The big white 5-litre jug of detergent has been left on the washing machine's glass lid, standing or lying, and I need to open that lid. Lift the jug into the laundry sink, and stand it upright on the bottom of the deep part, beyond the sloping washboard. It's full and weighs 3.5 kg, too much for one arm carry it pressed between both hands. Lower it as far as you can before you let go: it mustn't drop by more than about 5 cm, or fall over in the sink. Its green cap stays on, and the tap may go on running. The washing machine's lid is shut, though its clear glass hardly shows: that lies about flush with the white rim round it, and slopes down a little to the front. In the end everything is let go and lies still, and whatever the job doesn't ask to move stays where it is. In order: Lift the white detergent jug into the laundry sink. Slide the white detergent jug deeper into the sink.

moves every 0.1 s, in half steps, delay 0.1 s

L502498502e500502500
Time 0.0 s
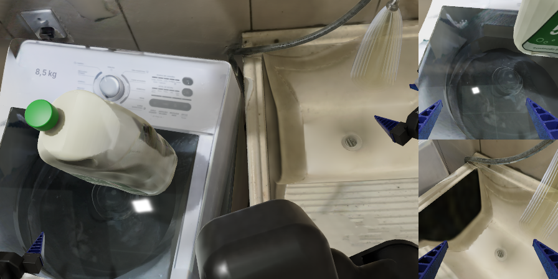C567 R571738366446557562575500566104e621708260 L377742301508559581600498492103e398705186

L505492505503496494500e500506500
L510482510506494487500e502512500
L516472515509492481500e502520502
L521464518511490475500e501526504
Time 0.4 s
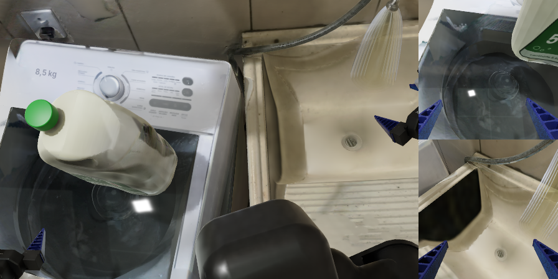C567 R571738366446557562575500566104e621708260 L378739302509556583600491495103e398707186

L527456521514488470500e501530504
L530446524516488466500e503534507
L535442522517488462500e502540511
L539438521516488458500e501544514
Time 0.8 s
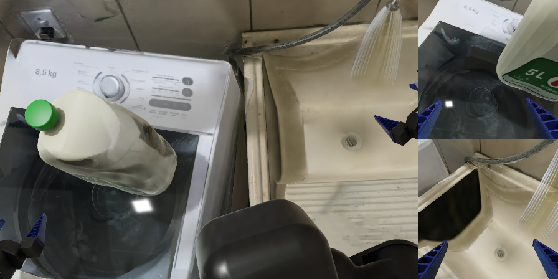C567 R571738366446557562575500566104e621708260 L384730306513545588595468503103e399713188

L543434522516490454500e501544518
L545428520517494452500e500546522
L546428514515496450500e501548527
L547426510515498450500e501548529
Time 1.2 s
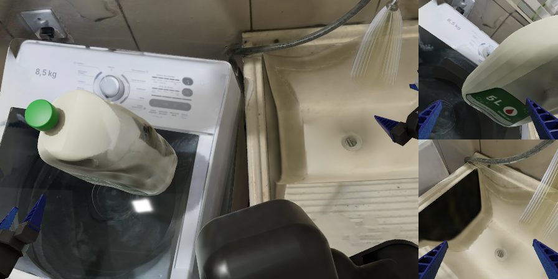C567 R571738366446557562575500566104e621708260 L393717311519529594577437504103e399723191

L550428507515500450500e503546531
L550430505513502452500e502544533
L549432501510506453500e501542537
L547434496509508453500e501540539
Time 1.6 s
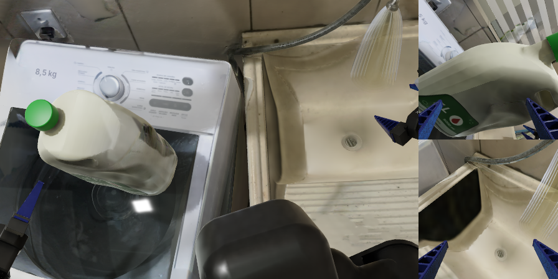C567 R571738366446557562575500566104e621708260 L403702312527512595548412497103e400732198

L544440494508510457500e501536539
L542444491507512461500e503532537
L538450491504510464500e504528535
L534456490504510468500e502524533
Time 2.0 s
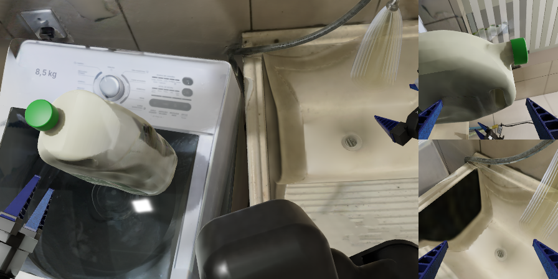C567 R571738366446557562575500566104e621708260 L412690311535498594517402491103e400739205

L530464489503510474500e503520529
L524472490502510480500e502516523
L518480493502506486500e503512517
L509488496501504492500e502508511
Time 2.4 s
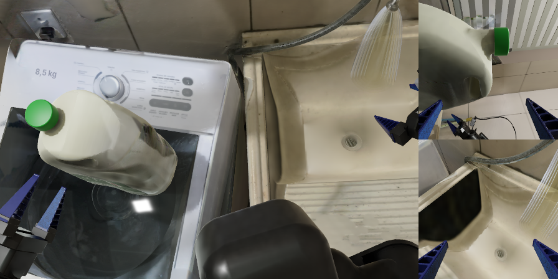C567 R571738366446557562575500566104e621708260 L418684309540490591499401490103e400743210

L504494499e501504504
hold
hold
hold
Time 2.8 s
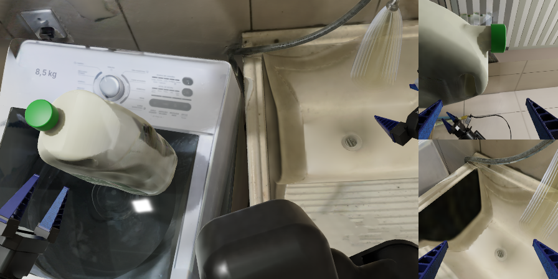C567 R571738366446557562575500566104e621709261 L419683309541489590497401489103e401744212

hold
Re500502500
R499498506499502506500e499508504
R498498512498504512500e499516508
R499498516497506518500e496526511
R496496520494508523500e495534517
R491494525493508527500e491540525
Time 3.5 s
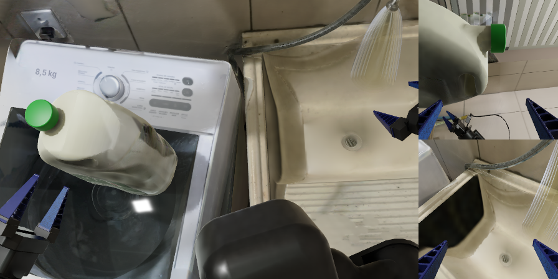C567 R570738368443553562577509563104e620712263 L419683309541489590497401489103e401743212

R484494530492508531500e488544532
R478496535489508537500e485548538
R467494537487504540500e481550547
R456494539486502544500e476552557
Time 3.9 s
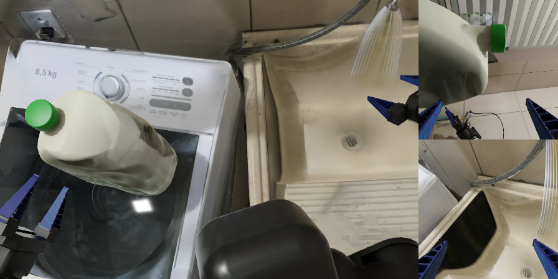C567 R566737374435543562576531558104e618721269 L419683309541489590497401489103e401743212

R445492543484498546500e469552561
R433490543481494547500e463550572
R419482542479490547500e456544577
R404480538477486547500e448538584
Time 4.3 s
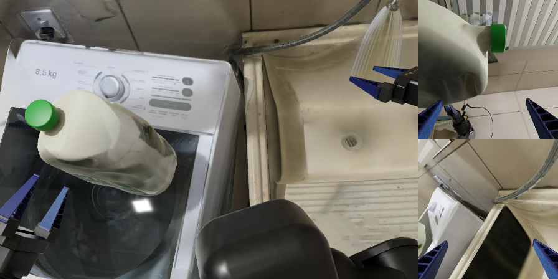C567 R554735383422527556559561553104e611731283 L419683309541489590497401489103e401743212

R390470535476482544500e441530589
R377464529474476540500e434520594
R366454523475470538500e428508597
R359448513476468534500e424496594
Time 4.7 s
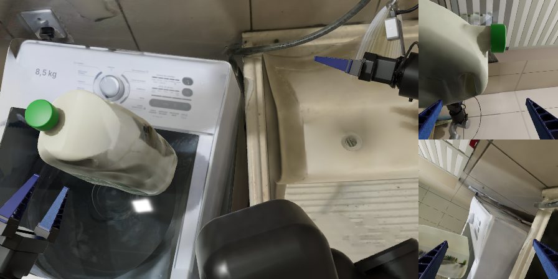C567 R531729389409509540529584546104e599737300 L419683309541489590497401489103e401743212

R355442502475466528500e419486591
R352434489476462522500e413474586
R352428477478462518500e412462582
R357426468479462513500e412452573
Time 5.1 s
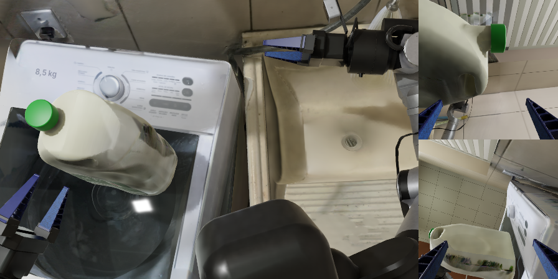C567 R501716389401496516501594533104e582733319 L419683309541489590497401489103e401743212

R363426457483462505500e409442565
R371424448486462501500e410434557
R380426442486464498500e415430546
R391432440489468494500e419426534
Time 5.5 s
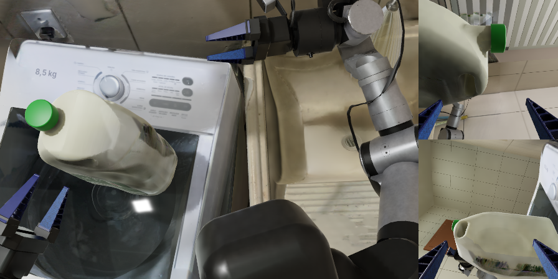C567 R474701379401492490491598520104e564722331 L419683309541489590497401489103e401743212

R402434436492472490500e424426525
R414442436494474489500e430428516
R426446438498478489500e435428509
R437454444498482487500e443432502
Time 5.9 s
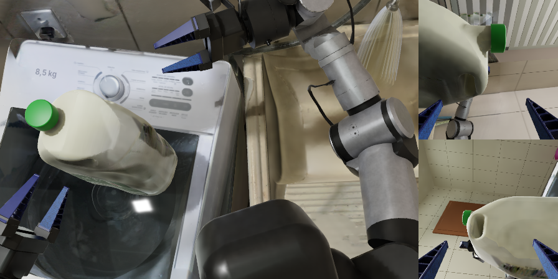C567 R454688366404498471494599512104e549707336 L419683309541489590497401489103e401743212

R446458448500484488500e447438499
R456464453500488488500e454444494
R466470461500490490500e465454494
R475476469501492492500e471462493
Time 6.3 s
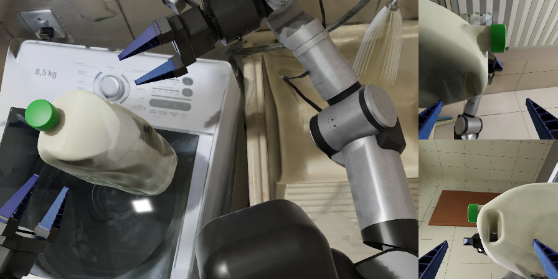C567 R444680356408505461501599512104e540696336 L419683309541489590497401489103e401743212

R482484478501496494500e481474494
R488492486e491486496
R495498495e494492499
hold
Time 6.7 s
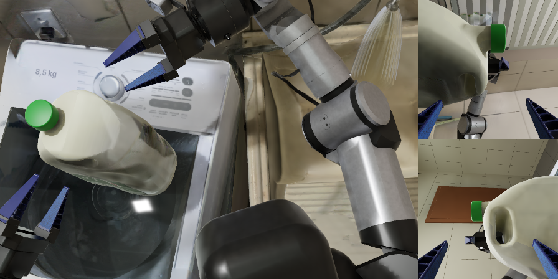C567 R441678352410508458504599512104e537692335 L419683309541489590497401489103e401743212

hold
hold
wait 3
R497500495500498498460 L501500504500498500460
R493500493500498498460 L504500511500498500460
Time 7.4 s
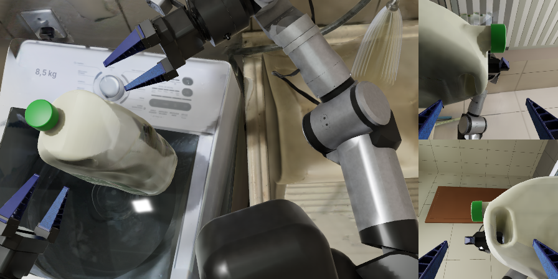C567 R441677352409509458504599512097e537691335 L418683309541489590497401489097e400743212

R488502490500496500460 L510502514500500500460
R487504492498496500462 L509500516500500500462
R487502492498498500474 L508500514500500500474
R493500495500500500489 L505500507500500500489
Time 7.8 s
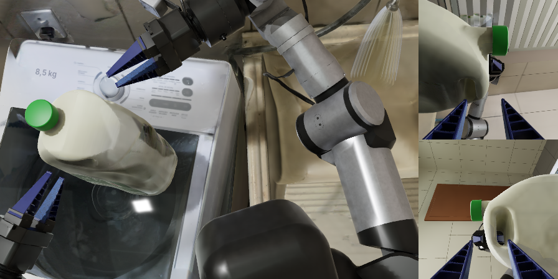C567 R439677351410509457504599512038e534690334 L420683312540489591496401489038e400743212

R493502493 L505500507
R493504495498498500500 L504498509
R493504495e487494496 L506500509
R491502492 L504500509
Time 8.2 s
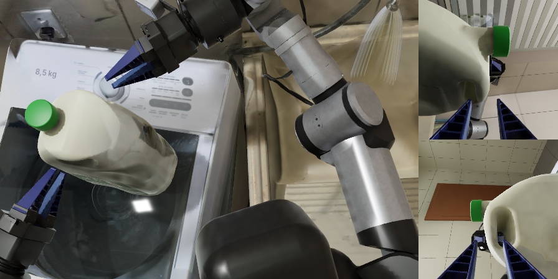C567 R438678350411509456504599512032e533690334 L420683313540489591496401489033e399743213

R493502495 L505500507
R494504497500498500500e487494496 L505498507
R493502495e485492493 L505498507
R491500492 L504500509
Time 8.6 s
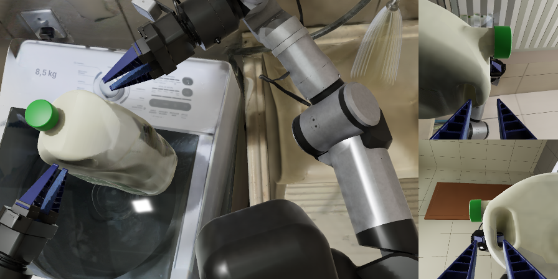C567 R437678349411509455504599512032e532689334 L421683315540489591496401489033e399742214

R493500495498498500500 L504500509500498500500
R493504495e483492493 L507500507
R493500495 L505500505
R495500495e491494496 L503502505
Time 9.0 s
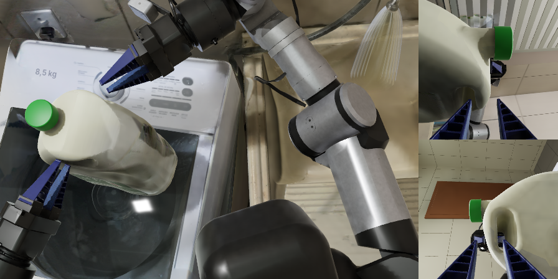C567 R436678348411509454504599511032e531689333 L422683317540489591496401489033e398742214

R493502495 L503500507
R493504495500498500500e483490493 L504500509
R494504497e481488493 L505498507
R494502497
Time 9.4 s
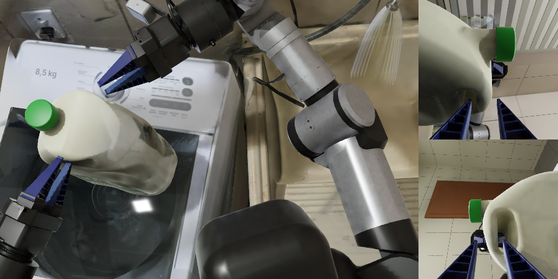C567 R435678347412509454504599512032e530689333 L423683318540489591496401489033e397741214

Re491492496
hold
hold
hold
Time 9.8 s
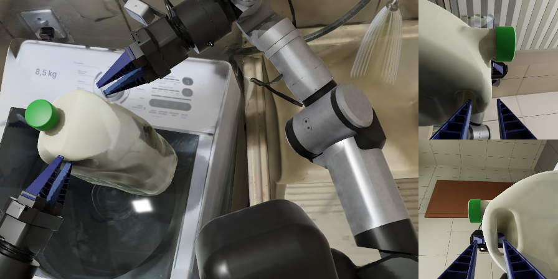C567 R435678347412509453504599511032e529688332 L423683318540489591496401489033e397741215

hold
R496500497 L500500502
R493500495 L501500504
R491502494e491496496 L503500507
R491502494e489494494 L503500507
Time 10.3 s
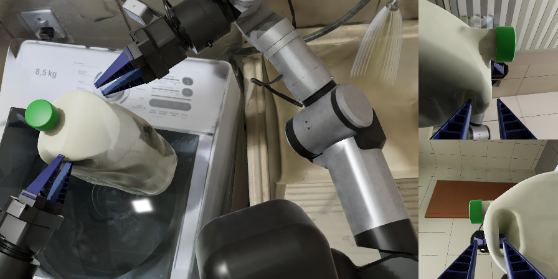C567 R434678347412508454503599512032e529689332 L423683319540489591496401489033e397741215

R491502494 L503498507
R491500492e489494496 L503498507
R493500493e491494496 L503500505
R495502495e491494496 L501500504
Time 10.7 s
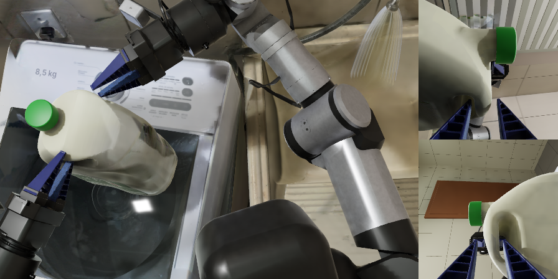C567 R432678346412509454503599512032e528689332 L424682320540489591496401489033e396740216

R492502497e489494494 L503498507
R491502494e487494494 L503498507
R491500492 L503500507
R491500494e489496496 L503500507
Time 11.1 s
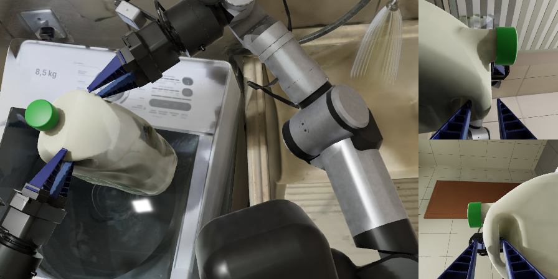C567 R431678345412509454504599512032e528689332 L424682321540489591496401489033e396740216

R491502494e487494494 L503500507
R495500495 L501500504
R495500495e492494497 L501498504
R493502495 L501498506
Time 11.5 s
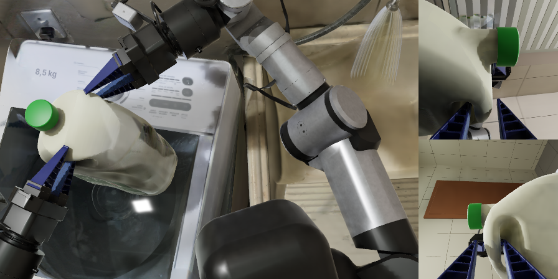C567 R430678344412509454504599512032e527689332 L425682322540489591496401489033e395739217

R491502494 L503500507
R491500492e489494494 L503500507
R491500492 L503500507
R491502492 L503500507
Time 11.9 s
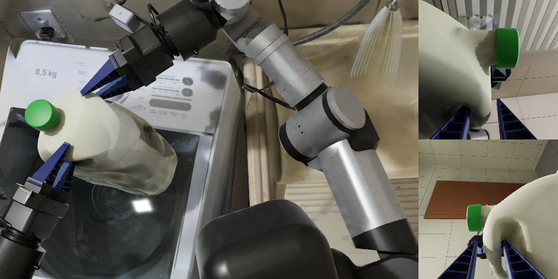C567 R428678344412508454503599512032e526689331 L425682324539488591496401489032e394739217

R493504495e489494494 L501502504
R492504497e489494494 L501502506
R492504497e487494494 L503502509
R491504492 L503504509
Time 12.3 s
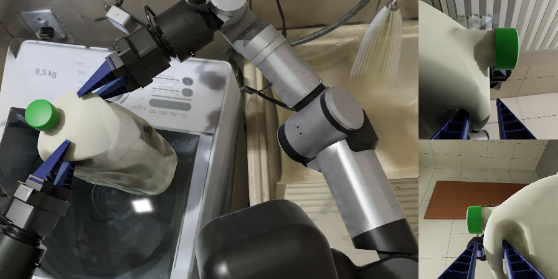C567 R427678343412508454503599511032e526689331 L426681324540488591496401489032e394738218

R500500500 L500500500
R500500500 L500500500500500500500
hold
hold
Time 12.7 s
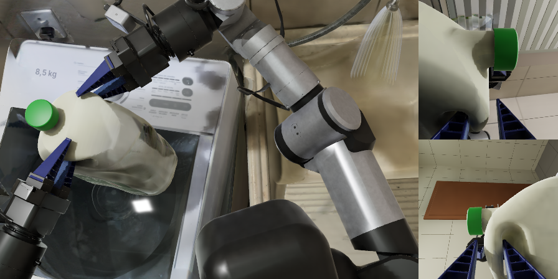C567 R426678343412509454504599511032e524688330 L426681325540488591496401489031e393738218

hold
Re509510506
R495502495500500500487e502506502 L500502500500500500487
R491504494500500500487e492500497 L500504500498500500487
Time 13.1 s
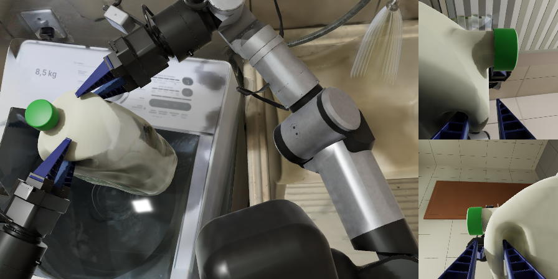C567 R426678343412509454504599512029e524688330 L426681325540488591496401489029e393738218

R494502497500500500473 L500502500500500500473
R496498497500498502479 L500498500502500500479
R498498498500498502482 L500496500502500500481
R498498498498500500483 L500496500500500500482
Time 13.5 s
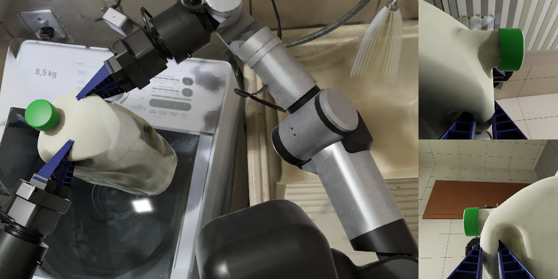C567 R425679343412509453504599512018e523688330 L426682325540489591497401489019e394738218

R497492493500500502483 L498492500502500498482
R498486489 L498488500
R498480487499498504490 L498484500
R499474484499496504490e495488495 L498480498504498499490
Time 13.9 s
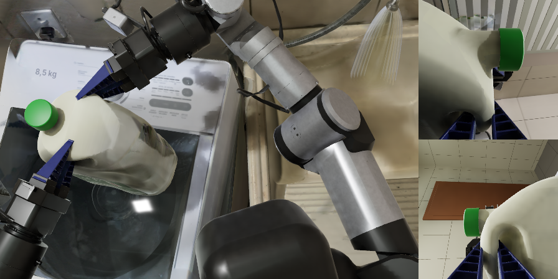C567 R425679343412509454504599512017e524689330 L426682325540489591497401490018e394738218

R499466484499494506490 L498472498506498499490
R501458482497494508490 L499464496506500499490
R503446484494496509490e502490498 L499450496504500501490
R503436482492498511490 L500442498502500502490
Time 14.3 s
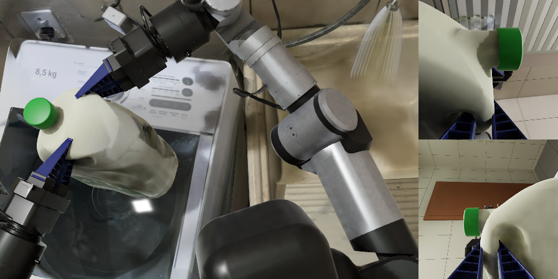C567 R425678343412508454504599510017e523687330 L426680325539490591496400491018e392735219

R507434485492498511490 L502440498501502504490
R511438484492498511490 L504444499499502504490
R517446485494500509490 L508452499500504500490
R521450485496500509490 L514456501504504501490
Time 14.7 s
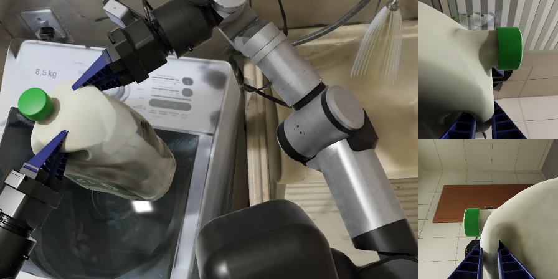C567 R427671343410504456502600505017e526687331 L427673326541495591498400495018e386726221

R515462486499498508490 L508468501
R507466485499496508490 L500476498
R503470484499496508490 L496478497
R503470482499496508490 L496478497
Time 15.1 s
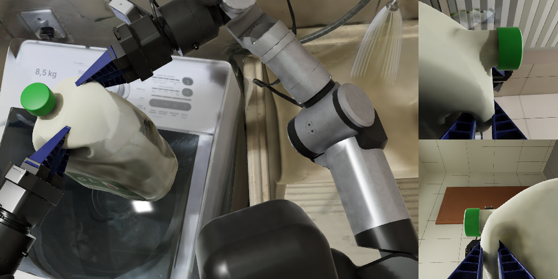C567 R429669344410503457502600504017e530690333 L428671326543496590499400496018e384723223

R503470482499496508490 L496478497
R503470484499496506490 L496478497
R503470484499494506490 L496478497
R501470484499496506490 L496478497
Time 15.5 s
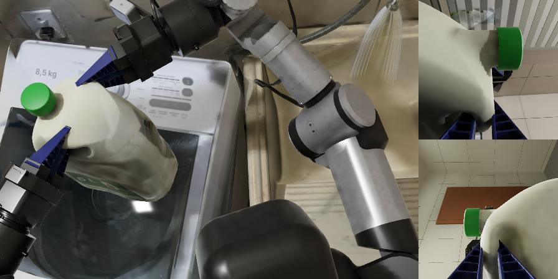C567 R429669344410503457501600504017e531690333 L429671326543496590499400496018e384723223

R501470484499496508490 L496478497
R503470484499496508490 L496478497
R503470484499496508490 L496478497
R503470484499496508490 L496478497
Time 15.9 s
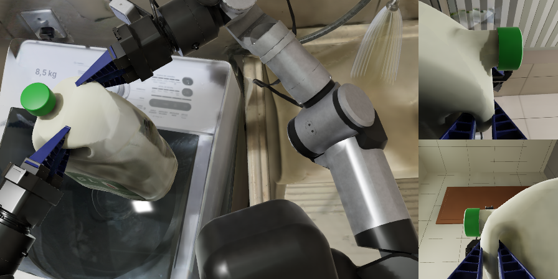C567 R429669344410503457501600504018e530690333 L428671326543496590499400496018e384723223

R503470484499496506490 L496478497
R503470484499496506490 L496478497
R503470484499496506490 L496478497
R509456483499498508490 L502464500504500499490
R515444484499498508490 L509450504504502499490
R523444486499500508490 L515452505506504501490
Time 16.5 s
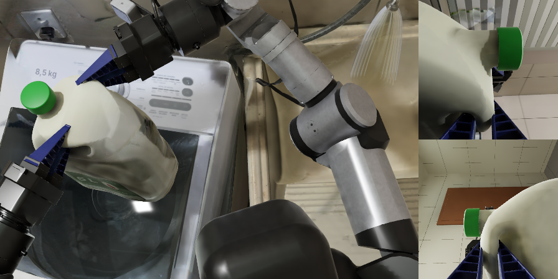C567 R429668344409503458501600503018e532690333 L429669326543497590499400497018e383720223

R527452487499500508490 L517458505506506499490
R529458487499500508490 L519464506504506499490
R529460485497500508490 L519464506504506499490
R527460485499500508490 L520464504504504499490
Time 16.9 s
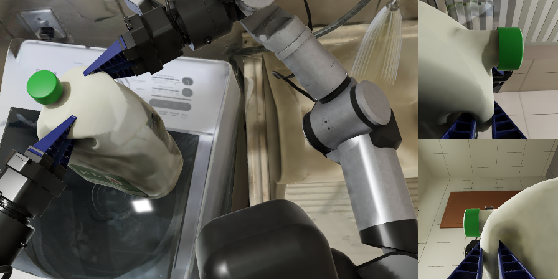C567 R434664346408502461501600502018e538691335 L433665328547499588500400498018e381714226

R529462487499500508490 L519468506506504499490
R529464487499502508490 L519470506506506499490
R530466489499502508490 L521472508507506497490
R530464489499502508490 L521470508507506497490
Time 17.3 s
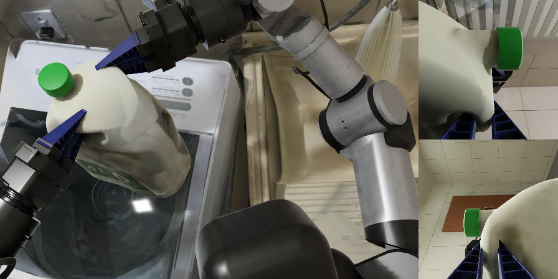C567 R439663347406501465500600501018e545693337 L438664329551500586500400499018e380710228

R530464489499502506490 L521470508507506497490
R530464489501502506490 L521468508506506499490
R525466486501502508490 L517470505506504499490
R524468488501502508490 L517474507507504497490
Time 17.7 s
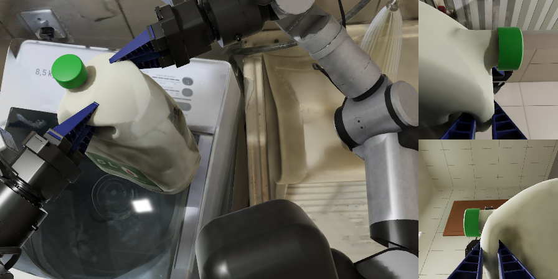C567 R445662349405500470500600501018e552694337 L442662331555500584501400500018e379706231

R528470493499502506490 L518474511507504497490
R530468493501502506490 L520472512507504497490
R528466493501502506490 L518472511507504497490
R528468493501502506490 L518472513507504497490
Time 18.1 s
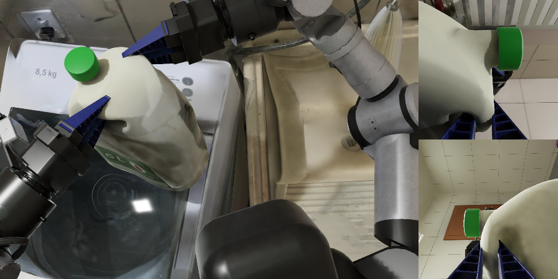C567 R450661351403501474500600501018e557696337 L447662334557500582500400500018e379702233

R530468493501502508490 L518472513507504497490
R528468493501502508490 L518472511507502497490
R528468493499502506490 L516472511507502497490
R528466493499502506490 L518470513509502497490
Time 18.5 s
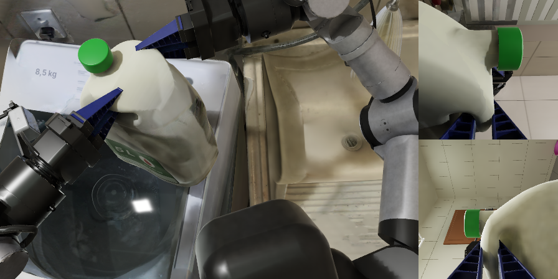C567 R455661354402501478500600501018e563696336 L451661336560500580500400500018e379698236

R527466495501502508490 L518470515509502497490
R527468495501502508490 L516470515507502497490
R530468493501502508490 L516470513507502497490
R530466493501502508490 L518470515507502497490
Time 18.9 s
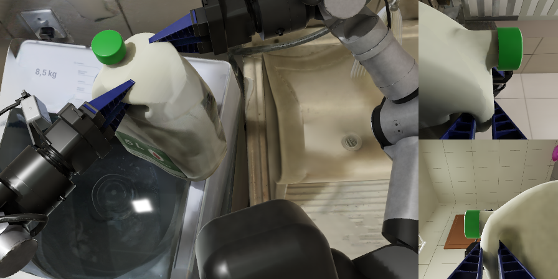C567 R460661357401500483500600501018e567697336 L456661339562500578501400500018e379695239

R527466495501502506490 L516468515507500497490
R528466493501504506490 L514470515509500497490
R530468491501504508490 L516470513509500497490
R530470493501502508490 L516472515507502495490
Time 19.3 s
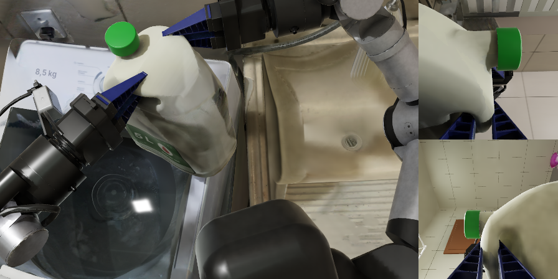C567 R466660359401500488500600501018e572697334 L461661342564501577501400500018e380692243

R530468493501502508490 L516470515507502495490
R530466493501502506490 L518470513507500495490
R530468493501502506490 L518468513507500497490
R530468493501502506490 L518470513509502497490
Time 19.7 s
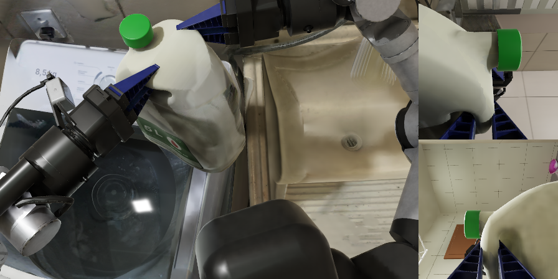C567 R471660362400500492500600501018e577697333 L465660345565500576501400500019e381691248

R530470491501504506490 L518472513507502497490
R530470491501504508490 L518472511507500497490
R530470489501502508490 L519470509507500497490
R528470489501502506490 L519472509507500497490
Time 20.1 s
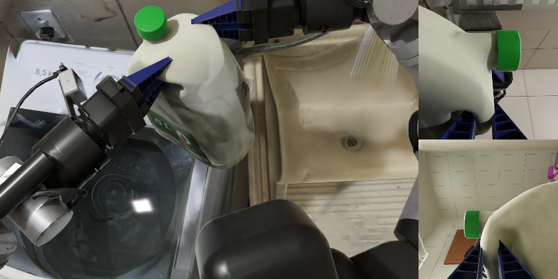C567 R477660364400500497500600501018e582697330 L470660348566501575501400500019e382691253

R530470491501504506490 L519470509507500495490
R530470491501504506490 L518472511509500497490
R528470491501502506490 L518472511509502497490
R528470491501502508490 L519470509507502497490
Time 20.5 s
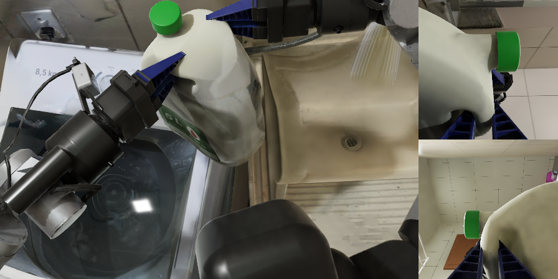C567 R483660365400500502500600501018e587698328 L475660350567500575501400500019e384690258

R530472489501502508490 L519472509507500497490
R530472489503504507490 L521472510507500497490
R530470489503504507490 L521472508507500497490
R528470489503504507490 L519472509507500497490
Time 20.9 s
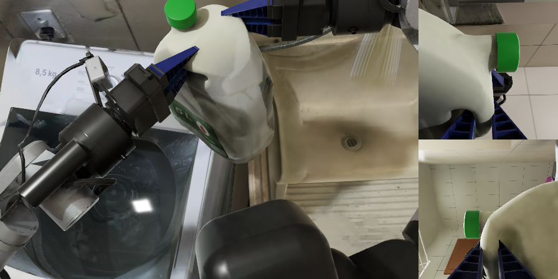C567 R488660367400500506500600501018e592698325 L480660352567500574501400500018e386690263

R528472491501502506490 L521474510507500497490
R528472491501502506490 L519472509507500497490
R528472489501502506490 L521474508507500497490
R530472489503504507490 L521474508507500497490
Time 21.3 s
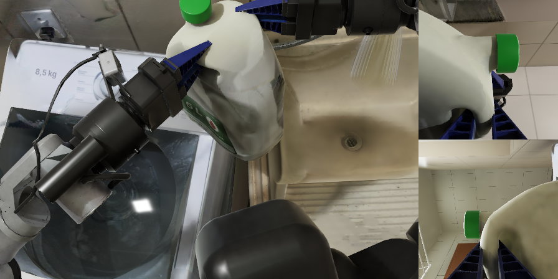C567 R494660368401500510500600500018e596698322 L485660354568500574501400500018e389691269

R530472489503504507490 L521474508507500497490
R528472489503504507490 L521472508507500497490
R528472491503504507490 L521472510507500497490
R528472491503502507490 L521474510507500497490
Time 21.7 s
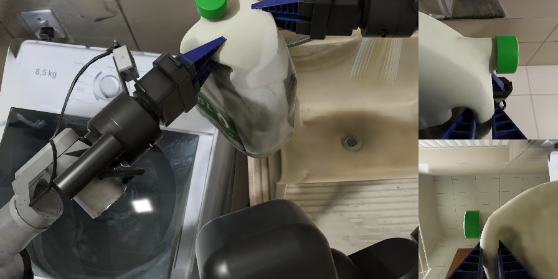C567 R500660369401500515500600501018e600698319 L490661355568500573501400500018e392691273

R526474490503502505490 L519474507507500497490
R528474489501502504490 L521474506507500497490
R528474489503504507490 L521474508507500497490
R528474489503504507490 L521474508507500497490
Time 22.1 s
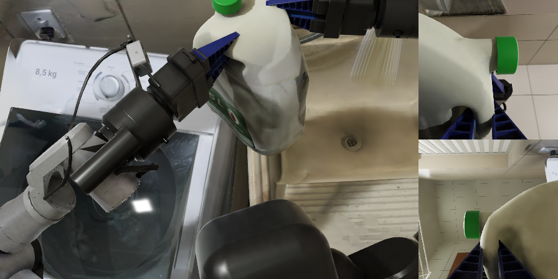C567 R506660370402500519500600501018e603698316 L496661357569500573501400499018e395692278

R528474491503504505490 L521474508507500497490
R528472489503504505490 L521472508507500497490
R528474491503504507490 L521474508507500497490
R526474490503502507490 L521474508507500497490
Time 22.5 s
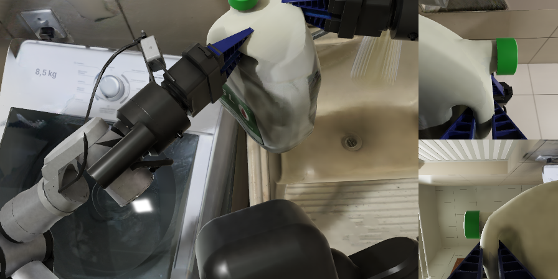C567 R512661372403500524500600501018e606698312 L501661359569500572501400499018e399693283

R526474490503502505490 L521474508507502497490
R528474489503504505490 L521474508507502497490
R528474489503504505490 L523474508507500497490
R526474490503504505490 L521474510507500497490
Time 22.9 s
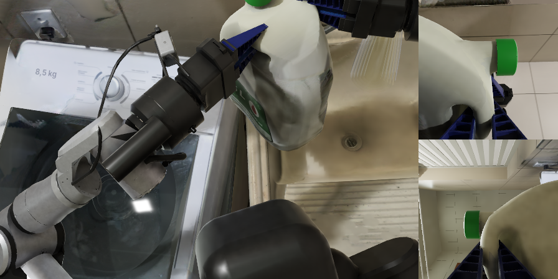C567 R518661373404500528500600501018e609699309 L506661361570500571501400499018e403694286

R526476490503502505490 L521474508507502497490
R526476490503502505490 L523474508507502497490
R526476490503504505490 L521474508507500497490
R524478488503504505490 L521476508507500497490
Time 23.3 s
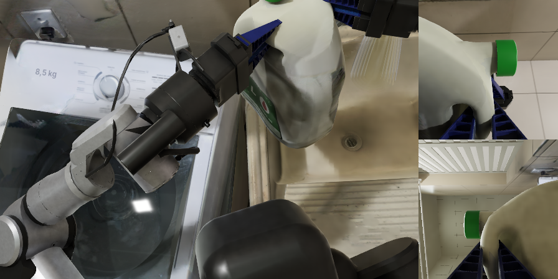C567 R524661374405500532500600501018e610700306 L512662362571500570500400499018e408694290

R524484488503502505490 L521480508
R524484490503502505490 L521482508505502497490
R524484488503502505490 L521482508505502497490
R524484488503504505490 L521482508507502497490
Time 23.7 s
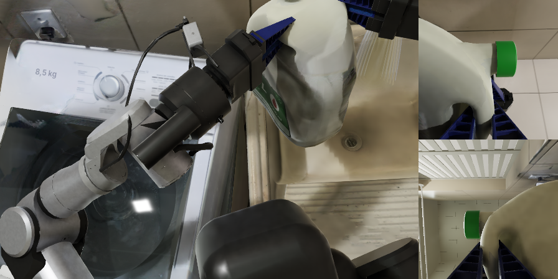C567 R530663375407500536500600501018e612702304 L517663364572500570501400500018e412695293

R524484490503504505490 L521482508507502497490
R520482489503502505490 L519480507507502497490
R519484487505502505490 L519482506507500497490
R519488487505502505490 L519486506507500497490
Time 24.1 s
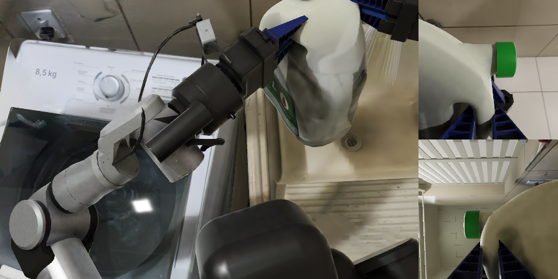C567 R535665375408500540500600501018e613704301 L522665365573500568501400499019e416696295

R519492487503502505490 L519490506505502497490
R519494487504502503490 L519492506505502497490
R519492487504502503490 L519490506507502495490
R518492489504502503490 L519490506507502495490
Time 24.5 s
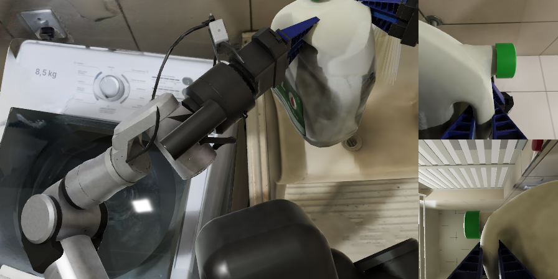C567 R540668376410500543500600500018e614708299 L527668367574500568501400499019e419698297

R516492489505502505490 L517488505507502497490
R514494488505502505490 L515490505507502497490
R512496488506502503490 L515492507505502495490
R512496488504504503490 L515494507505502495490
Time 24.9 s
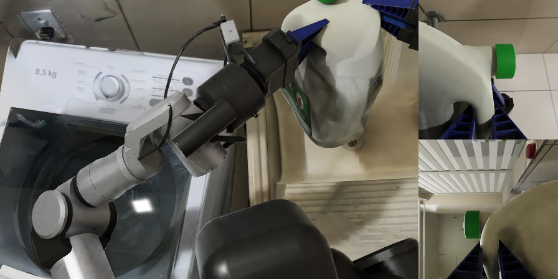C567 R545672377412499547500600501018e614711296 L531672368575500567501400499018e423701298

R512498488504504503490 L515494507507502497490
R512496488505502505490 L515494505507504497490
R512496488506502503490 L515494505507504495490
R510496488504502503490 L515494505505502495490
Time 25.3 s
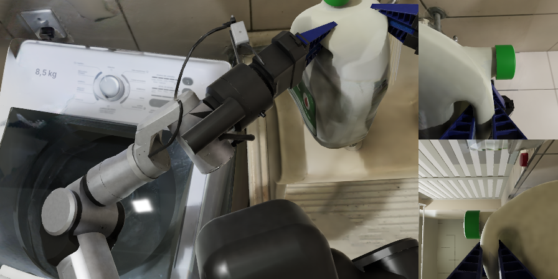C567 R549676377414499551500600501018e615715293 L535676369576500565501400499019e425703299

R506498489504502503490 L513494506505502495490
R502502490506502503490 L509496508505502495490
R502504490506502503490 L507498507505502495490
R502502490506502503490 L509498506507504495490
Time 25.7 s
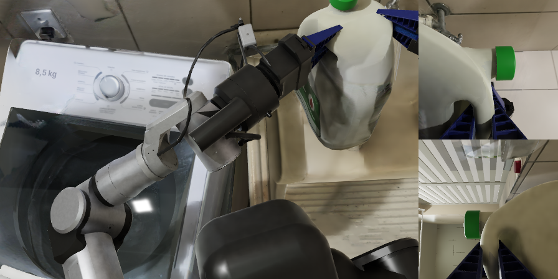C567 R552681378416500555500600500018e615719291 L537681371577500564501400500018e428706299

R500502490506502503490 L509498506507504495490
R500502490504502503490 L509498506505502497490
R500502488504502503490 L509496506505502497490
R498500489506502503490 L507496505505502495490
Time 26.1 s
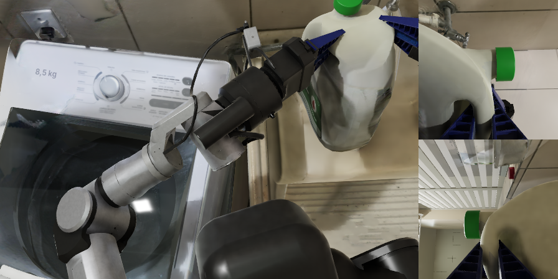C567 R555686379419500558500600500018e614723288 L539686372578501563501400499018e429709299

R494504489 L505498505505502495490
R494506489504500503490 L506500503505504495490
R494506491 L505500505505504495490
R494506491504500503490 L505500505505502495490
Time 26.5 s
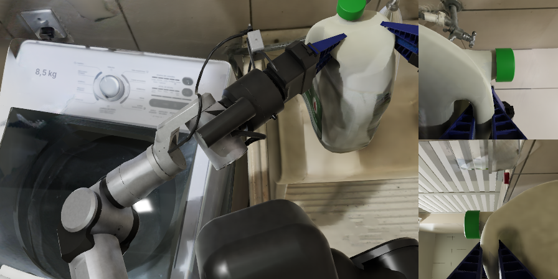C567 R556692379421499561500600501018e613727285 L541692374579500562501400499018e430711299

R494506491 L505500505505502495490
R492506490504500503490 L506498503505502495490
R492504490 L504498503505502495490
R490506490 L504498503505502495490
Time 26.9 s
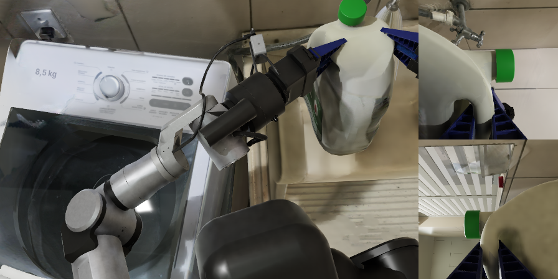C567 R558697380423500563500600500018e612730283 L542697375579500561501400499018e431714299

R490506490506498503490 L504500503505502495490
R491508492 L506502503505502495490
R489508492 L505500505505502495490
R489506492504498503490 L505498505505502495490
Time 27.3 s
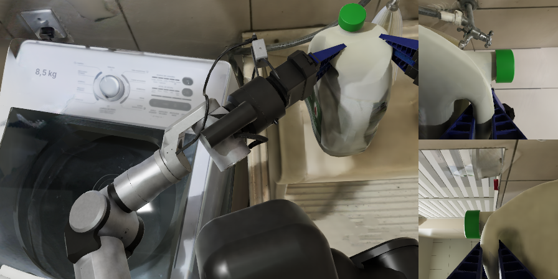C567 R558703381424499565500600501018e610734281 L543703376580500560501400499018e431717298

R489504492 L504498503505502495490
R487504492 L504498503505502495490
R487506492504496503490 L504498503505500495490
R487508494504496503490 L504502503503500494490
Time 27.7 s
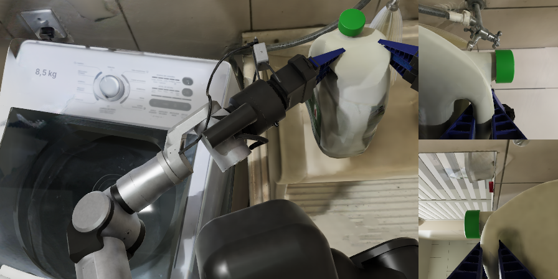C567 R559709381425499566500600501018e609737280 L543709377580500560501400499018e432718298

R487506494504494503490 L504500503503502494490
R487506494504494503490 L506498503505502495490
R487504496504496503490 L506498503505502495490
R487502496506496503490 L506496503505502495490
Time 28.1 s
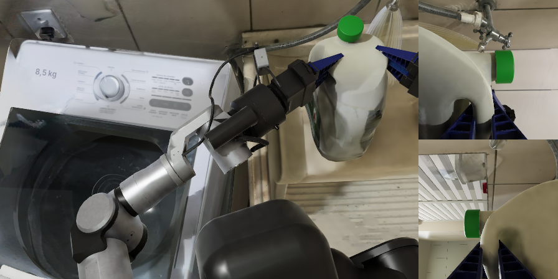C567 R559715382425500566500600500018e607739279 L543715378580501560502400499018e433721298

R487504496506494503490 L506496503505500495490
R487502496504494503490 L506496503505500497490
R487504496504494503490 L506496503505502497490e504494503
R487504496504494503490 L506496503507502497490
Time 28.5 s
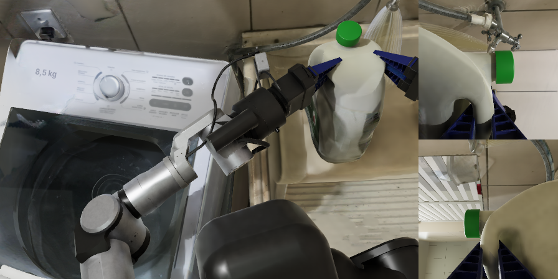C567 R559721383425500566501600500018e605741279 L544721379580502560502400500018e434722297

R486504498504496503490 L505498505507502497490
R486504498504496503490 L506498503507502497490
R488504498504494503490 L508498503
R488502498506494503490 L508496503504502499490
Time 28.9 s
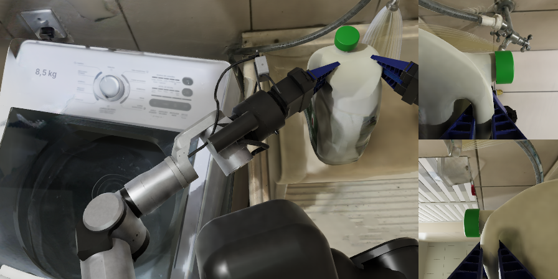C567 R559727384425501566501600500017e603743279 L544727380580502560504400499018e435722298

R488502498506496503490 L508496503504502501490
R486502498504496503490 L508496503506502501490
R488502500504496503490 L508498503506502499490
R488502500504496503490 L508498501504502499490
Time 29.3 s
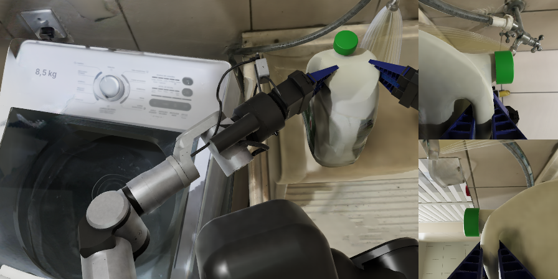C567 R559732385425501566501600499017e602745279 L544732381580505560507400499018e436721298

R488500498504496501490 L508496501504502501490
R488494498506496501490 L510492502
R490490498506496503490 L510490500506502499490
R488490498504496503490 L508490499
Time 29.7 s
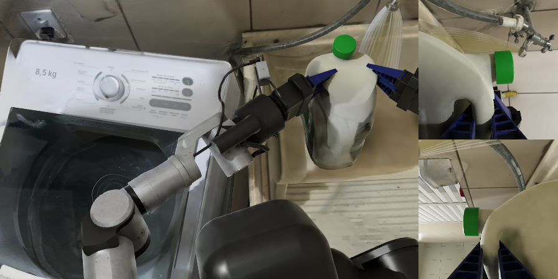C567 R559737385425502566502600499017e600746280 L544737382580507560510400499018e437721298

R488490498504496503490 L508490499504502499490
R488490498506496503490 L508490499
R488488498506496503490 L510486500504502499490
R488484498506496503490 L510484500
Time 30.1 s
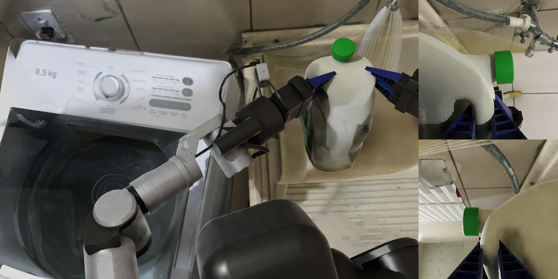C567 R559741386425503566502600498017e599747280 L544740382579509560512401499019e438721298

R488484498506496501490 L510484500
R488484498506494501490 L511482498504502499490
R488482498506494503490 L511482498
R488480498506496503490 L511480498504504499490
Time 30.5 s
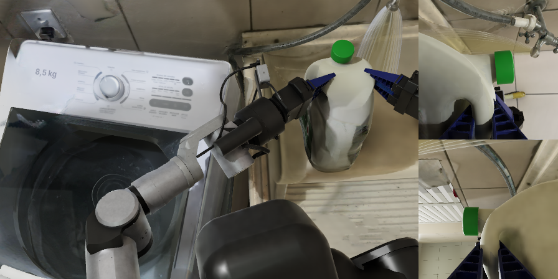C567 R559743386424504565503600498017e599747280 L544743383579510560513401499019e438721298

R490476498506496503490 L511476498505504497490
R490478498506496503490 L511478498507502497490
R490480498506496503490 L511480498505502497490
R490480498506496503490 L511482498
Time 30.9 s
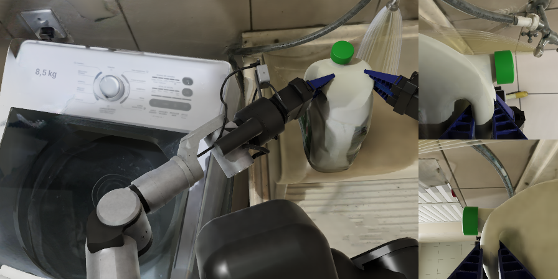C567 R559745386424504565503600498017e599748281 L544744383579511560514401499019e439721299

R490480498506496503490 L511482498
R490480498506496503490 L511482498505502497490
R488482498506498503490 L511482498
R488482500506498503490 L510484500504502499490
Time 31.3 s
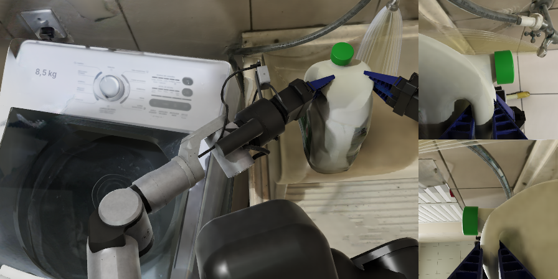C567 R559746386424504565503600497017e598748281 L544746383579511560515401499019e439721299

R490480498506496503490 L511482498
R490474498506496503490 L511476496505504497490
R490472498506496503490 L511472498505504497490
R490470498506496503490 L511472498505504497490
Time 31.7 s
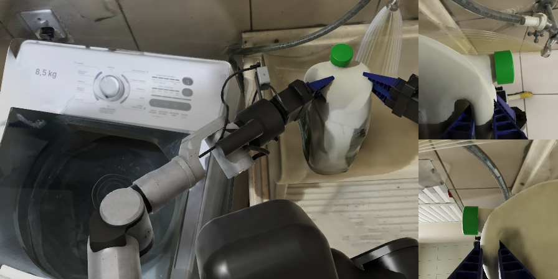C567 R559748386424504565503600497017e598748281 L543747383579512560516401499019e440721299

R490470498506496503490 L511472496505502495490
R490470498506496503490 L511472496505502495490
R490470498506496503490 L511472496503502494490
R490470498508496503490 L513472498503502494490
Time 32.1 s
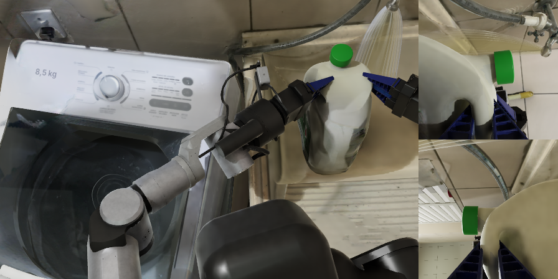C567 R559748386424505565503600497017e598748281 L543747383579512560517401499019e440721299

R490470498508498503490 L513472498503502494490
R491480504506498503490 L512482500505502497490
R490488508506496503490 L511494504504502499490
R490492510506496503490 L511498504504504501490
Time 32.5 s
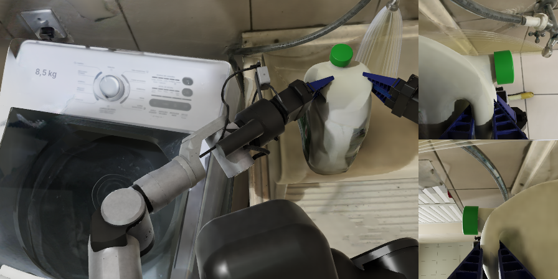C567 R559749387424504565503600497017e597748281 L543748384579513560517401499019e440721299

R490492510506496503490 L511500504504504501490
R492492511506498501490 L512502502504504501490
R492494511 L512506502504502503490
R492488509506498503490 L512500500
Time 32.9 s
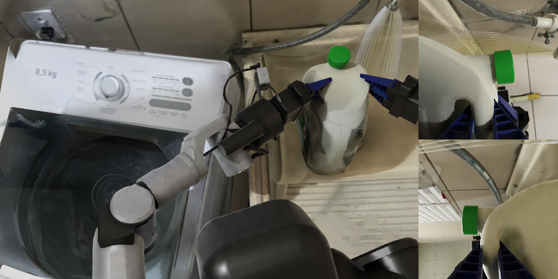C567 R559753388424506565504600497018e596749283 L543753385579515560520402499020e443719300

R492486511506498503490 L512500500504504501490
R492488509506498503490 L512504500
R492490509 L513508498504504503490
R493486507 L513502496
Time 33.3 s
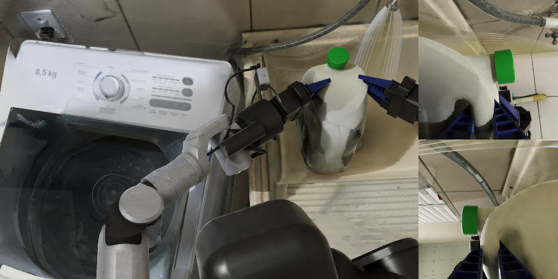C567 R558757390424506565505600497018e595749285 L543756387578516560521402498021e446719300

R493486503 L512502492
R494488499504498503490 L512504488
R494492497 L510506488500502500490
R494492497 L512506488
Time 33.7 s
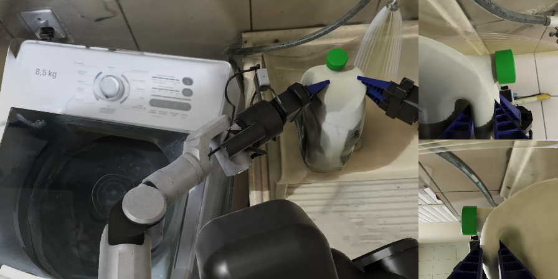C567 R558759390424506565505600497018e595749285 L543758387578517560523403497021e447720300

R495494493502498500490 L511504486
R496492491 L509504485
R494492491 L509504485500502500490
R493494493 L506504487
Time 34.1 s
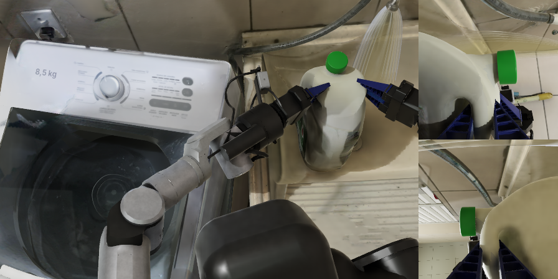C567 R558760389424506565505600497019e595750285 L543760386578517560523403497022e446721299

R495496493 L506506487
R496500491500498502490 L506508487
R496502491 L506508487
R496504489 L504510487498502502490
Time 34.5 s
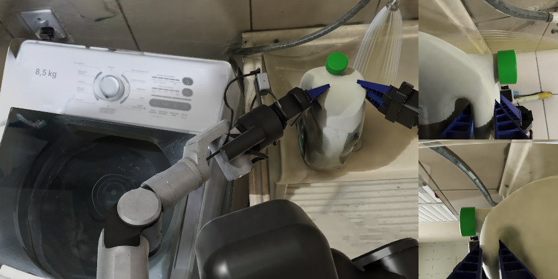C567 R558760388424505565505600498019e594750284 L543760385578517560523403497022e445722299

R496506489498500500490 L505512485
R496508487 L503514484
R498510487 L502516486497500504490
R498512487 L502518486
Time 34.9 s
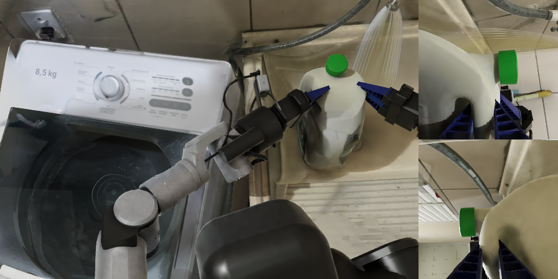C567 R558760387424505565504600498019e594751282 L543760384578517560523403497022e444723298

R498514487 L501520486
R498514489 L500520488
R497514491 L500518490
R497514493 L501518492
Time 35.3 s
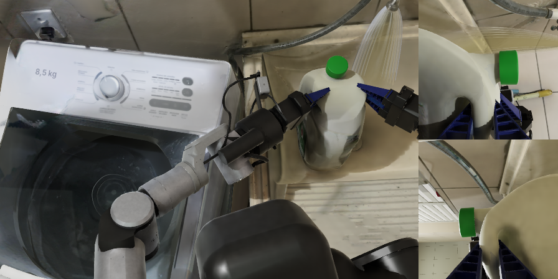C567 R558760386424504565504600498019e594751282 L542760383578517560523403497022e443724298

R499514494 L501518492
R499514494 L501518492
R499514494 L501518492
R499514494 L501518492
R499514494 L501518492
R499514494 L501518492
R499512494 L501516494
R499510496 L501512496
R499510496 L500510500
R498508498 L500508502
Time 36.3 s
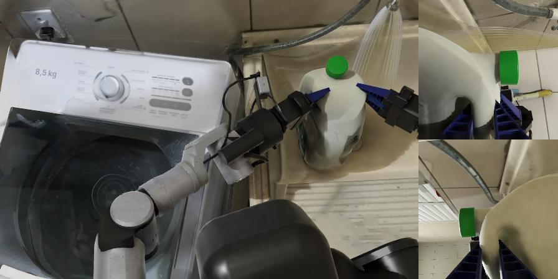C567 R558760386424504565504600498020e594751282 L543760383578517560523403497022e443724298

R498506498 L499504504
R498504500 L499502504
R498504500 L497500506
R496504499496498497514 L497500506500498502514
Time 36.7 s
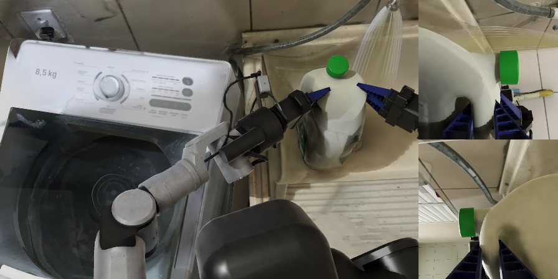C567 R558760386424505565504600497020e594751282 L543760383578518560524403498022e443722298

R496504497498498498511 L497500504500498502508
R496504497500498498509 L497500504500500502506
R498504498 L496506501
R498504498 L496504501
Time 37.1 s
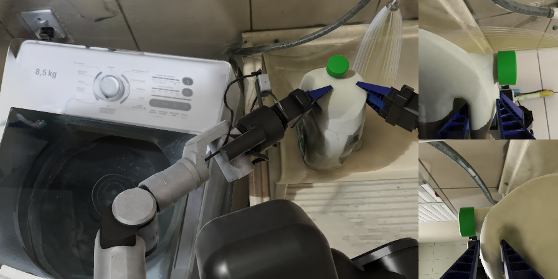C567 R558760386424505565505600497029e595751282 L543759383578519559525403498031e443722299

R498504498 L495504503
R498504498 L495504503
R498504498 L496504501
R498504498 L498504502
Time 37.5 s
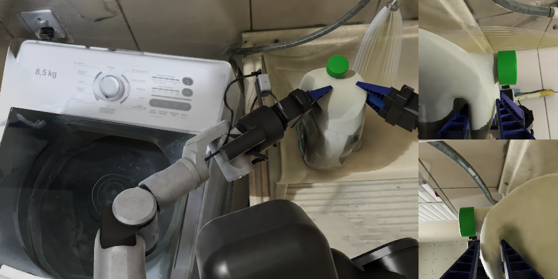C567 R558760386424505565505600497029e595751282 L543759383578519559525403498030e443722299

R498504498 L498504502
R498504498 L498502502
R498504498 L498502502
R498504498
R498504498
R505502495 L492498497
R510498490 L487496494
R519498485 L482492487
R525494484 L485488479
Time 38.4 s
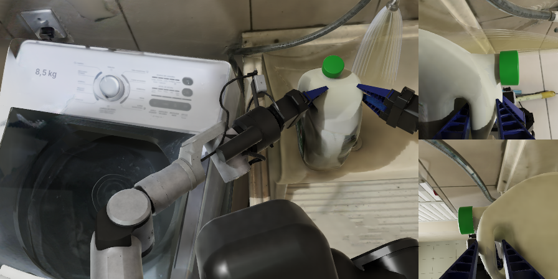C567 R559760385423506564505600496030e595750281 L540760383577520560526404499030e440722298

R523494486 L494484477
R523494488 L501480474501504494500
R525492484 L497478473501504494500
R528492483 L492476474503502494500
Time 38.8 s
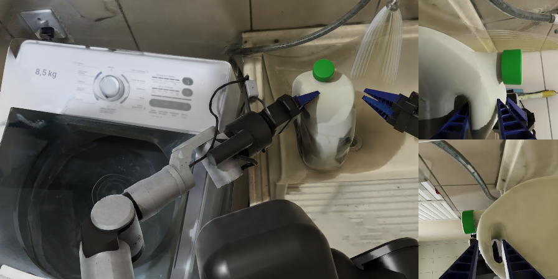C567 R562760381423506564505600496030e597750279 L535761380576522561527404500032e434725296

R520494489 L500472480503504494500
R523484486500502500527 L496458477503504494524
R530472479500502500527 L489444474505504495524
R530448481502502498540 L490420476505504493540
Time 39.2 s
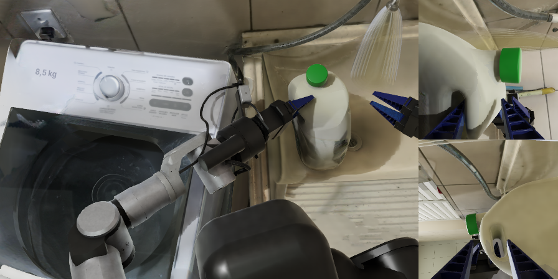C567 R567759378424507564505600495048e599748276 L531759376576522561527404501050e427726294

R525428486502500498533 L492404478505502495531
R518408491502500498535 L503376484505504493533
R512400492502500500520 L510350490508504489517
R507402495504500499509 L515338497514504490505
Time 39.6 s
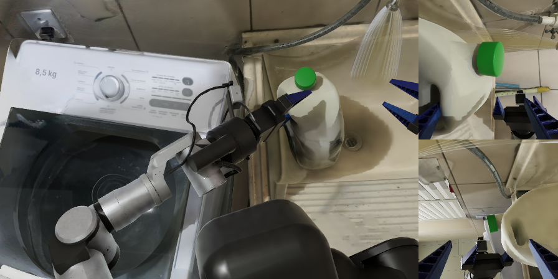C567 R571744375423507564505600495098e604744273 L526751373575527560530405506101e420723292

R504410499 L524330492515508486500
R502434500 L521358496515506486500
R502454500 L516382501516506489500e501476508
R502476500 L519410495512506490500
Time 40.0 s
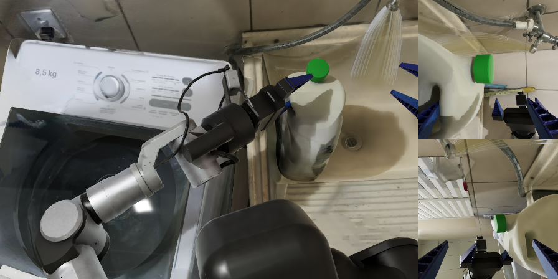C567 R572730374423507564506600496103e608739273 L526736373575527560530405505104e418715294

R502486500 L518418499512504488500
R502494500 L518420499515504486500
R502494502 L518420499515504486500
R502494502 L518420499515504486500
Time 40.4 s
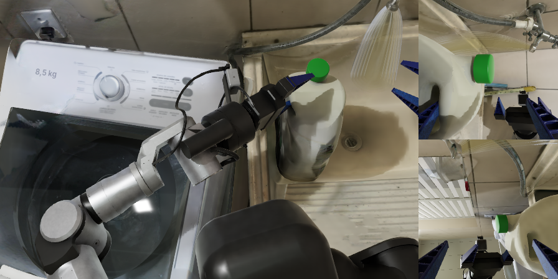C567 R572728374423507564506600496103e608739273 L526735373575528560531405505104e418715294

R500494502 L519420497515504486500
R500496500 L519422497513506486500
L519422497512506488500e501482506
L518422499516504489500
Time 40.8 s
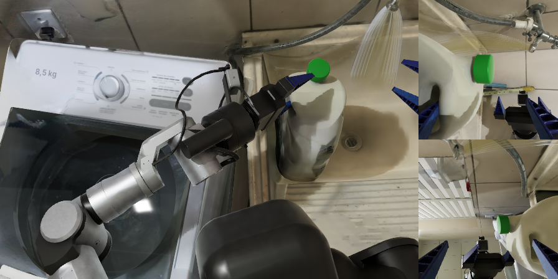C567 R572727374424506564506600497103e608738273 L526735372575528560530405506104e418716293

L500500500500500500500
L500500500500500500500
L504486501
L516456501510504492500
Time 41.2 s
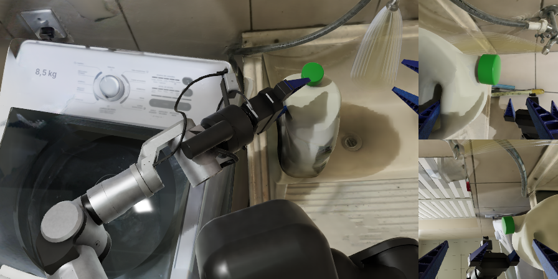C567 R572727374424506564506600497103e608738273 L524741373573533560534407510104e418716293

L520446500510504490500
L518448499510504492500
L518450499510504492500
L518452499510504492500
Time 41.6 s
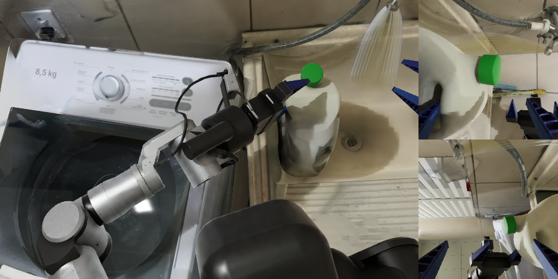C567 R572727374424506564506600497103e608738273 L524742373573533560534406510104e418717293

L518454501510504492500
L518454501510504492500
L518456499510504492500
L518456499510504492500
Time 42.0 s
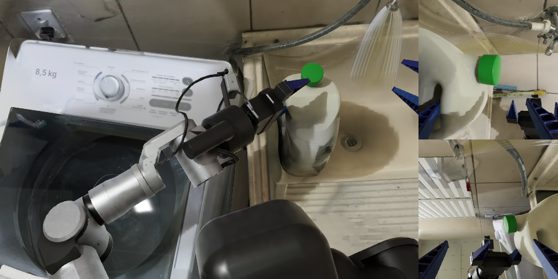C567 R572727374424506564506600497103e608738273 L524743373573533560534407509104e418717293

L518458499510504492500
L518458499510504492500
L516456499508504491500
L517452497508504491500
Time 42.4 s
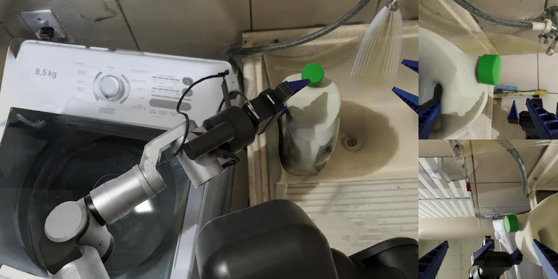C567 R572727374424506564506600497103e608738273 L524743373573533560534406509104e419718293

L517450497510504492500
L516450499510504492500
L516450499510504492500
L516450499510504492500
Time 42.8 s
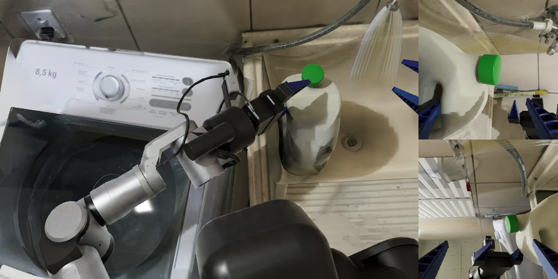C567 R572727374424506564506600497103e608739273 L525744373573533560534406509104e419718293

R493508495500500502460 L516450499510504492500
R487518492502500502460 L516450499510504492500
R484524489502500502460 L516450499510504492500
R484524489502500502463 L516450499510504492500
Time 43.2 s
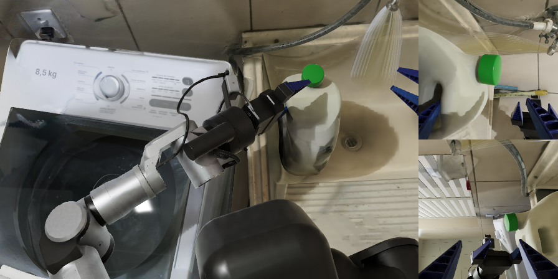C567 R570729373424505564505600498064e607740271 L525744373573533560534406509104e419718293

R482524489502500500475 L516450499510504492500
R485520491502500500489 L516450499510504492500
R485520491 L516450499510504492500
R483522491502500502500 L516450499510504492500
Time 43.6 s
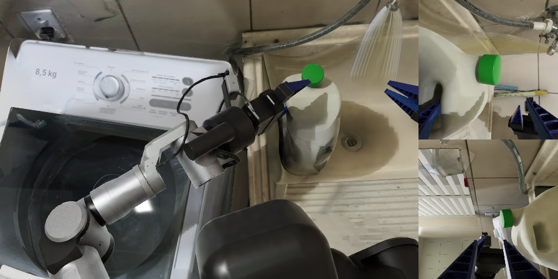C567 R567733371423503564504600499032e604744269 L525744373573533560534406509104e419718293

R482524489 L516450499510504492500
R484524489 L516450499510504492500
R484524489502500502500 L516450499508504491500
R482524489 L516450499508504491500
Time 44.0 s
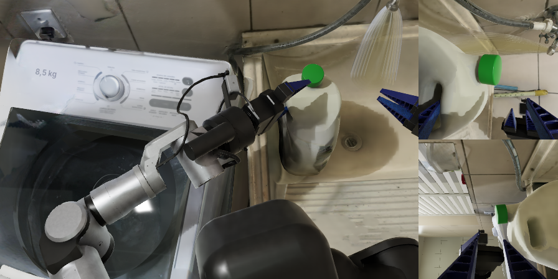C567 R564737369423502564503600500032e601747266 L525744373573533560534406509104e419718293

R482524489502498502500 L516450499510504492500
R489514492 L516450499510504492500
R489516492 L516450499510504492500
R485520491502500500500 L516450499510504492500
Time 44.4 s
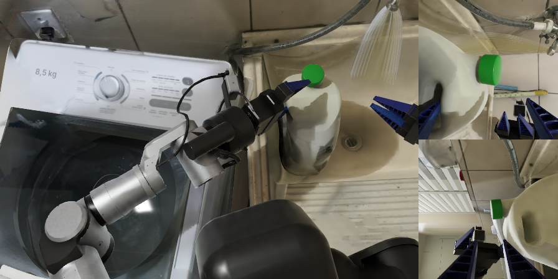C567 R561741367423500564501600502032e598749264 L525744373573533560534406510104e419718293

R482524489504500503500 L516450499510504492500
R482524489 L516450499510504492500
R482524487 L516450499510504492500
R482522487502498500500 L516450499510504492500
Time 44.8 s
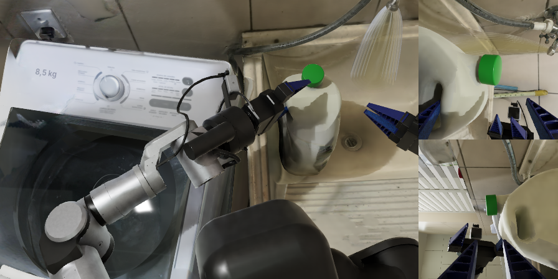C567 R558745365423498564500600504032e595752262 L525744373573533560534407510104e419718293

R482522499 L516450499510504492500
R480522511 L516450499510504492500
R481520517 L516450499510504492500
R481520517 L516450499510504492500
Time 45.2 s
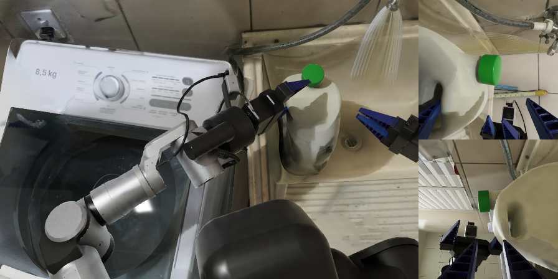C567 R554749365423497563500600505032e592754262 L524744373573533560534407510104e419718293

R483520515 L516450499510504492500
R481512517 L516450499510504492500
R478508518 L516450499510504492500
R474504520 L516450499510504492500
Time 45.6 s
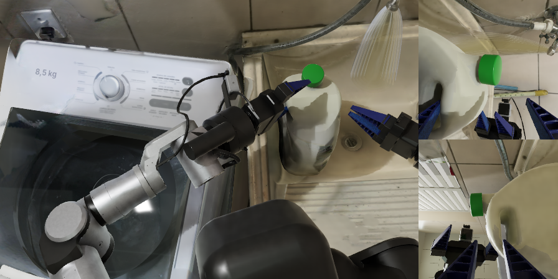C567 R551752368423497563500600505032e590755264 L524744373573533560534407510104e419718293

R484502511 L516450499510504492500
R486500512 L516450499510504492500
R483500513 L516450499510504492500
R479498515 L516450499510504492500
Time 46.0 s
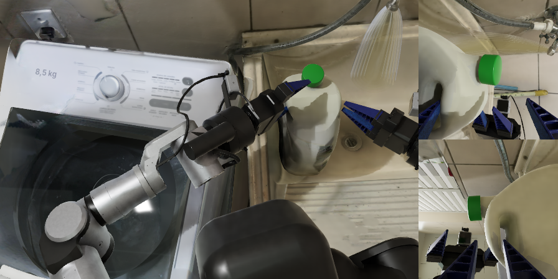C567 R548752371423497563500600505032e589756266 L524744373573533560534407509104e419718293

R481498513 L516450499510504492500
R484500509 L516450499510504492500
R486500510 L516450499510504492500
R486500510 L516450499510504492500
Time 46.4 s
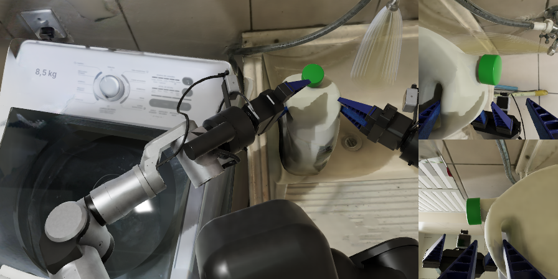C567 R545752373423497563500600505032e589757268 L524744373573533560534407509104e419718293

R486500510 L516450499510504492500
R486500508 L516450499510504492500
R488500508 L516450499510504492500
R489500506 L516450499510504492500
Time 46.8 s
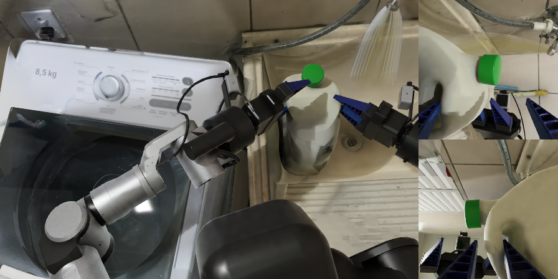C567 R543752375423497563500600505032e588757269 L524744373573533560534407509104e419718293

R491500506 L516448499510504492500
R491500506 L517448497510504490500
R493502505500500502482 L517450497510504490500
R495502503500500502482 L519448497508504491500
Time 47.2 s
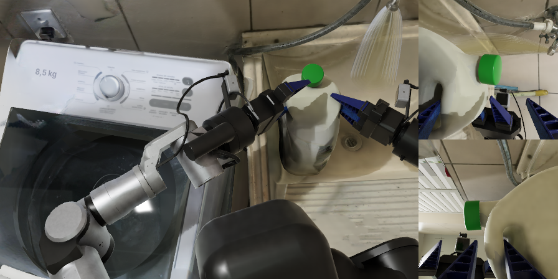C567 R541752376423498563500600504029e587757270 L524744373573532561534406509104e419718293

R496498501500500502475 L519448497508504491500
R496494501502500500480 L519450497508504491500
R496496501502500500481 L519452497508504491500
R496496499502500500482 L519452497508504491500
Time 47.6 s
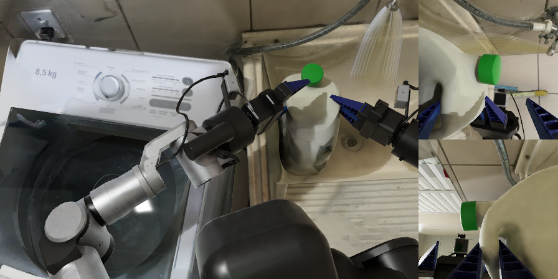C567 R541753376423498564500600504019e587757270 L524744373573532561534406509104e419718293

R494490499502498502482 L519452497508504491500
R492486499 L519452497508504491500
R490482498 L519452497508504491500
R488476498504496503490 L519454497508504491500
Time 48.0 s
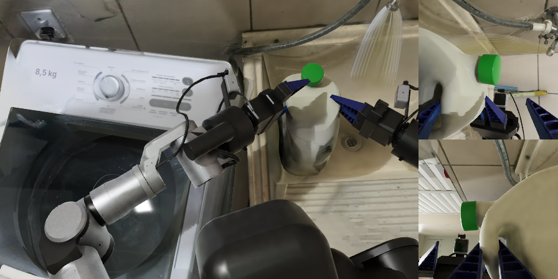C567 R541753376423498564500600504018e587757270 L524743374573532561534406509104e419718293

R490480498506496503490 L519456495508506491500
R491482496506496503490 L519456495508506491500
R491484496 L519460495507504493500
R491486496 L519462493507504493500
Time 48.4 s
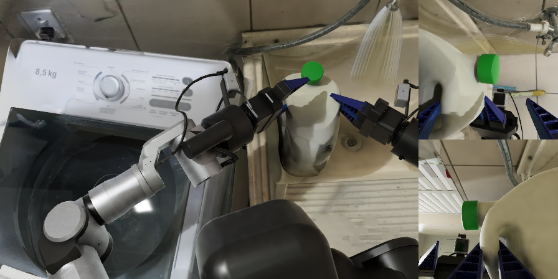C567 R541752376423497564500600505018e587757270 L524742374573532561534406508104e418717293

R491486496 L519462493507504493500
R489488496 L518466493505504493500
R489488496 L517468495505504493500
R489488496 L517468495505504493500
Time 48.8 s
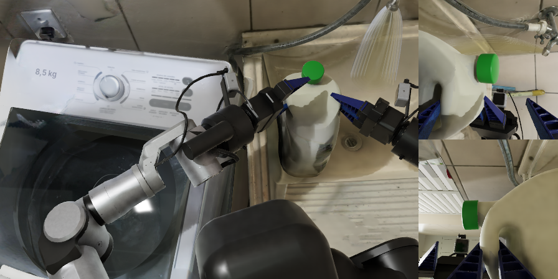C567 R541751377423496564500600505018e587757271 L524742374573531561534406507104e419717293

R498486502 L526468501503504492500
R509484508 L536470504503504492500
R513480508 L540470505505504495500
R513482508 L540476505505504495500
R514482511504496503490 L541478507505504497500
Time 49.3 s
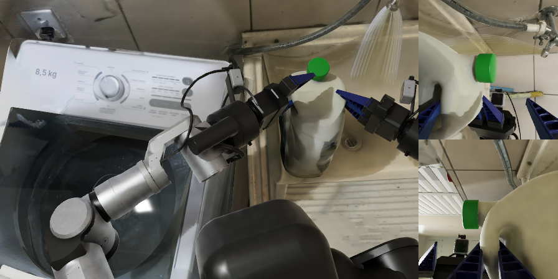C567 R545751379423497564499600504018e589756273 L528741376573530561533406508104e422717295

R514482511506496503490 L541480507505504497500
R514480511506496503490 L542480505503502496500
R516478511506496503490 L540480505503502494500
R511476508506496503490 L536478504503504494500
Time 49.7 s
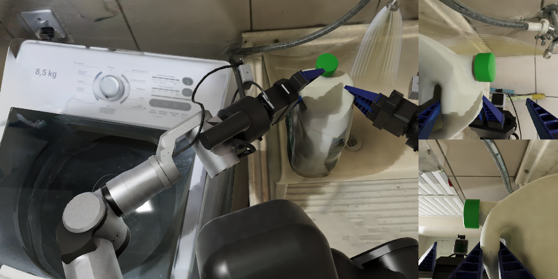C567 R550752381423497564500600504018e590755276 L533742379573531561533406508104e427717297

R512478510506498503490 L536478504505504495500
R514480511506498503490 L540482505505504497500
R516482511506496503490 L542486505503504496500
R518480513506496503490 L541484507505504497500
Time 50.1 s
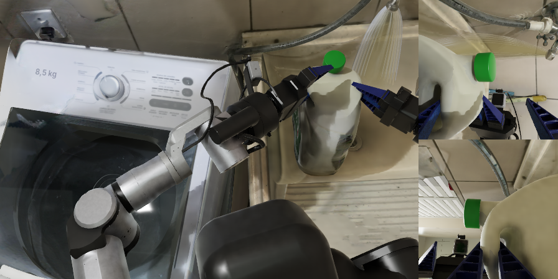C567 R554753383423497564500600504018e592753279 L537742381573531561533406508104e432716299

R518482513506496503490 L541486507505502495500
R512480510505498505490 L536484504503502494500
R509484508505498505490 L532488502503504494500
R509488508508496503490 L532490502505504497500
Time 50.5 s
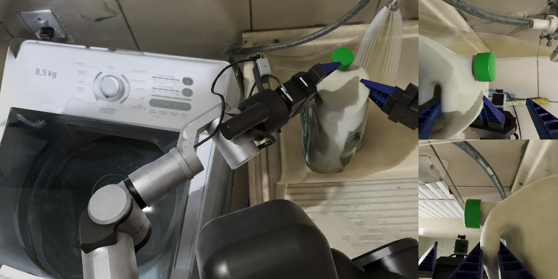C567 R559754386424497564500600504017e593752283 L542744383573531561533406509104e438716300

R509490508506496503490 L532494502
R507488507506496503490 L530492501503502496500
R501482504506498503490 L524488500503504494500
R495484503506498503490 L519490497505504495500
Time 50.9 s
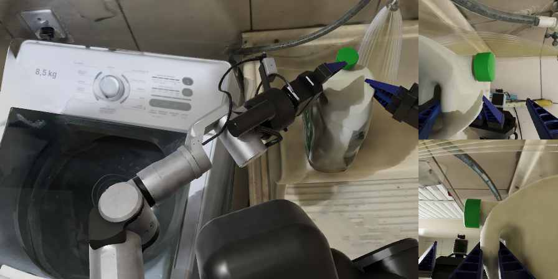C567 R562757387423497564500600504017e593750286 L545746385573531561533406509104e442715301

R492490501506496503490 L517494495505502497500
R492494499506496503490 L515498495
R490490498504496503490 L513494494
R490490498 L511494494
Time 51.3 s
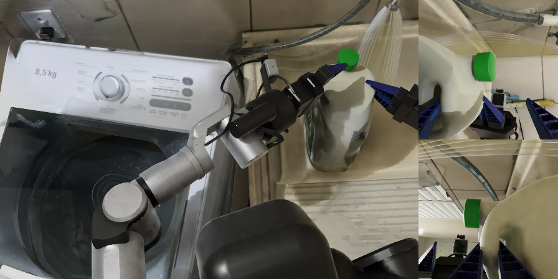C567 R563758388424497564500600505017e593750287 L545748385573531561533406508104e443716301

R490492498 L511496494e504492503
R492492497 L511498494500502498500e504492503
R492492497 L509496494
R492494497502498502490 L509496494
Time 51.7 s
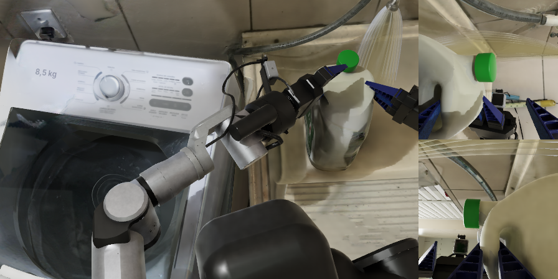C567 R563760387423497564500600505017e593750287 L545750385573531561533406508104e443716301

R492496497 L507500493
R492496497 L507500493
R493498495 L507502493
R493502493 L505506493500502500500
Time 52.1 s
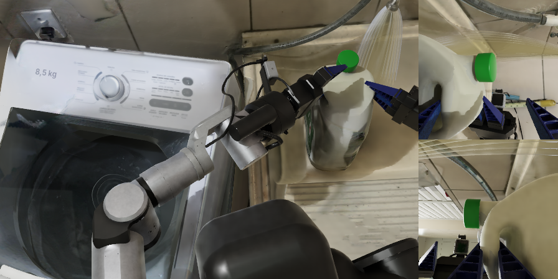C567 R563760387424496564499600505017e593750287 L545750385573530561533406508104e443716301

R495504493 L503508492
R496506491498498500490 L503512492498500502500
R494510491 L499514492
R496512491 L499518492
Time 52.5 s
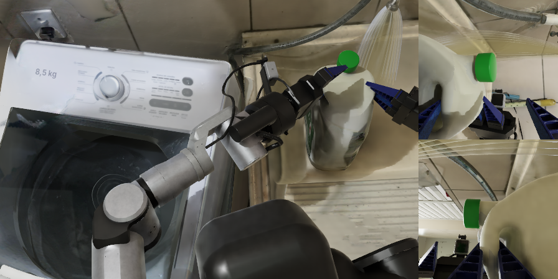C567 R563760387424496565499600505017e593751287 L545750384573530561533406507104e443717300

R495512493 L499518494
R495512493 L499516496e500494502
R493510493 L499516496e500492502
R493510493 L499516496
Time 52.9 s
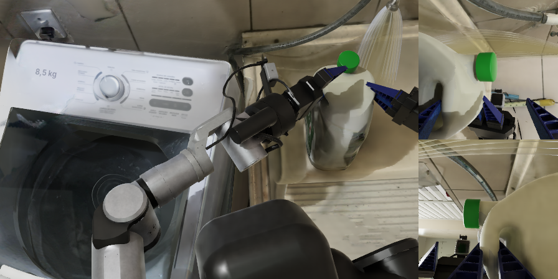C567 R563760387424496565499600505017e593751286 L546750384573530561532406508104e443717300

R493510493 L499514496
R495510493 L499514496
R495510493 L498514498
R495510493 L496514499
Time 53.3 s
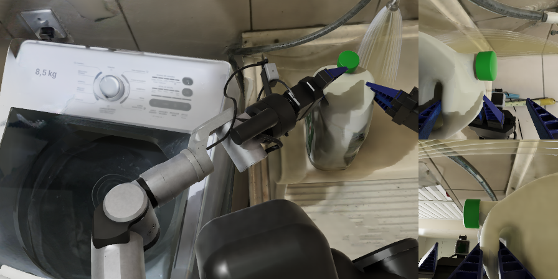C567 R563760387424496565499600505017e593751286 L546750384573530561532406508104e443716300

R495510493 L496510501
R495510493 L496504501
R495510493 L496504501
R495510493
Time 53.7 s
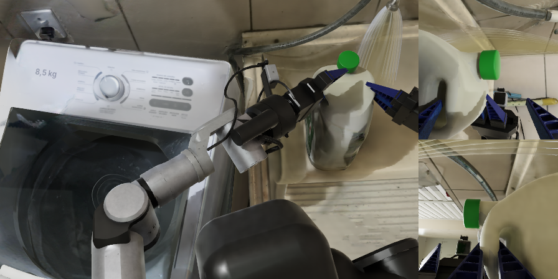C567 R563760387424496565499600505017e593751287 L546752383573531561533406508104e443717300

R495510493
R495510493
R496506497 L489502494
R499502504 L480500484
R499500504 L484498487
L486494485
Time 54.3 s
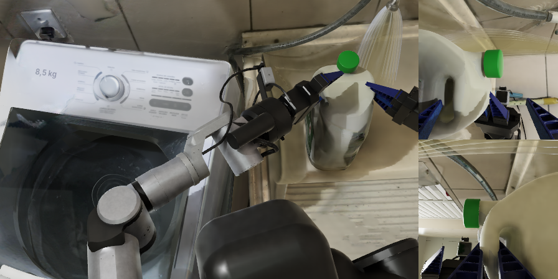C567 R563760387423496564499600505017e593750287 L543752382573531561533406509104e439719299

L483490483
L479490482
L488490486
L492484490
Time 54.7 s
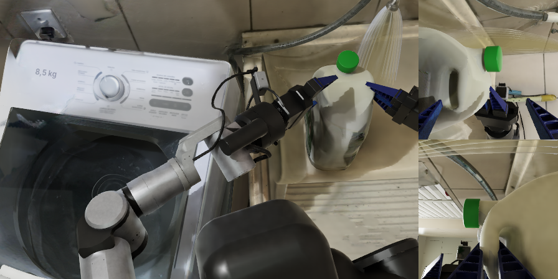C567 R563760387423496564499600504017e593750287 L540751379573531561533406509104e434721298

L493476493
L491472492
L492470490
L492470490
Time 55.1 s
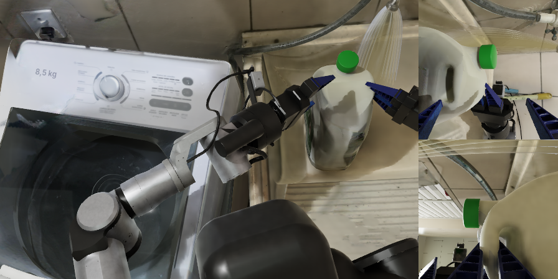C567 R563760387423497564499600504017e593750288 L538747377573532561533406509104e431720297

L493474493
R502500502500500498514 L495474495
R502500502500500498512 L496474497
R502500500500500500510 L498474498
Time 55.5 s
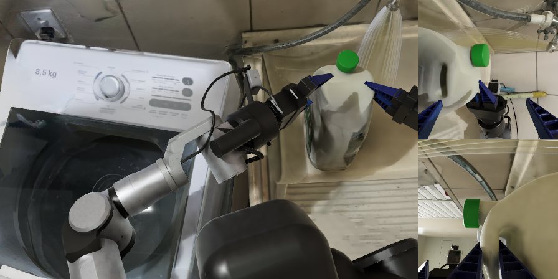C567 R563760387423497563500600505023e593750288 L536742376573531561533406509104e429718297

R500506498 L498478498
R500506498 L498480498
R498504498 L498482498
R498504498 L498482498
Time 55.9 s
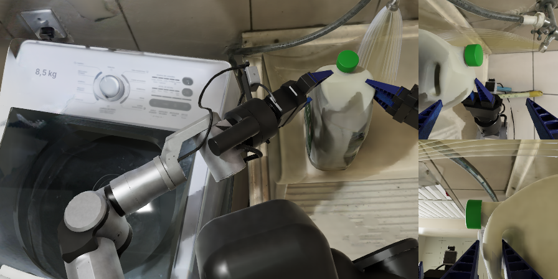C567 R563759388423497564500600505028e593750288 L536738375573531561533406509104e428716298

R498504498 L498484498
R498504498 L498486498
L498488498
L498486500
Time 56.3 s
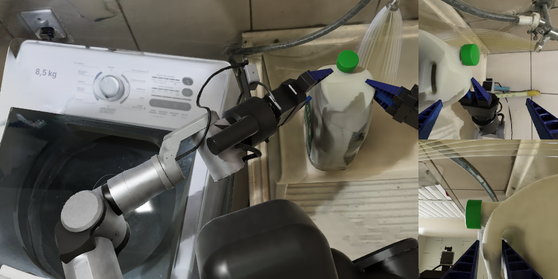C567 R563759388423497564500600505028e593750288 L535736375573531561533406509104e427715298

L500486500
L500490500
L500492498
L498490498
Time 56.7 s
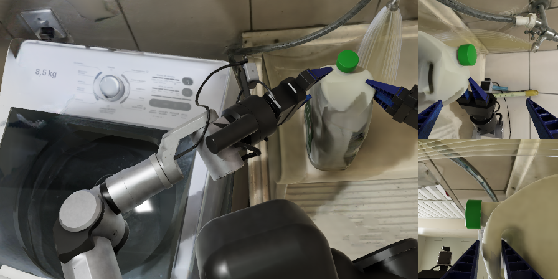C567 R563759388423497564500600505028e593750288 L535734375573531561533406509104e426713298

L500486500
L500488500
L500488500
L498488500
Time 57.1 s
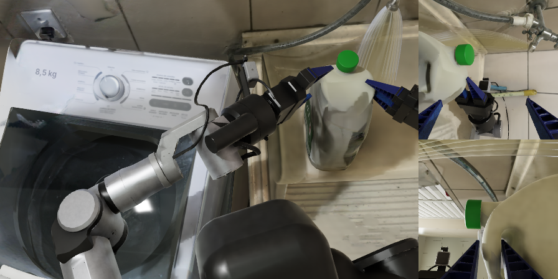C567 R563759388423497564500600505028e593750288 L535732374573531561533406509104e426712298

L500486500
L500492500
L500496500
hold
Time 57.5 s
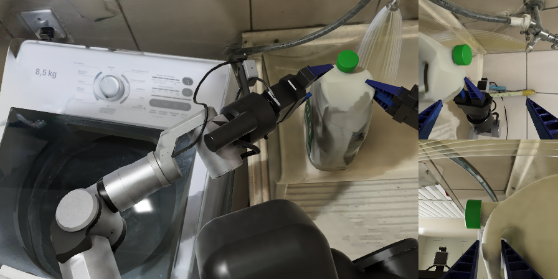C567 R563759388423497564500600505028e593750288 L535731374573531561533406509104e426712298

hold
R503502496
R505502495
R508502491
R508502491
R505500493
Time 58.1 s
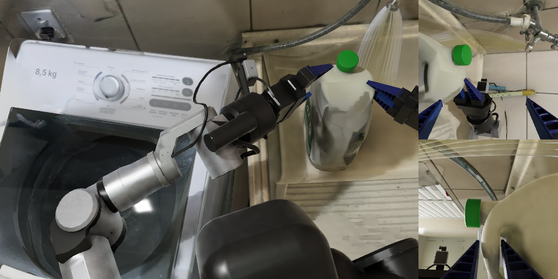C567 R564760387423497564499600505028e593750287 L535731374573531561533406508104e426712298

R507498495
R507498493500502500500
R509496494
R509494494500504500500
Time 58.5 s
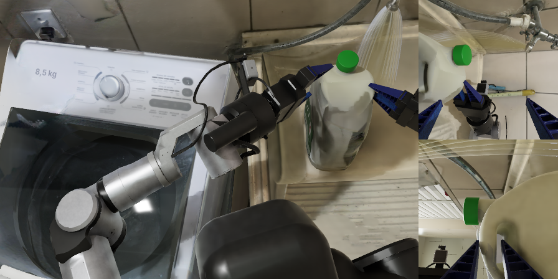C567 R565761385423497564500600504028e594750286 L535731374573531561533406508104e426711298

R509494496
R506492499
R506492499502504500500
R509492496
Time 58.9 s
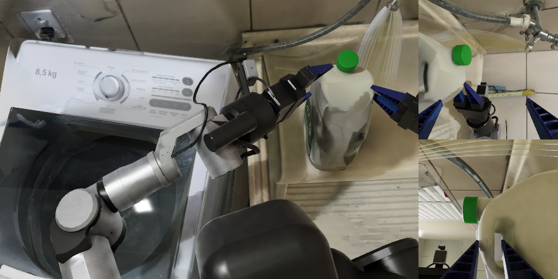C567 R566761384425498566500600503028e594750284 L535730374573531561533406508104e426711298

R511492496502504500500
R511490496504504501500
R509492496502506502500
R509492497
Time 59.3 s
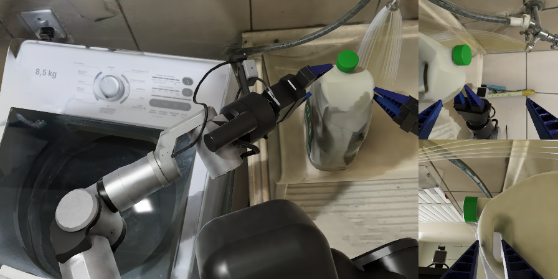C567 R568761383426498568500600503028e594751281 L535730374573531561533406508104e426711298

R506490499
R509490497502504500500
R511490496502506500500
R511490496502506500500
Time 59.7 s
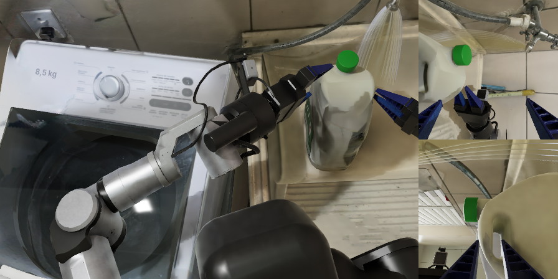C567 R569762382428498570500600503028e594752279 L535730374573531561533406508104e426711298

R509490497
R509492497502504500500
R511492496502506500500
R511492496502506500500
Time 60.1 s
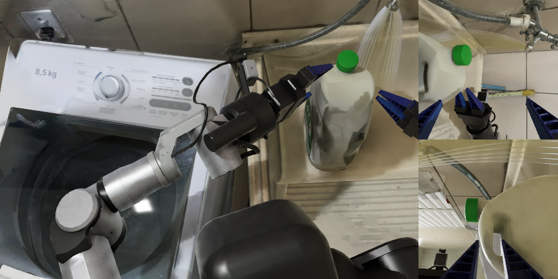C567 R570761381430498572501600503028e593753276 L535730374573531561533406508104e426711298

R511490498502506500500
R509488497502504500516
R507484497502504500516
R506482499502504500509
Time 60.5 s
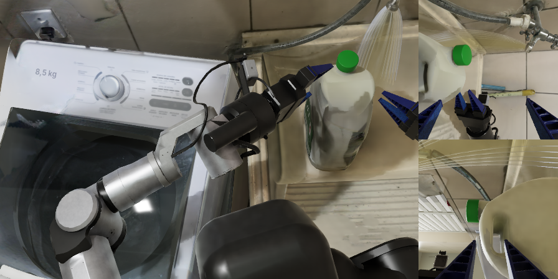C567 R572761380433498574501600503039e593753273 L535730374573531561533406508104e426711298

R504482499
R506482499502504500500
R506484499
R505484497502504500500
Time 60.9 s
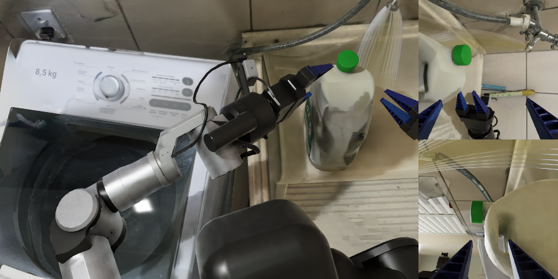C567 R573759380434498575501600503044e593754271 L535730374573531561533406508104e426711298

R506482499
R506484499502504500500
R504482499502504500540
R502482498502502500540
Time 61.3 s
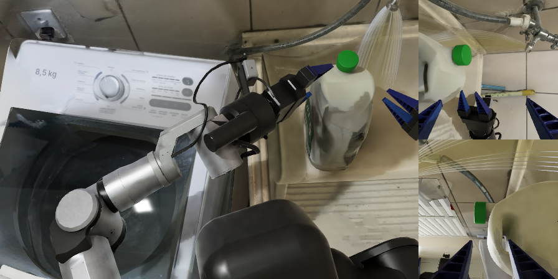C567 R573758379436498577501600503051e593754269 L535730374573531561533406508104e426711298

R502482498502502500540
R504482499502502500526
R504482499502502500514
R504482501
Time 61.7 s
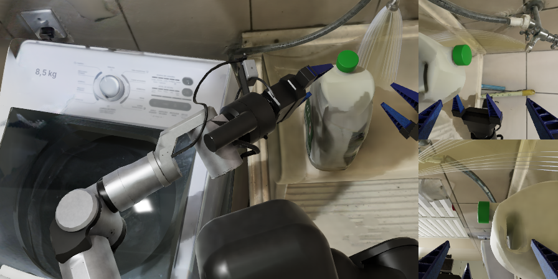C567 R574756378437498578501600504101e593754268 L535730374573531561533406508104e426711298

R502482500
R502482498
R504482499502502500500
R504480499
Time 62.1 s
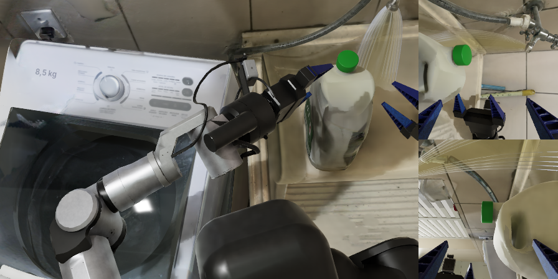C567 R574754378438498578501600504103e593754267 L535730374573531561533406508104e426711298

R502482498
R502482498502502500500
R504482501
R502482500
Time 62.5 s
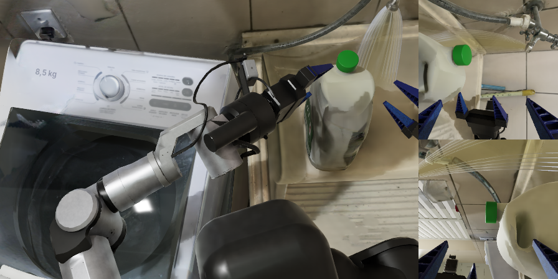C567 R574752378438498579501600504103e593753265 L535730374573531561533406508104e426711298

R502486500
R502488500
R502490500
R502490500
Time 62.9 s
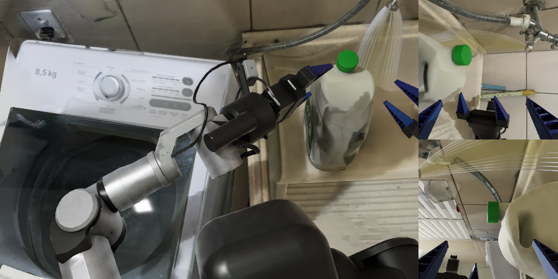C567 R574751377439498579501600504103e593753265 L535730374573531561533406508104e426711298

R502490502
R502490502
R502492502
R500494500
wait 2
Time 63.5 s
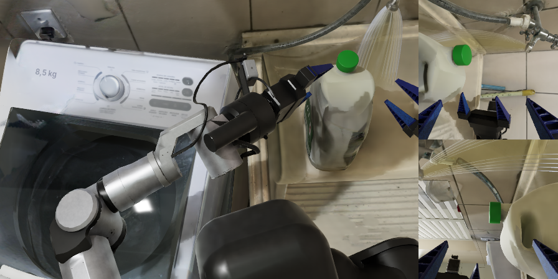C567 R574750377439497579501600504103e593753265 L535730374573531561533406508104e426711298

hold
hold
hold
hold
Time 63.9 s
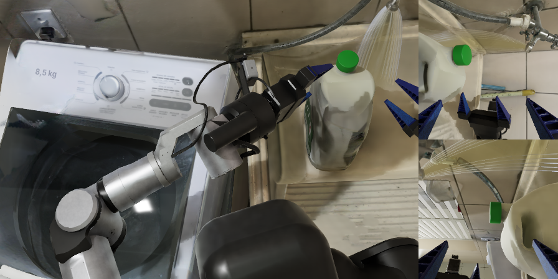C567 R574750377439497579501600504103e593753265 L535730374573531561533406508104e426711298

hold
hold
hold
hold
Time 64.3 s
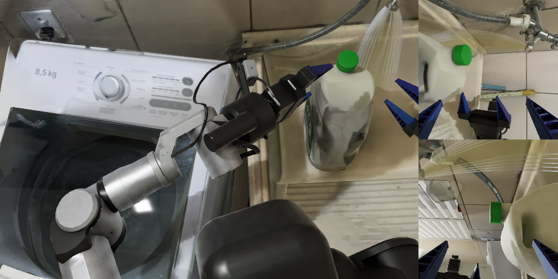C567 R574750377439497579501600504103e593753265 L535730374573531561533406508104e426711298

hold
hold
hold
hold
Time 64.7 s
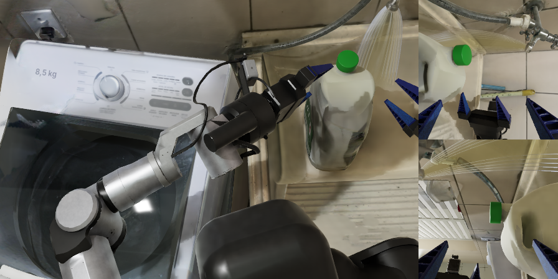C567 R574750377439497579501600504103e593753265 L535730374573531561533406508104e426711298

done
